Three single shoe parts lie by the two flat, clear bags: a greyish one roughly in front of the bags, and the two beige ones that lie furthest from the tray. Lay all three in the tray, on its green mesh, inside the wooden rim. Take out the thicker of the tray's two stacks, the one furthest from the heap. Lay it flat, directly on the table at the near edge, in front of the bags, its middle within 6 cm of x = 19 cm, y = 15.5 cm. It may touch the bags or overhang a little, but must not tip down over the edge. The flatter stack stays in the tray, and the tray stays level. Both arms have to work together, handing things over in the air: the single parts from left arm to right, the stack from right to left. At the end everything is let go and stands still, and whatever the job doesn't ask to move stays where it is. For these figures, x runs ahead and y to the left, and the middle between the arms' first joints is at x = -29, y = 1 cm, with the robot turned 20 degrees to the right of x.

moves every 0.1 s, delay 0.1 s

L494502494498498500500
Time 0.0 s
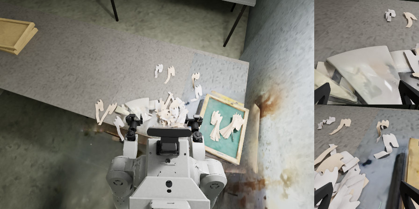C566 R575813366500536593600504499089e566804207 L457815368505536593600498495089e457803208

L485502490496495500500
L472507477492489500488
L460511467488485500489
L455514458485482498484e511488479
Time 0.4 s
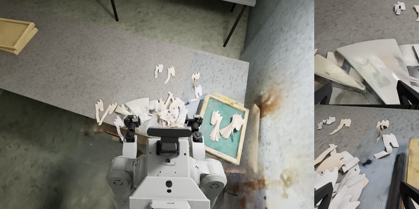C566 R575813366500536593600504499089e566804207 L450818362496545589600499505081e459802205

L454514456485481497491e510489482
L454513457485483497485
L452514457485482496491
L463512465489484494489
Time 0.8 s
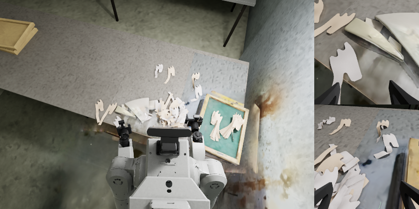C566 R575813366500536593600504499089e566804207 L428826342475567570595501533058e464798199

L470509472491487495495e501498497
L480504482494491497495e485499495
L484499491497496499500
L488498495
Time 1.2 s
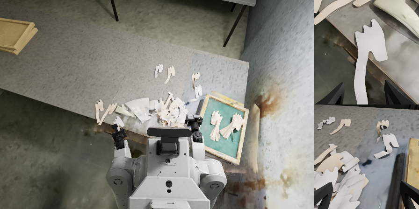C566 R575813366500536593600504499089e566804207 L420829334471574560590499544052e467797198

L496499499e496500499
L499498501e496500499
L499498501
L497497502
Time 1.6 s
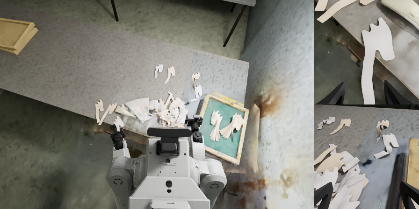C566 R575813366500536593600504499089e566804207 L419829333470575559589500546051e466797197

L497497502
L498497502
L499499501
hold
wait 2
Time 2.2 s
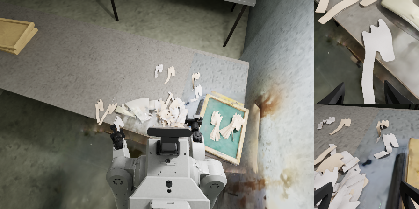C566 R575813366500536593600504499089e566804207 L418829333470575559589500546051e465797197

L500507501
L500514501
L500530501500499501500e481497494
L502541502500498501500e477498495
L502540499
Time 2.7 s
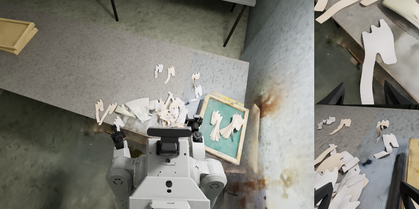C566 R575813366500536593600504499089e566804207 L419835335468573560588499547051e463797197

L498531497
L500520498e485499498
L501514500e482498498
L500510500
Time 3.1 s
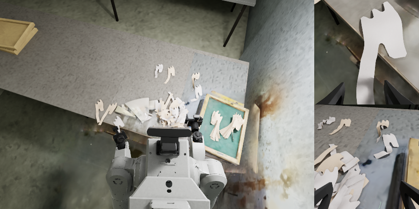C566 R575813366500536593600504499089e566804207 L420846335468574560588499548051e457796196

L498509499
L500506499499500500495
L500503499499500500495e496499500
L500501499500500500490e496499499
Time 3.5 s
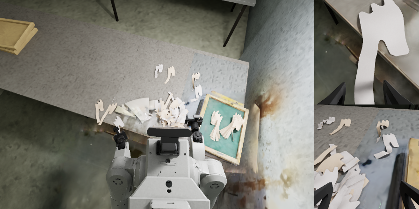C566 R575813366500536593600504499089e566804207 L419848334467574559588500548046e453796196

L500500500500500500490
L501501500500500500490
L501501499500500499490
L501501500500500499490
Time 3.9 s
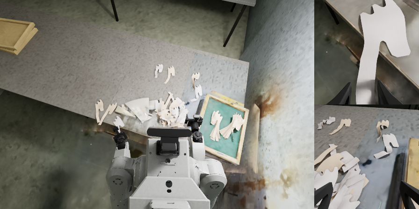C566 R575813366500536593600504499089e566804207 L418848335467574559588500548032e453796196

L500501499500500500490
L500500500500500500490
L500500499499500500495
L500500499500500500490
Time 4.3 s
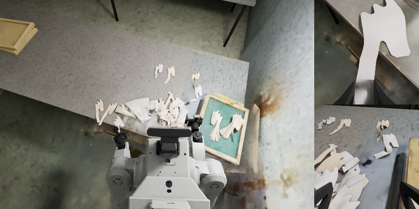C566 R575813366500536593600504499089e566804207 L418848335467574559588500548024e453796196

L500500500500500500495
L499500500500500500495
L500500500500500500495
L500500500500500500505
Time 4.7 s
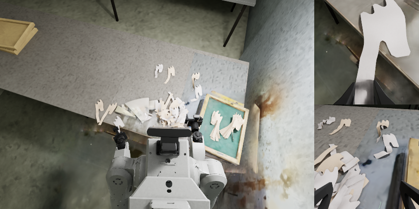C566 R575813366500536593600504499089e566804207 L418848335467574559588500548024e453796196

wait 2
R498499500499498500500 L500491500
R496499499498497500500 L500482500
R492497498494493499500 L501460500
R488494497492490499500 L500442501e493498498
R485489498491486498500 L510437507501509500500e471495496
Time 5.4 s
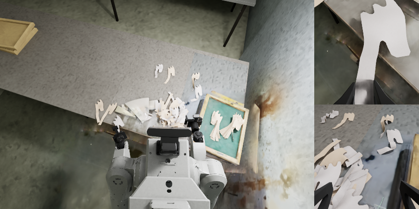C566 R573813365494542591600504505089e570804208 L419839334468575558588500548024e452796195

R482489498490484498500e544503517 L521443512501519500500
R482489497490484496500 L525460513501524502500
R484488498491484495500 L528475513501525501500e421480502
R483489497491484495500 L529487512500527501500e408474508
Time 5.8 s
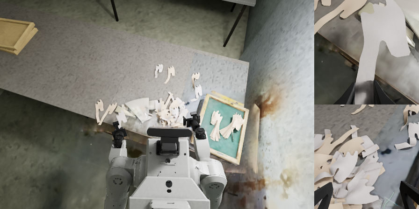C566 R564810363475557578596504528089e587805215 L427819338483574566597500525024e435792195

R483489498490484495500 L535489514499531501500e398468518
R483489498491484494500e641453565 L540490517500535501500e389462529
R481491494488480492500e656433583 L546490519500540501500e381455542
R477492491486475489500e660418600 L550491520500544501500e376448556
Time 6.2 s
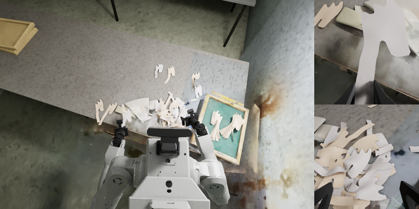C566 R559807363467562571592504540089e605802225 L434817341498574568600500503024e415787199

R474491488484471487500e660403618 L555492520499547501500e372441571
R473492486483467484500e654391631 L559492521499551501500e370434587
R473493483482464482500e646379641 L562493522499555502500e371428602
R475496480482461480500e633372645 L565491524499558502500e375423617
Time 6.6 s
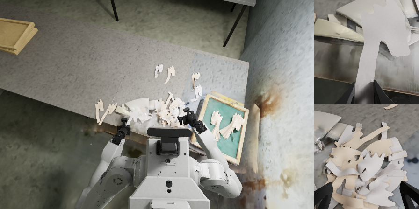C566 R548803363456564563584505554089e623796238 L444816345515573566598499479024e396780208

R479498479483459477500e620366647 L567491524499562503500e382420629
R482500477484457476500e605365644 L569491524499565503500e393421637
R484504475485455475500e592366641 L568491524499567504500e406426642
R485506474487452476500e580369636 L565491524499569505500e422435642
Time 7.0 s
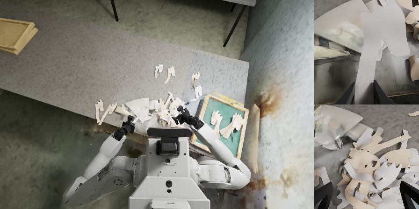C566 R537800362448567553573503568089e636788254 L458815349536572560588496452024e382774224

R485507473489449476500e570372633 L560490524500570506500e439446640
R485508473490447477500e560375630 L558491524500571507500e455456638
R485509473492444477500e550379627 L558492524500574508500e468466639
R486510474493443478500e542382624 L558492524500576508500e481475641
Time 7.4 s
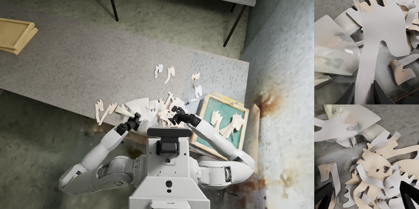C566 R530799360442570543561501579089e641782267 L469813353550570551573497432024e375771239

R486510475495441479500e534387621 L559492525500580509500e492482645
R489511476496443479500e528391614 L556492525500579510500e500486645
R492511478497444480500e523396609 L554492525500579511500e508489644
R497511480497448481500e520401600 L547493523500575512500e511489636
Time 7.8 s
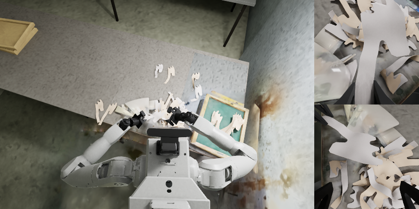C566 R522799357437572530543500590089e645774280 L480812356564567537553497415024e374772253

R502511482497453481500e518406591 L541494521500571512500e513489629
R507511485498458482500e516413580 L532495519500564513500e512488617
R512511488498463483500e515420569 L524496516500557513500e511487605
R515510491498468484500e513428559 L517497514500550513500e510486593
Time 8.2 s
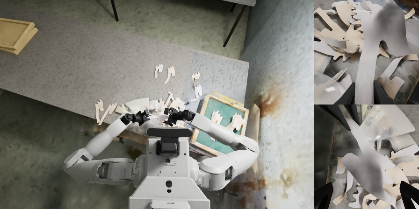C566 R518799354435574518526500597089e646766290 L487811358571567522532498405024e376772265

R517508494499473486500e512436550 L512497513500544512500e509486581
R518507497499478488500e510445541 L507497512500537512500e507487569
R518505500499483490500e509454532 L502497511501529510500e506488556
R516503502500487492500e507464524 L500496511501523509500e505489544
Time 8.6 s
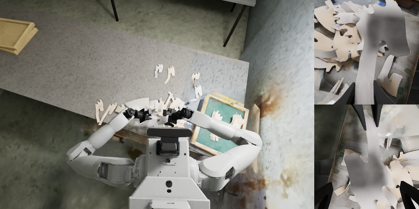C566 R518801351439579506510500599089e648757298 L491811358571570505508499400024e377771277

R513500504501491494500e505473517 L498496510501516507500e503491532
R509498506501496496500e503484510 L498495510501509504500e502494520
R504496507 L499494509
R501498503 L500497503
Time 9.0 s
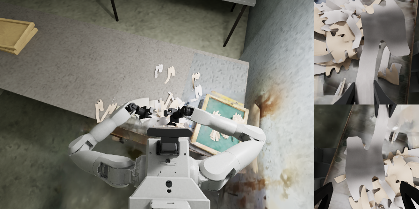C566 R522801352443582502502500600089e650751303 L490810361566575495494499400024e378769286

hold
hold
R495510500
R490518500500499500500
R485528499
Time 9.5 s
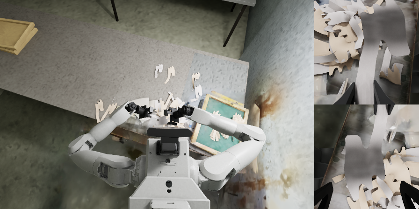C566 R522804354444583503503499600089e648752303 L490810361566575496494500400024e378769286

R478531496499498501500
R481525497
R486518498
R492507500501500501495
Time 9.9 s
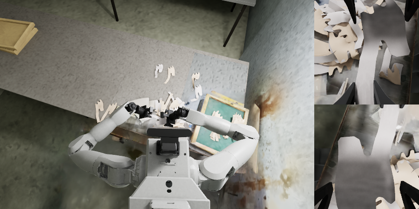C566 R514815352443582500501500600089e644757306 L490810361567575496494500400024e378769286

R497501500501500501495e499497504
R500500501500500500490e501495503
R501499501500500500490
R500497503501500500490
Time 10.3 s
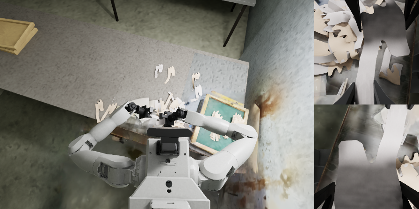C566 R514816352443582501501500600075e643758306 L490810361567574495493500400024e378769286

R500498501500500500490
R500499501500500500490
R500499500500500500490
R500499500500500500495
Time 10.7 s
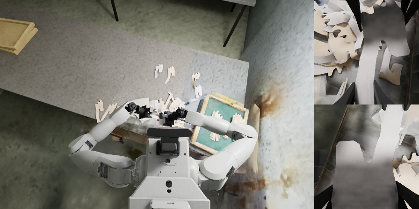C566 R514816352443582501501499600072e643758307 L490810361567574495494500400024e378769286

R500499501500500500495
R500499501500500500495
R499500500500500500505
R499500500
hold
L500500500501500500527
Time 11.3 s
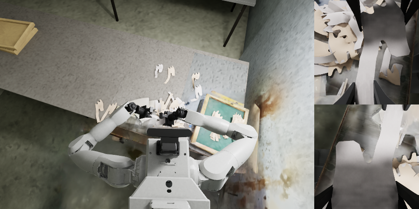C566 R514815352443582501501499600072e643758307 L490810361567574495494500400024e378769286

L500500500501500500527
L500501500500500500519
hold
hold
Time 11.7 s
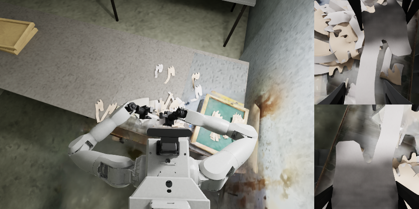C566 R514815352443582501501499600072e643757307 L490810361567574496494500400049e377768285

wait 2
L493493500
L487486500
R510500500 L477471499505500501500
R519500500 L469459499510500502500
R542501499 L480465493518500503508
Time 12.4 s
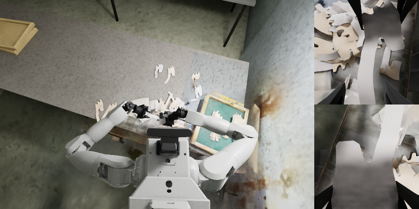C566 R516815352442582501501500600072e646755304 L484800361567574501493507400049e373763283

R559501498 L493480489523500504508
R572502489e544464455 L507491480524501504510
R571503483500500498500e542464451 L513493479523501504506
R553502482e530472461 L507496487513501503500
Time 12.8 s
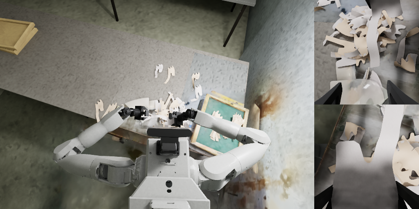C566 R536815349442582501501500600072e657747292 L484792359564572528494541409061e365753275

R552501482e527473459 L506495489513500502506
R539502486500499499500 L503497496510499501506
R542504483 L507495488515500502500
R532502488 L505497492510500501500
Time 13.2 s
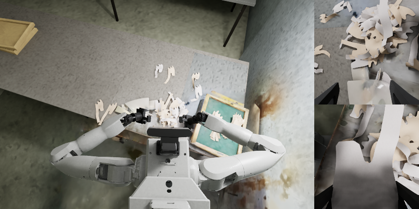C566 R553815344443582501499499600072e665737279 L486789357562566542494558418066e363751271

R539501483 L507496488513500501506
R533503486 L504498492509500501506e499502490
R543503482499499499500 L506494491515499501500e500503487
R532503486 L506499491509499500500
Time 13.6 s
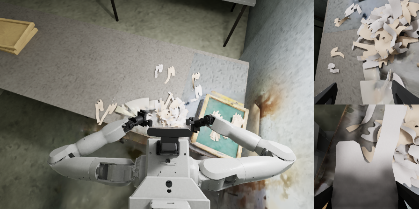C566 R566815338443582500498499600072e670729268 L488787354561558554493572431071e362750268

R541503483 L507498490509499501500
R532502487 L504500494505500500500
R544503482500500499500 L505494496510499500500
R532503487 L504498495506499500500
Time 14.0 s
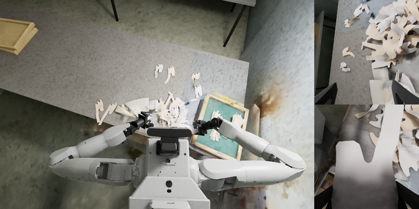C566 R579814333442582500497498600072e672721258 L490786352561551561494580440071e362751265

R544503481499499499500 L504499494505500500505
R558503477 L503499497504500500505
R569503473 L501499498503500500500
R576504472499500497500
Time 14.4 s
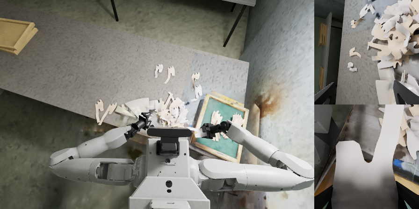C566 R597815325442581499495498600072e673712247 L491785351560547564494583445075e362752264

R572503472
R571502473e497465477
R569503472499500499500e496467483
R573503468499498499500e496469486
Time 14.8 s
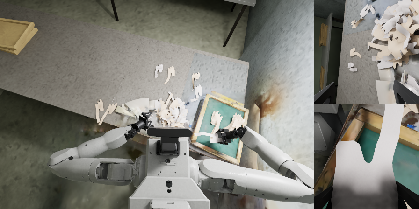C566 R621815316443582498493498600072e672700235 L491785350561547564494583445075e363752264

R572505467e496474487
R564504471497501497500
R536502483
R518501492
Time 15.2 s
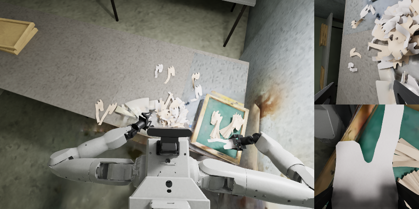C566 R644816305445583496493500600072e670693232 L491785350561547564494583445075e363752264

R507501496
R502501497
R500501498
R500501498
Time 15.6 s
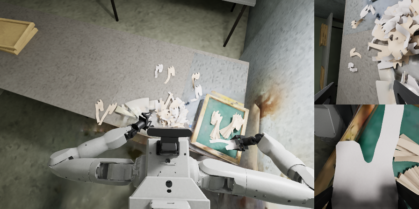C566 R646816304444583496492500600072e670692232 L491785350561547564494583445075e363752264

R500501498
R500501498
R500501498
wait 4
R501508499
R501517499500499500500
R502536498
R499549499500498500500
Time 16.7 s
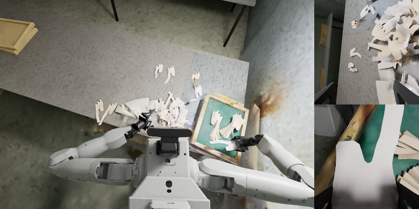C566 R648822304445583496492499600072e671696234 L491785350561547564494583445075e363752264

R498547499
R496539501
R498525503
R500515502
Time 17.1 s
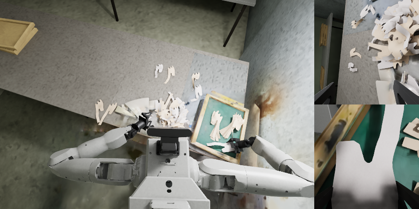C566 R646838304444583494490500600072e673705240 L491785350561547564494583445075e363752264

R501509501
R501509500
R500506500500500500516
R499503501500500500516
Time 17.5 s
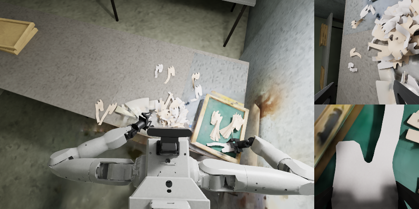C566 R648841303445583495491500600076e673707242 L491785350561547564494583445075e363752264

R499501501500500500511
hold
hold
hold
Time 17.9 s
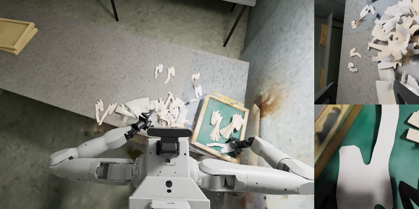C566 R647841303445583495491500600086e673707242 L491785350561547564494583445075e363752264

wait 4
R500491500
R500482500
R499460501
R505442502
R507439509502510499500
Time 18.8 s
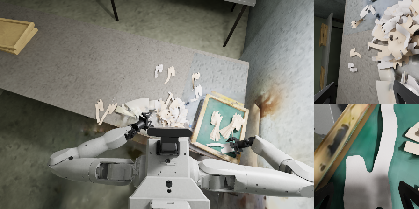C566 R645829303443582493489501599086e672701238 L491785350561547564494583445075e363752264

R507448511501518499500
R505468510500523499500e493468485
R505483512500524499500e495476492
R502495511499526500500
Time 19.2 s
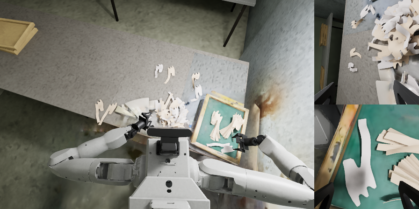C566 R648814308445583509515499599086e670689230 L491785350561547564494583445075e363752264

R502500507498525500500
R502499510499524500500
R502498514500524500500
R504497514501525500500
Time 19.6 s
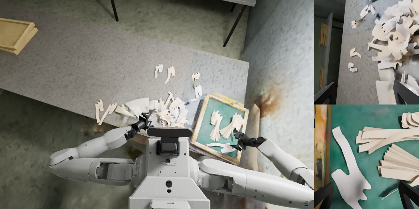C566 R648814314452582530553500585086e669686228 L491785350561547564494583445075e363752264

R503497514501525500500
R502497513500525500500
R501497514500524500500
R501497515500524500500e499497499
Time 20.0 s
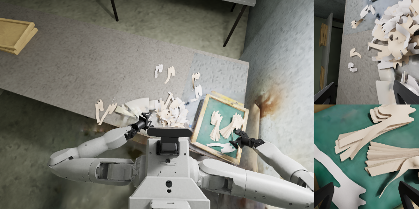C566 R650814320466582546580500561086e668685226 L491785350561547564494583445075e363752264

R501498514500524500500e500498501
R501499512500524500500
R501499511500524500500
R500499512500524501500
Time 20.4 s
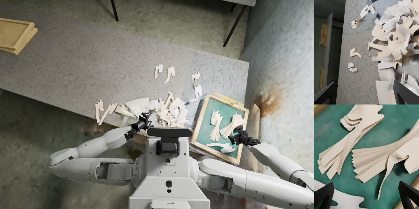C566 R652813325485582555596499528086e668685226 L491785350561547564494583445075e363752264

R499497516501524501500
R499498516501524501500
R497499515500524501500
R498499515500524501500e505512512
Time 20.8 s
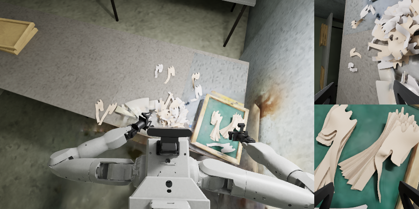C566 R654812330506582557600499491086e669689227 L491785350561547564494583445075e363752264

R497498516501523501500e505514514
R498499515501523500500
R497501513500523501500
R496498515501519501500
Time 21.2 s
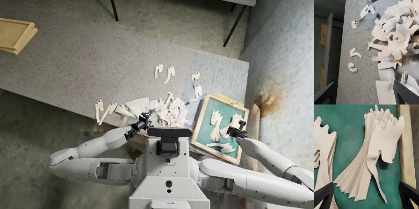C566 R655813334526582551590498457086e671695231 L491785350561547564494583445075e363752264

R496498514501515501500
R498497511501511500500
R499498508501507500500
R499498505501503500500
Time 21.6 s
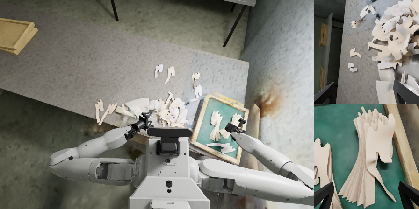C566 R655813337533582547583499444086e672700235 L491785350561547564494583445075e363752264

R500498503
R501498502
R501498502
R501498502
hold
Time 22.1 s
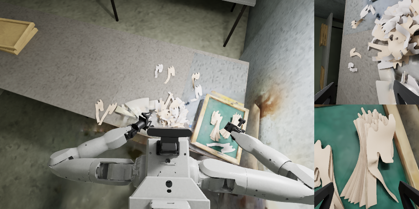C566 R654812338534582547582499442086e672701235 L491785350561547564494583445075e363752264

hold
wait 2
R502507502501502500500
R504514505501503500500
R508533510502505499500
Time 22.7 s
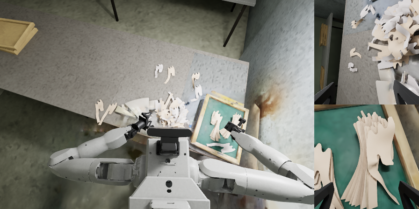C566 R656813340535581548580500440086e672704238 L491785350561547564494583445075e363752264

R511548512502507499500
R506555508500504500500
R500552504499501500500
R500540503
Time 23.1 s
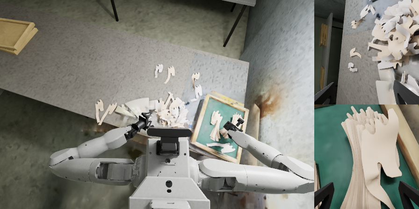C566 R659831345540579547576501435086e673713247 L491785350561547564494583445075e363752264

R501530503
R503519503
R503515503
R501509501500500500460
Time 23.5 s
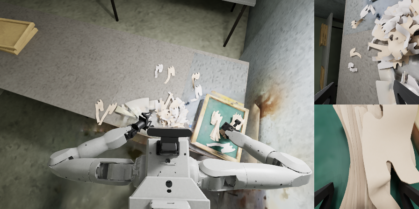C566 R661839346540579546576500435086e673719251 L491785350561547564494583445075e363752264

R501505498500500500460
R499503497500499500460
R498504497499499500472
R498503497499499501472
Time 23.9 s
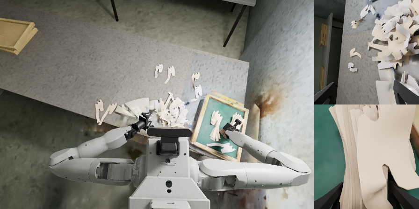C566 R662840346541579547575500434059e673720252 L491785350561547564494583445075e363752264

R499503497499499501472
R499502498
R500502497
R500502497
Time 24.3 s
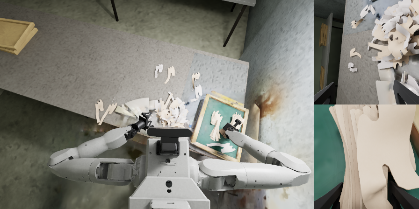C566 R662840347540579547576501435059e673720252 L491785350561547564494583445075e363752264

R500502498
R500502498
R499502498
R499502498
R500501498
R499501498
R500501498
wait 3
R500492499
R500483499
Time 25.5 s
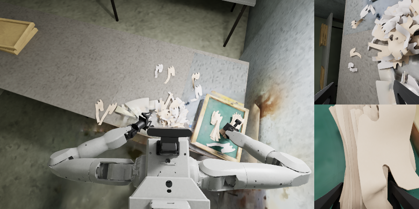C566 R661840346539579547576501435059e673718250 L491785350561547564494583445075e363752264

R499464501
R502445507
R500432514505498498490
R494428518506496498490
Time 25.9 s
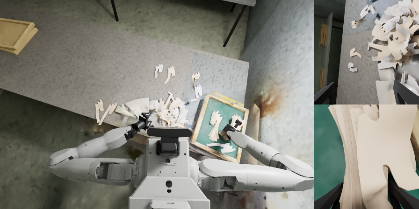C566 R658830342537582543577499436059e673713246 L491785350561547564494583445075e363752264

R471445515504487499490
R453459515504480499490
R444475515504476499490e500493504
R436485515504475501490e501501512
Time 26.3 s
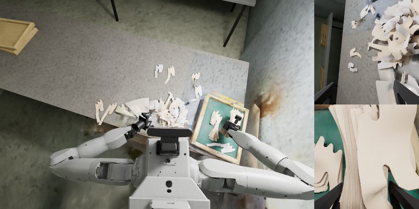C566 R644812346527581552589499455059e673705241 L491785350561547564494583445075e363752264

R434490513503472500490
R428496508501471500490
R431493511502474501490
R436488516504475501490
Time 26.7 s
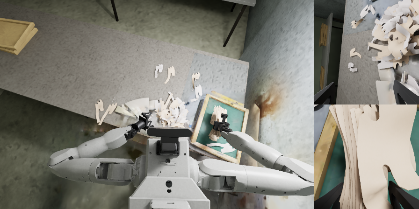C566 R619812348506581558600499492059e673709246 L491785350561547564494583445075e363752264

R437487517505475501490
R436488516504475501490
R434488516504475501490
R434486518505475502490
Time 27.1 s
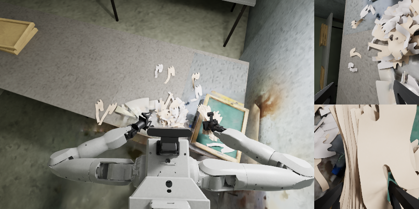C566 R595811351485581556596499527059e673718253 L491785350561547564494583445075e363752264

R434485518505475502490
R435485517504475502490
R435485518504475502490
R435485519505475502490e484542535
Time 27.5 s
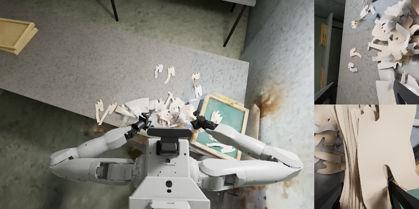C566 R570810353464581547580501560059e670730265 L491785350561547564494583445075e363752264

R435485519505475502490e480544537
R431489515504474502490e475543542
R428494509502472502490e471540550
R425488514503472503490e466534557
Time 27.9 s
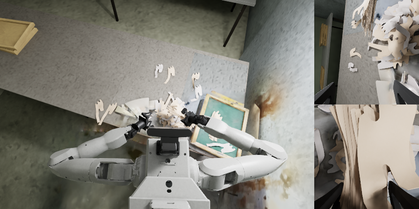C566 R548810355451581532557502582059e663743279 L491785350561547564494583445075e363752264

R434481521505476503490e468524555
R443481521506479502490e469515552
R458483517505485502490
R474485515504491502490
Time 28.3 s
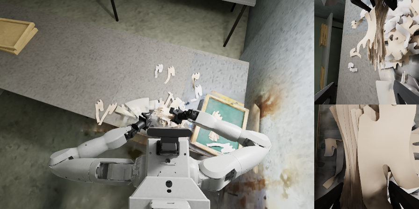C566 R527808359442579518531501595059e654751294 L491785350561547564494583445075e363752264

R489487513504497502490
R498490512504500501490
R499491509503500501490
R499491508503500501490
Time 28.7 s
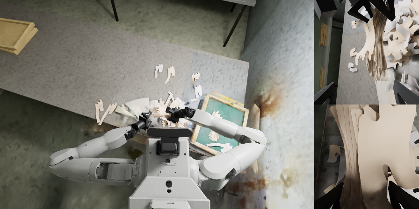C566 R524807359441579516528501596059e651753298 L491785350561547564494583445075e363752264

R499490510503500501490
R499490509503500502490
R499493507
R500495504
R500498502
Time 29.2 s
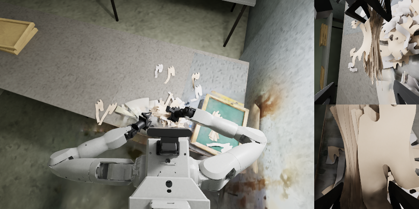C566 R524806361440578518528500596059e651752298 L491785350561547564494583445075e363752264

R500498502
hold
hold
hold
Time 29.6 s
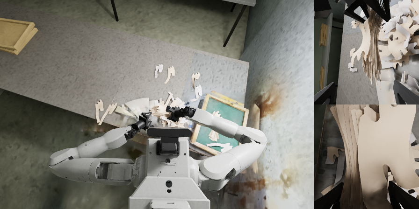C566 R524805361440578518528500596059e651752298 L491785350561547564494583445075e363753264

hold
L505504504
L509507508500499501500
L520515518
L525517527500499500500
L521512523e526538516
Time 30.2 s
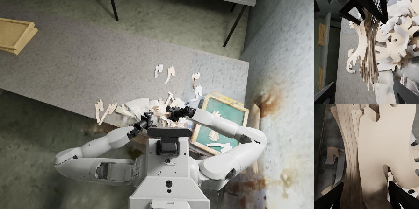C566 R524805361440578518528500596059e651752299 L496791354560549564493582444075e369762267

L523512526e528536518
L525517529
L524517528500499500495
L521511523500500499495
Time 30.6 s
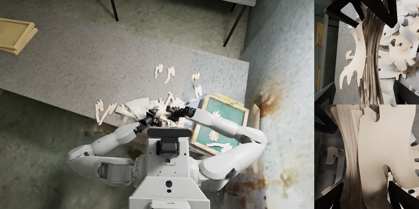C566 R524805361440578518528500596059e651752299 L505798364559549564494582443075e379775272

L514505515501500499489
L508505512501500500492
L504504506500500501460
L501502503500500501460
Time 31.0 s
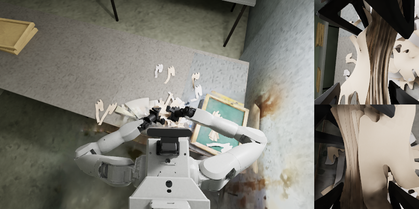C566 R524805361440578518528499596059e651752299 L509800368559549564494582443049e384780276

L500499502501500500460
R500502499 L500499501500500500467
R500502499 L500500501500500500469
L500500501500500500469
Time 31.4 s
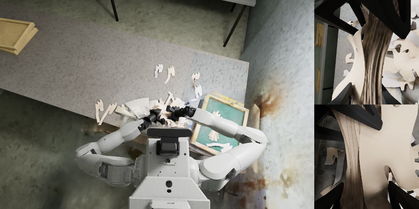C566 R524805362439577518529500596058e651752299 L509800368560548564494582444032e384780276

L500500501500500500469
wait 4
R500500500500500500533
R500500500500500500533
R500500500500500500528
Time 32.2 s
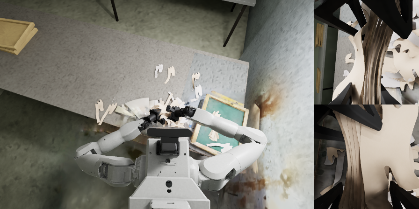C566 R524805362440578518528499596072e651752299 L509800368559549564493582443031e385780276

R500500500500501500508 L501499499
L501498499
L501499499
L501499499
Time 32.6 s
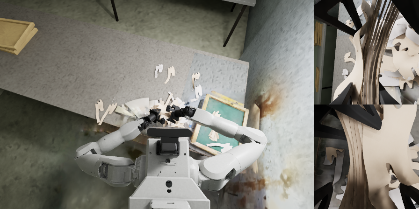C566 R524805362440578519529499596089e651752298 L509801369559549564493582443030e385780276

R501491499
R503483498
R506469499
R508460500
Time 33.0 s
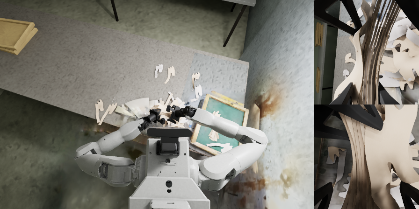C566 R525800360440578518529501596089e653750298 L509800368559549564494582443030e384780276

R507465503e509478503 L491501501
R505478502e506480504 L483500503
R503491501 L463501504
R502496503 L466502503
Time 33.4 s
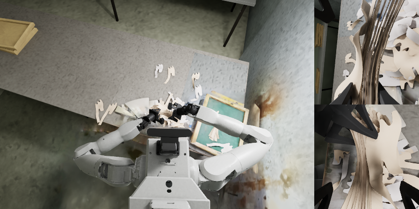C566 R527789361439577519529499596089e655744299 L505799369561548564494582444029e381777275

L458505502
Re502490504 L472502501
Re502488505 L465507497501502500490
R501495504 L469509494501503501490
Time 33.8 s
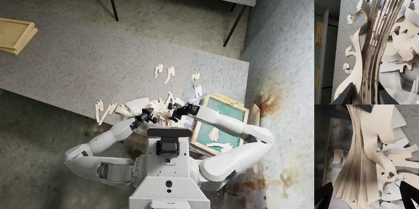C566 R527792359440578517529502596089e655742299 L492800370561547563494583445029e372766270

R500493506 L460512492500503501490
R500502499 L464511493500503501490
R500505497 L458512492500503501490
R500502498e501488505 L465511493500503501490
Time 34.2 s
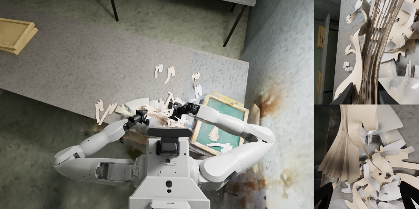C566 R527790361440578519529499596089e656740300 L479803367565546560491583446029e364754265

Re502486506 L459512492500503501490
R501495503 L466510493500503500490
R500495505 L458512490500503500490
R500503498 L466509493501502501490
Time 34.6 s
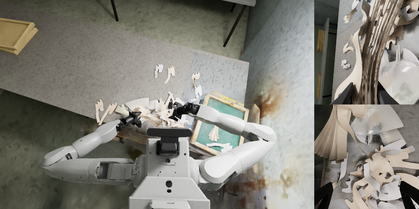C566 R527788362440577520529498596089e656737301 L467806364569544557490584447029e358740262

R500505496 L456513490500504501490
R500502498e501489505 L467509494500503501490
Re501488505 L457518491500503501490
R500495503 L446526489501505501490
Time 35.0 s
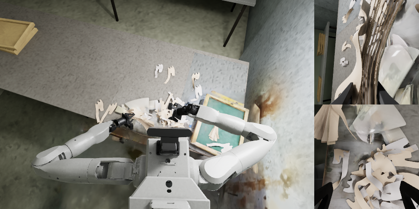C566 R527791359440578517529501596089e656736302 L453809362572543555488585449029e355730260

R500496503 L453546487500505501490
R500503498 L462561492499502502490
R501504497 L488555498
R500502499 L503549497e515553488
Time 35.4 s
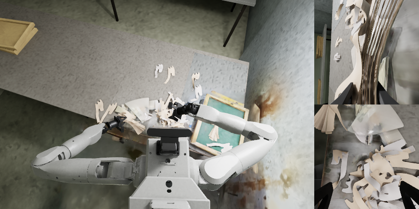C566 R527790360440578519529499596089e656735302 L437829359574544551484585450029e356734258

L504533500e513539490
L501524500
L500518498
Re500495502 L498512501
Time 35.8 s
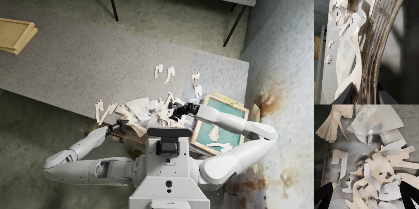C566 R527790361440578519529499596089e656734302 L440841357575543550485585449029e360746256

Re500495502 L499505502501499501523
R500498501 L499501502501499501523
R500498502 L499500502501500500520
L499500500
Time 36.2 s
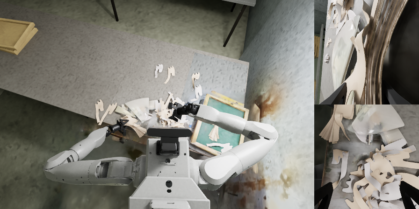C566 R527789361440578519529499596089e656734303 L439842357574543551485585449049e360748255

hold
hold
hold
hold
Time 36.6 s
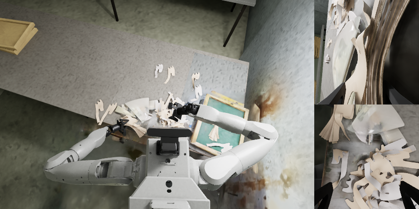C566 R527790361440578519529499596089e656733303 L439842357575543550485585450049e360748255

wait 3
L496497494
L491493488
L484487479499500501506
L480485472499500501506
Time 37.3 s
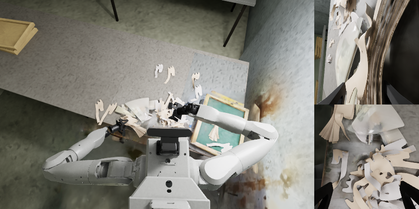C566 R527790361440578519529499596089e656733303 L437838354575542551486586451051e358741256

L477480477496498502505
L479482485494496503500
L481478489493495502500
L483479490494496502500
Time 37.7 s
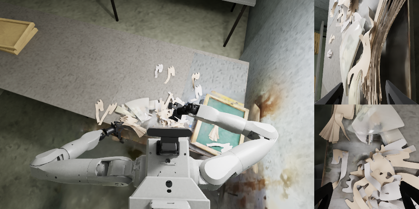C566 R527790361440578519529499596089e656733303 L429830349572546553487583445055e354723258

L478479495492492502500
L482487497492492502500
L480484499491490502500
L485488499493492501500
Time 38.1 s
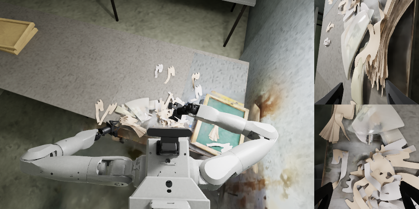C566 R527790361440578519529499596089e656733303 L421823348564552556493577436055e353708262

L481492502491488500500
L475496507490482500500
L473499508489478499500
L477501508490479498500
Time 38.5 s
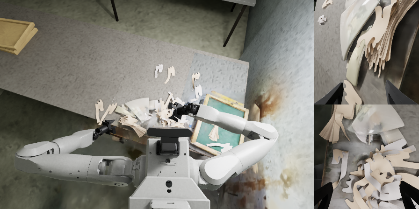C566 R527790361440578519529499596089e656733303 L412822349551560561511566426055e353700264

L476502511491479497500
L477503510491479496500
L477504509491478495500
L476503510492478495500
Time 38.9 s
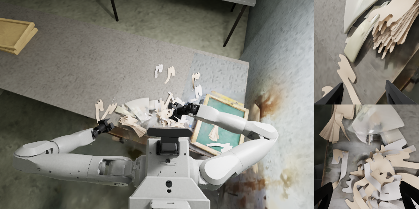C566 R527790361440578519529499596089e656733303 L404823354536566566534557425055e353698264

L477503511493479494500
L477504510493479493500
L476504511494478492500
L477504511494478492500
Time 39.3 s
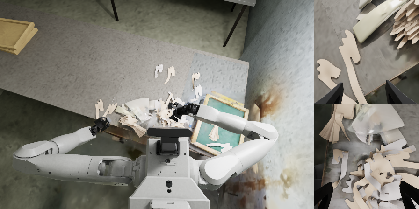C566 R527790361440578519529499596089e656733303 L393824358519571568564543436055e353699263

L477504511495478491500
L477504511496478491500
L477504511497478491500
L477504511497478491500
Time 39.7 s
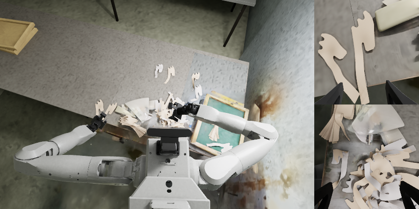C566 R527790361440578519529499596089e656733303 L384826362507574567585530457055e353702262

L477504512499478490496
L477503512500478490500
L477503512500478490500
L478503512501478490500
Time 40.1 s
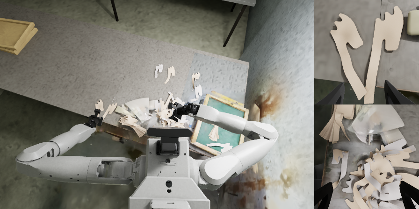C566 R527790361440578519529499596089e656733303 L375828366496576565598516486052e353706261

L478504511502478491500
L479504511502478491500
L483503510502482492500
L486501510503486494500
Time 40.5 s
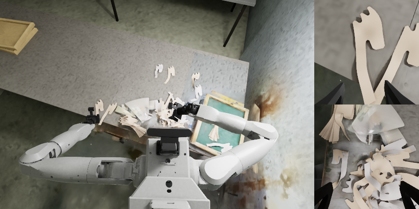C566 R527790361440578519529499596089e656733303 L367830369487576563599506513052e353711261

L490500507503490496500
L493501505502493497500
L497500503501497498500
L499499502
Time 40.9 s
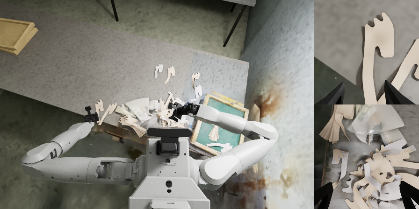C566 R527790361440578519529499596089e656733303 L363830371483575563597501526052e353714261

hold
hold
L501506503500499500495
L501513504500498500495
L503529505500497499500
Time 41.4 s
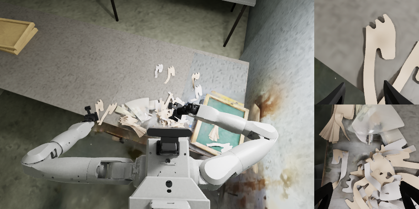C566 R527790361440578519529499596089e656733303 L363831373481574564596501527047e353718261

L506542504500497499500
L506540503
L507534500
L503521500
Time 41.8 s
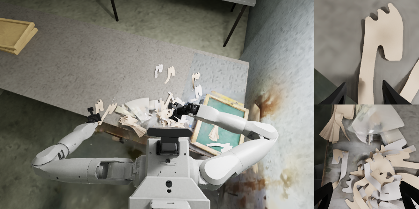C566 R527790361440578519529499596089e656733303 L365845374480575563595500530047e355731260

L499512500
L500509500
L501508500
L501506500500500500495
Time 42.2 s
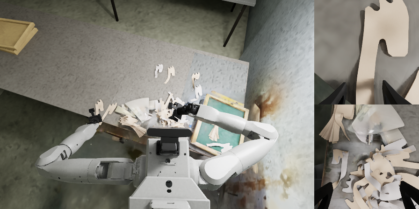C566 R527790361440578519529499596089e656733303 L363849374479574564595501531047e356736260

L503503500500501499495
L502501500500501500490
L500501499500500500490
L500501499499500500490
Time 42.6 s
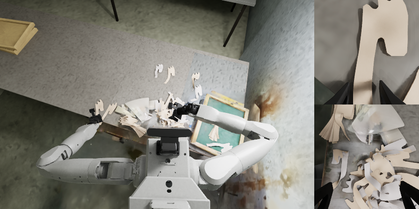C566 R527790361440578519529499596089e656733303 L364849375480574564595500530033e357737260

L500501499499500500490
L499500500500500500490
L499500500500500500490
L500500499500500500490
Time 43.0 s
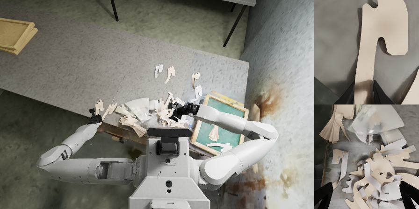C566 R527790361440578519529499596089e656733303 L364849375480575563595500530023e357737260

L500500500500500500490
L500500500500500500490
L501500500500500500495
L500500499500500500495
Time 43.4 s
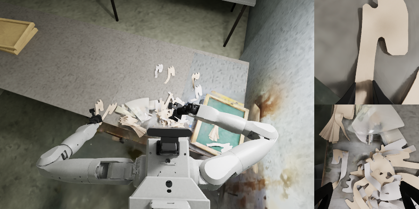C566 R527790361440578519529499596089e656733303 L364849375480575563595500530021e357737260

L500500500500500500495
L500500500500500500505
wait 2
R500501499500499500500 L500491500
R499503498500498499500 L500482500
R497507495500495499500 L499463500
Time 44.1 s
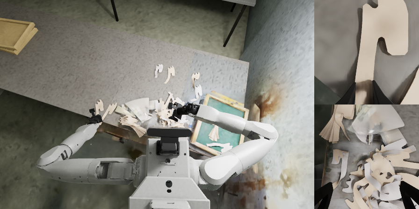C566 R527790360440578519528499596089e656733303 L365847374481575563595499530021e356734260

R497505496500496499500 L496467501
R496506496499496499500 L496459502
R497503498 L497472500
R496508495500495499500 L514465498500506500500
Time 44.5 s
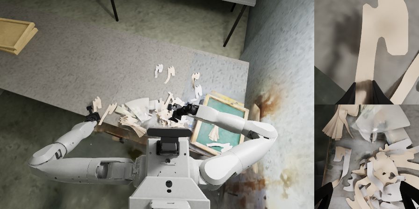C566 R526793359440579515523500597089e656734304 L365833375480575563595499530021e354722261

R497507496500496499500 L512474499500506501500
R495510493499494499500 L521465498500509500500
R496506496500495500500e496509501 L513474499500506500500
R496507496500495499500e496510502 L532477498500514500500
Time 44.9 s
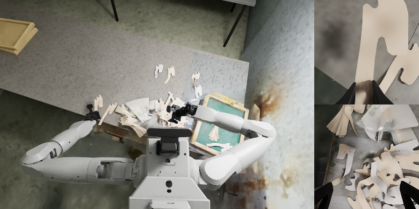C566 R525795357440579510516499599089e654734306 L372822374487575565598499520021e353711262

R495512492499494499500 L548483496500521501500
R495515490498494498500 L564489494499526500500
R495510493499495499500 L564494494499526500500
R497505496500496500500 L561497494500525500500
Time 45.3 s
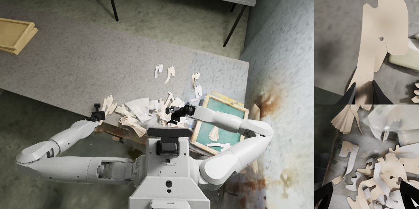C566 R523799354441581505509500600089e653737307 L392817372508574566599501488021e353706262

R498503498e498508499 L561497494500525499500
R499503499e498509498 L563498493499525499500
R500503498 L563497494499525499500
R501505497 L563497494500524499500
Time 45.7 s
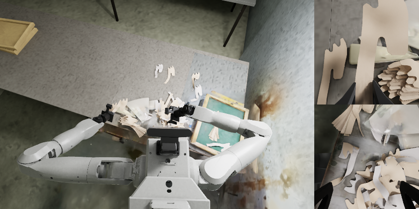C566 R522799355440580505507499600089e652738307 L416815370530575559589501454021e353712262

R501502498 L564497494500524499500
R501502499 L565497495500525499500
L562494498501523498500
L540494501501513498500
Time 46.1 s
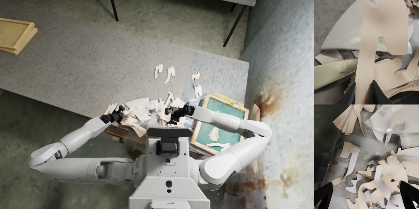C566 R522799354440580505507499600089e652739307 L440815366548576544567500426021e355726263

L538495500501513498500e510540502
L526497499500511500500e508530502
L539497499501515499500
L531501495499511499500
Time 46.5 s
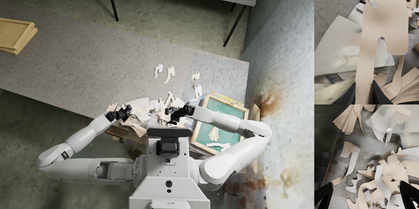C566 R523800354440580505507499600089e652739307 L452813365556575535553500415021e358739264

L539496500500514499500
L527494502501510499500
L536491505502514499500
L530495501501511499500
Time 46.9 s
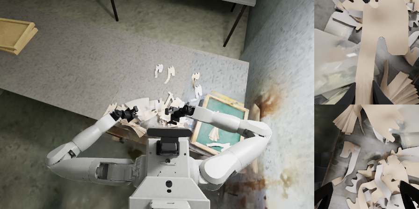C566 R523800354440580505507499600089e652739307 L464812364562575525538500407021e363750268

L538497499500514500500
L529494501501511499500
L538491504502515499500
L543493500501517499500
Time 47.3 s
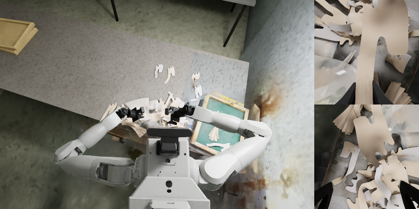C566 R523800354440580505507499600089e652739307 L476812362565575513521499402021e369759276

L546495500501518500500e527530533
L536491505502512498500
L522493504501507499500
L507498502
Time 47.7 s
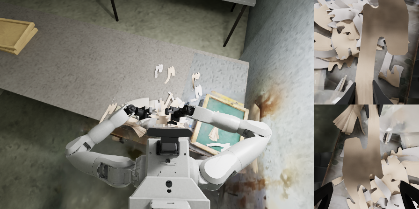C566 R523800354440580505507499600089e652739307 L490810360567574501503500400021e375767283

L501500502
L500500501
hold
hold
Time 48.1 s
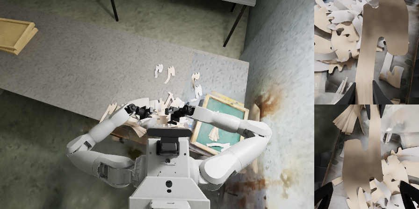C566 R523800354440580505507499600089e652739307 L490810361567574501501500400021e376767285

hold
R495508498499498499500
R490516496499497499500
R482524496
R478527495499498501500
R481523497e484524506
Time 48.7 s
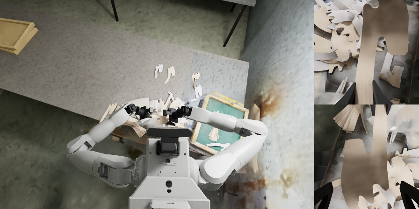C566 R518808353442581502504501600089e648743310 L490810361567574501501500400021e376767285

R485516498e488521502
R492508498500500500495
R497503498500500500495
R500499502501500500490
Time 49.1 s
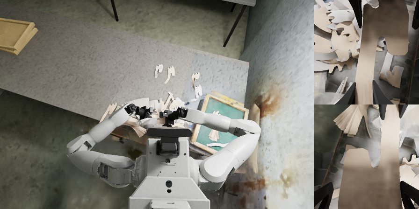C566 R513813352441581500503502600084e644749312 L490810361567574500501500400021e376767285

R500498502501500500490
R500498501500500500490
R500498501500500501490
R500499501500500500490
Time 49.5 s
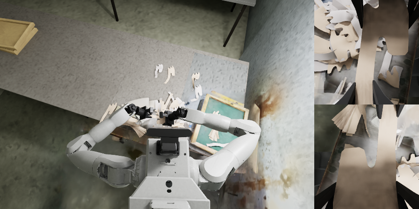C566 R513813352441581501503501600072e644749312 L490810360567574500501499400021e376767285

R500499501500500500490
R500499500500500500490
R499499500500500500495
R500500500500500500495
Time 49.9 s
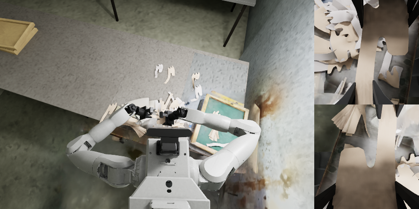C566 R514813353441581501503501600070e644749312 L490810360567574500501499400021e376767285

R500500500500500500495
R500500500500500500505
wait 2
L500500500500500500530
L500500500500500500530
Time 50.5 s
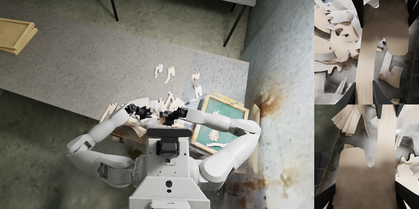C566 R514813353441581501503501600070e644749312 L490810361567574500501499400025e376767285

L500500500500500500520
hold
hold
hold
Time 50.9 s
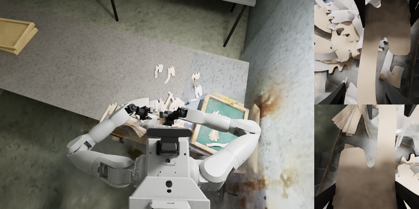C566 R514813352441581501503501600070e645748311 L490810361567574501501500400049e375765284

hold
L494494499
L489488499
R508500500 L472476499
R517500500 L459466499500498500500
R540500501 L447480501500492501500
R532501502 L460498501500492501500
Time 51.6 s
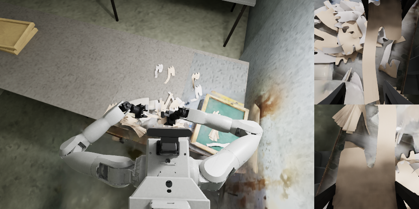C566 R519812352441580500502501600070e648747308 L477797364567574505506502400049e369757280

R543502504e524492469 L461513495498490501500
R527501502e515499477 L474509496498492499500
R540504504 L463511498499490500500
R530507501 L469510501500491501500
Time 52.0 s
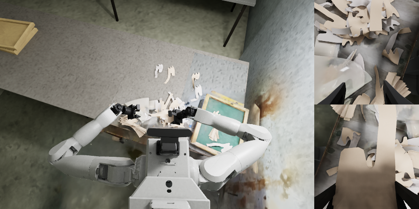C566 R531811354441581502503500600070e655743300 L466802363567574511517499401049e362747273

R544505508500503499500 L462514500499488501500
R531504508 L469514498498491501500
R542504509 L461517497498489500500
R529502507 L469511500500491500500
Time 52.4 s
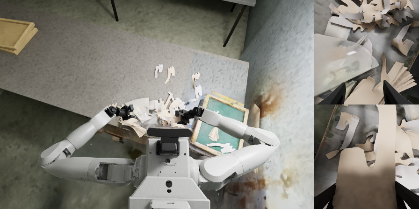C566 R545813355441581502505501600070e660739292 L453806364564574521531499405049e358737267

R543503512501503499500e512492477 L455513502500487501500
R557504514500503499500e514490471 L443519502499482501500e491460489
R569508514499503499500 L433525501498479501500
R577512514499504498500 L426527501499478502500e494456496
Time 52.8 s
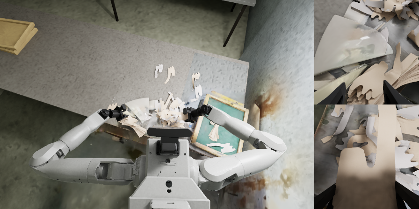C566 R566813361441581504507500600070e665734282 L434811368558573536552500415049e354723263

R572508515500504499500 L424527501498478502500
R571506516500504499500 L430524501498479501500
R571506516500503498500 L434521504500479500500
R570506516500503498500 L436520504500480501500
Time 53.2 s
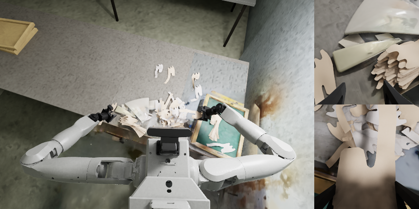C566 R593816365442581505511501599070e669729274 L406820370544573552576500435049e353713262

R569505517501503499500 L436522502499481501500
R569504518501503499500 L446517503500483500500
R571504517500504499500e501503494 L454514503500486500500
R570504517500504499500e499506498 L471510501500491500500
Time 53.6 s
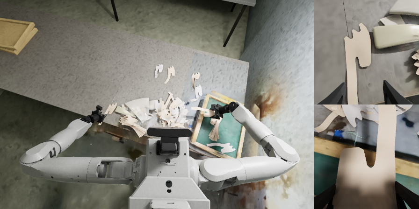C566 R620817372444582508515500599070e670727271 L383827372530575560589501455049e353712262

R572507515 L483507501500494500500
R577516510498504498500 L494505500500497499500
R567514509498503499500 L499503499
R552507513 L500502498
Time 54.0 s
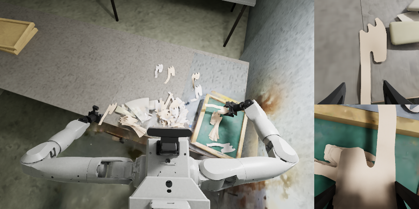C566 R649819376445583509518501598070e669729272 L379829372527574561591500459049e353713261

R542504514501502500500
R528502511 L500501499
R518501508
R507501503
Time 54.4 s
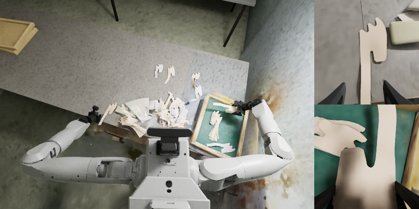C566 R663820379445583511520500598071e668732276 L379829372527574561591500460049e353713261

R500500502
R498500501
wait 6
R500507501499499499500 L500508500
R500515501 L500515500
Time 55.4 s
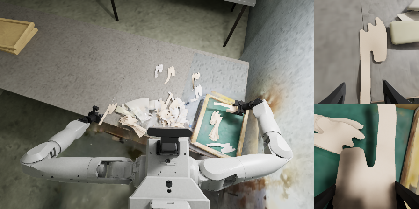C566 R663821380445583511520500598071e667733278 L378829372527574561592500460049e353715261

R499531501499498499500 L502531500500501500500
R499543499 L505542500500502500500
R499545496 L504541499
R498538494 L506532500
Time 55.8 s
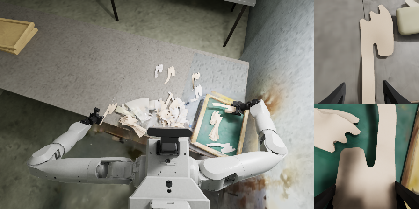C566 R662830381445583510518499598071e664737282 L378841372527575561591501459049e354725260

R500523498 L503519501
R502515499 L500511503
R502510499 L500506503
R503510498 L500506503
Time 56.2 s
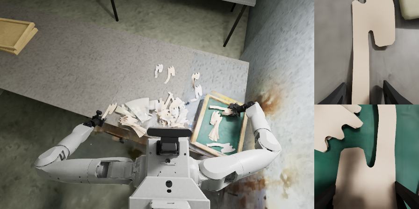C566 R660839381445583509517500599071e662742285 L379850371527575560591500459049e356734259

R502507498500500499516 L501503502500501500495
R503504497500500499516 L502502502500500500495
R501503498499499500511 L503501501500500500490
R502502497 L504501500500500500490
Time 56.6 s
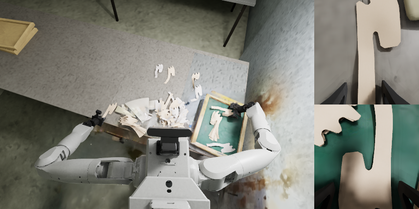C566 R662840381445583510517500598084e661743285 L378850372527574561591501459043e356735259

R501502498 L504501500499501499490
R501502498 L504501500499501499490
R501501498 L504502500500501499490
R501501498 L503501500500500500490
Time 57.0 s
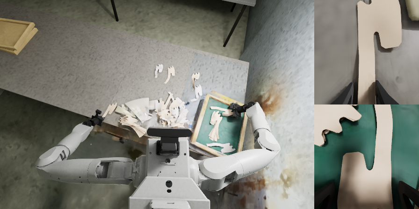C566 R662840381445583509517500599085e661743286 L378850372527575561591501459024e356736259

R501501499 L502500500500500500490
L502500500500500500490
L501501499500500500495
L500500499500500500495
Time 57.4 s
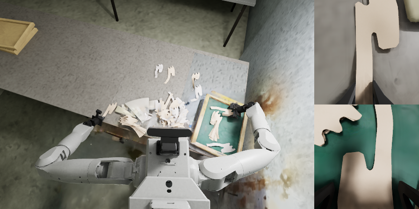C566 R662841381445583509517500599085e661743286 L378850372527574561591501459021e356736259

L500500500500500500495
L500500500500500500505
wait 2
R500492500 L500492500
R500483499 L500483500
R499462501 L498465500
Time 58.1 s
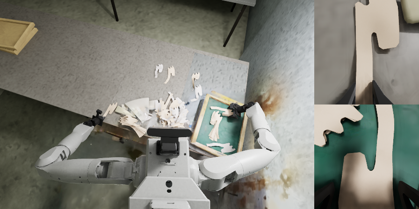C566 R661840380445583508516501599085e662742285 L380849372528574561591500458021e356734259

R503467502 L492467501
R505455505 L491461502
R502471503 L493469503
R481466498 L509461500500504501500
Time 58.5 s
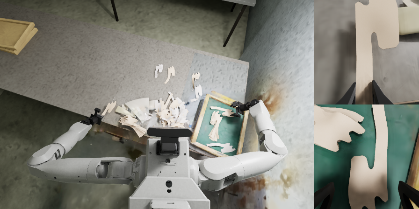C566 R662827380445583508516501599085e665736281 L380838371528575560591499459021e354722260

R484477499 L507470501500504501500
R470468496 L514461501501506501500
R486476499 L506471502501504501500
R465480494 L529475500501511501500
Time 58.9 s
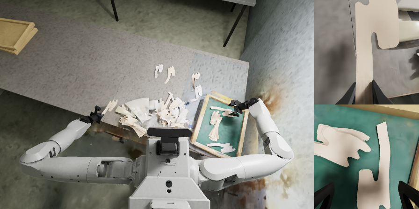C566 R651817378445583507515502599085e668730275 L387824370533575557587499451021e353710262

R452488491502500500500 L547479500501516501500
R431488484501497501500 L567483498500521500500
R432490483 L570487498501521499500
R432492483 L567492498501520500500
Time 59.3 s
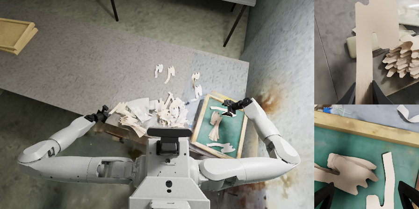C566 R631812375445583509516500599085e670727270 L408818368546575547572500430021e353711263

R433492483500498501500 L568494497500520499500
R433491483e499507497 L566493497500520499500
R459494490e499507498 L542493503502512498500
R454496488 L537493504502510499500
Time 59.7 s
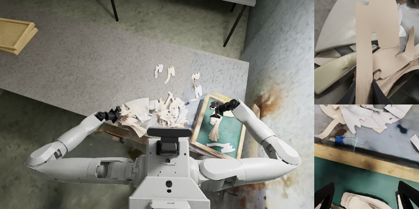C566 R608808371444582509514499599085e670727269 L433817365558575533551498414021e354725263

R465502487 L526495503501508500500
R455499484499497502500 L536492504502511500500
R472497495 L532492502501509499500
R457493490 L539492504502511499500e514541507
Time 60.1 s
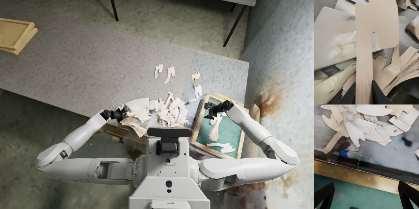C566 R597808368444583508514499599085e670729270 L443816364560575526540499408021e357736264

R470495494 L531495502501509499500e512534506
R455493490 L541495501501512500500e517541512
R471495495 L534493501501510499500
R457493491 L541490504502512498500
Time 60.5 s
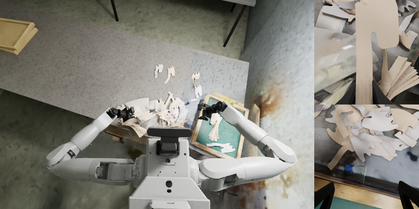C566 R581807364444583508513499599085e668732273 L459815363564575515524499403021e363751267

R470495495 L528493503501509499500
R456492491500498502500e492519511 L538492505502511500500
R470494494e494515507 L529493505502508500500
R455495488 L538492504502511500500
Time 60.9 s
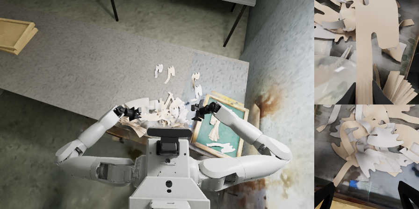C566 R571805363443582508513499599085e667735276 L470813361566575506510498401021e368759273

R468501488 L528492504501508499500
R454495488500497501500 L530493504501509500500
R444492488 L534492505501510499500
R433490486501498501505 L528495504501509500500
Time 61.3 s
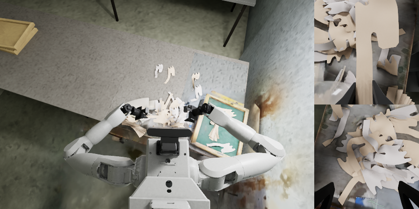C566 R556804360444582507513500599085e663742282 L483812360566575496496498400021e375767281

R425487483501497503505 L522493507502506499500
R438489486501498503500 L508497505
R449491489e474528523 L499499505
R465494492 L496500504
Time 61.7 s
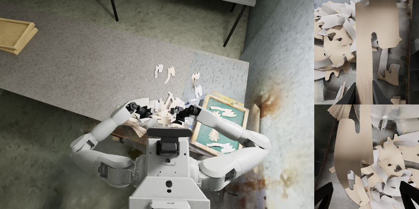C566 R531801355442581507510499599089e654753292 L492810360567574491488499401021e380771287

R477497494 L496501503
R490498498 L496500503
R496498500 L497500502
L498500502
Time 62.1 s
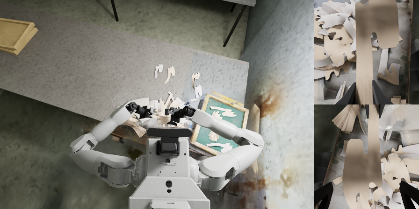C566 R523800353441581506510499600089e649758296 L491810360566574491488499401021e380770287

hold
hold
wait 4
R496508499500499500500
R492517497
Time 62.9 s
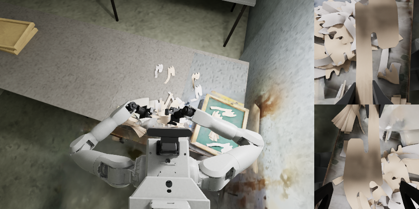C566 R523800353441581507510499600089e649758296 L491810360566574491488499401021e379770287

R486526496499498500500
R480532494
R481525497
R485517499e491505509
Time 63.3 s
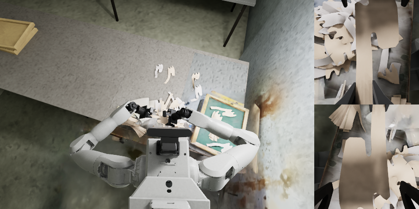C566 R518811353442581505509500600089e645762298 L491810360566574491488499401021e379770287

R492508499500500501495e497499507
R498501501500500501495
R501497505501500501490
R501499502500500500490
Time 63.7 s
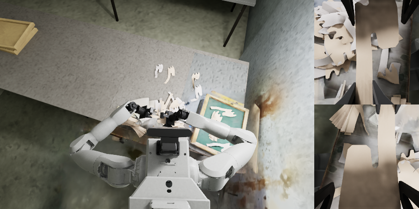C566 R515813352441581505508500600081e643764299 L491810360566574491488499401021e379770287

R501500501500500500490
R500500501500500500490
R500500500500500500490
R500500500500500500490
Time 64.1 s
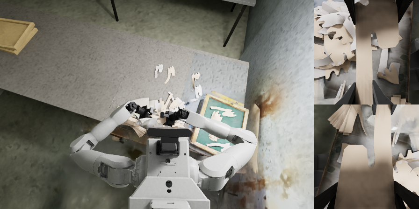C566 R515813352441581505508499600069e643764300 L491810360566574491488499401021e379770287

R500500500500500500490
R500500500500500500495
R500500500500500500495
R500500500500500500495
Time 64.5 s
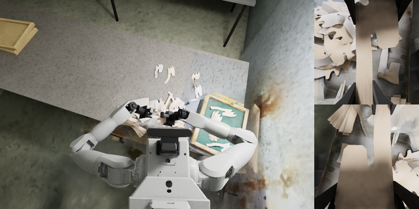C566 R515813353441581505508499600068e643764300 L491810360566574491488499401021e379770287

R500500500500500500505
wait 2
L500500500500499500530
L500500500500499500530
L500501498499500500521
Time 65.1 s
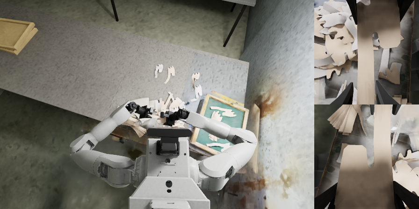C566 R515813353441581506508499600068e643764300 L491810361566574492489500401037e379770287

hold
hold
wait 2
L494493500
L487486501
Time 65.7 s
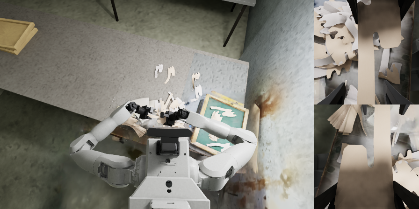C566 R515813353441581505508499600068e644763299 L491810361566574492489499401049e379769286

R508500499 L471470504
R517500499 L461458505
R538502498500502499500e528476481 L459456505
R554502497500505499500e537468470 L463462505
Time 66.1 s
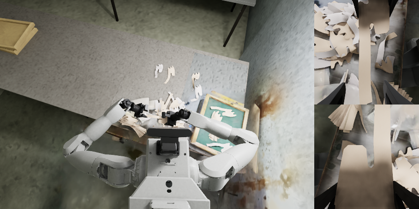C566 R520813352441580505508500600068e648760295 L477796362566574492489499401049e372761284

R565502497500514499500 L475475502
R568503497500522499500e540468445 L485485501
R566507489499526499500e536468442 L495493499
R565510484498527499500e533465442 L499497499
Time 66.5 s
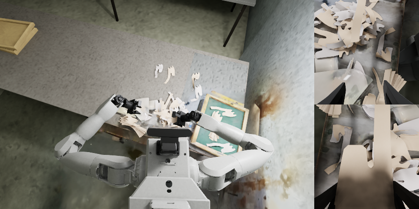C566 R541812352443580519530499596068e660749281 L470789364566575492490499401049e367753283

R566510484498528498500e529460446
R567508487499529498500e526456451
R566507487499529498500e522453456
R565508486498528499500e518452462
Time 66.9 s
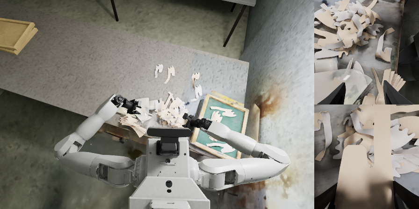C566 R563814348453580537561499579068e668736264 L470789363566575492490499401049e367753283

R563508486498527499500e514452468
R561507488499526498500
R558504491499525498500
R554501494500524499500
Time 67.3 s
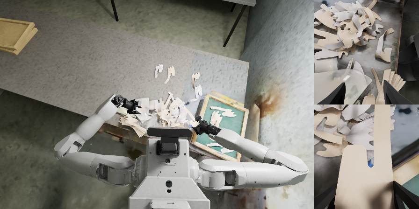C566 R586816344470581550586500551068e673719253 L470789363566575492489499401049e367753283

R553503491500524499500
R553505489499524499500
R553504490499523499500
R554503492500523498500
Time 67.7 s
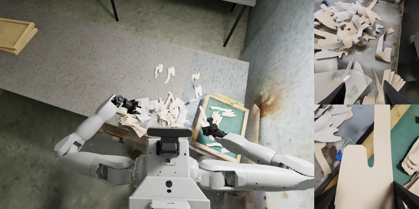C566 R603817341485581557597501524068e673709248 L470789363566575492489499401049e367753283

R556504492500524498500
R555504492499524499500e499477497
R554503492499524499500e499479498
R558505490499526499500
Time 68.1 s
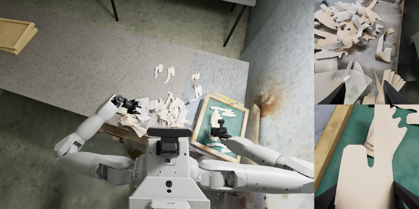C566 R624818339506581559599502488068e673701245 L470789363566575492489499401049e367753283

R559507487498526498500
R553505490499523499500
R542501495500519499500
R536500497500516499500
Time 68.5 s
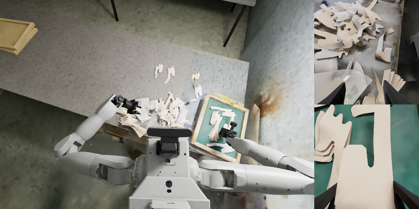C566 R644820333524582552591500459068e672696244 L470789363566575492489499401049e367753283

R525499498501511499500
R518500499501507499500
R509500499500503500500
R504500500
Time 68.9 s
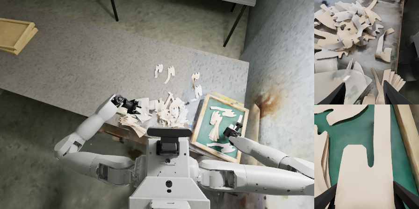C566 R652821332531582548584500446068e672695243 L470789363566575492489499401049e367753283

R502499500
hold
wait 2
R501508499
R502515499
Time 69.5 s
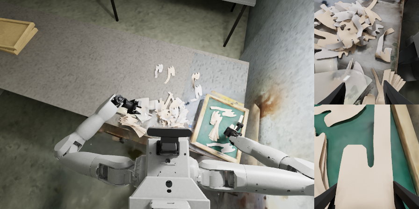C566 R653821332531582548584500446068e672697243 L470789363566575492489499401049e367753283

R502531498499501499500
R497543499
R495543497
R495535497
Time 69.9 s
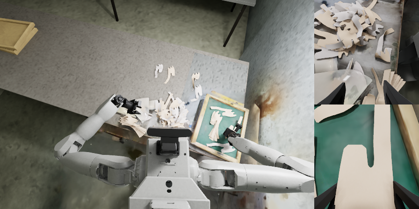C566 R654834332532582548583499445068e673704246 L470789363566575492489499401049e367753283

R497521499
R500513500
R500509500
R500509500
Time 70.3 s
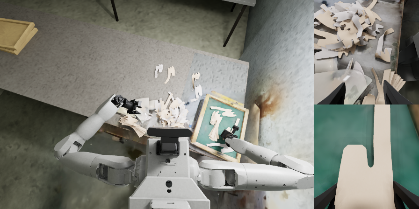C566 R654839332533582547583499445068e673711248 L470789363566575492489499401049e367753283

R499506500500500500517
R497504499500500501517
R499502499500500500512
R500501498
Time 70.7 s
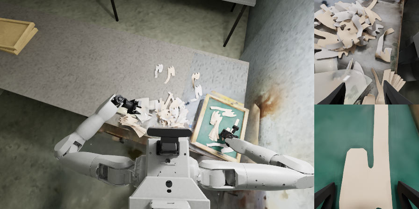C566 R654841333532582548583499445083e673712248 L470789363566575492489499401049e367753283

R499501498
R499501498
R500501499
hold
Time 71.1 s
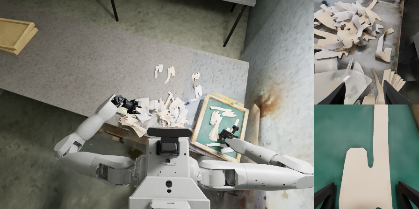C566 R654841332532582548583499445083e673712248 L470789363566575492489499401049e367753283

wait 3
R500492500
R500483500
R499462501
R504445501
R505440505
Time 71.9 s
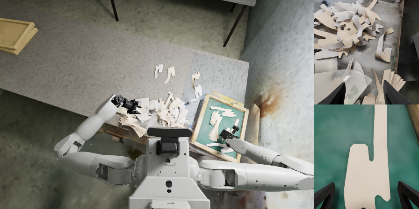C566 R652831331531583547583500445083e673704245 L470789363566575492489499401049e367753283

R506446504
R503464501
R501477500
R500490500
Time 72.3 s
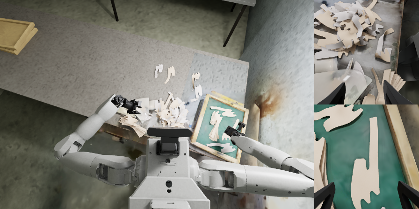C566 R654815332533581548583499445083e672691241 L470789363566575492489499401049e367753283

R500496501
R500498502
R499499501
hold
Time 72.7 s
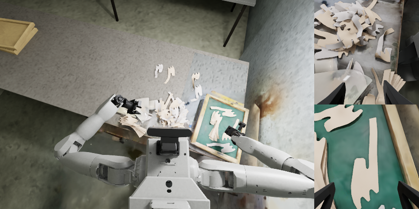C566 R654814332533582548583499445083e671689241 L470789363566575492489499401049e367753283

hold
hold
hold
hold
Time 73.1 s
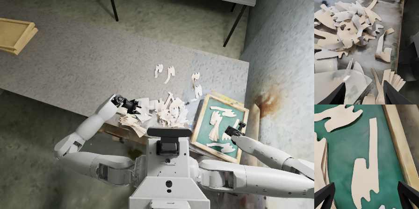C566 R654814332533582548583499445083e671689241 L470789363566575492489499401049e367753283

hold
hold
hold
hold
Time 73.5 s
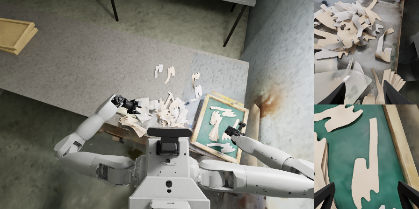C566 R654814332533582548583499445083e671689241 L470789363566575492489499401049e367753283

hold
hold
hold
hold
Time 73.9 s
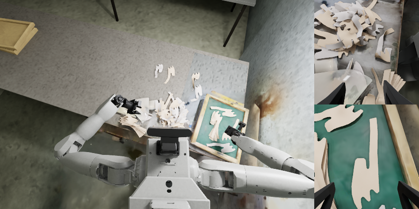C566 R654814332533582548583499445083e671689241 L470789363566575492489499401049e367753283

done
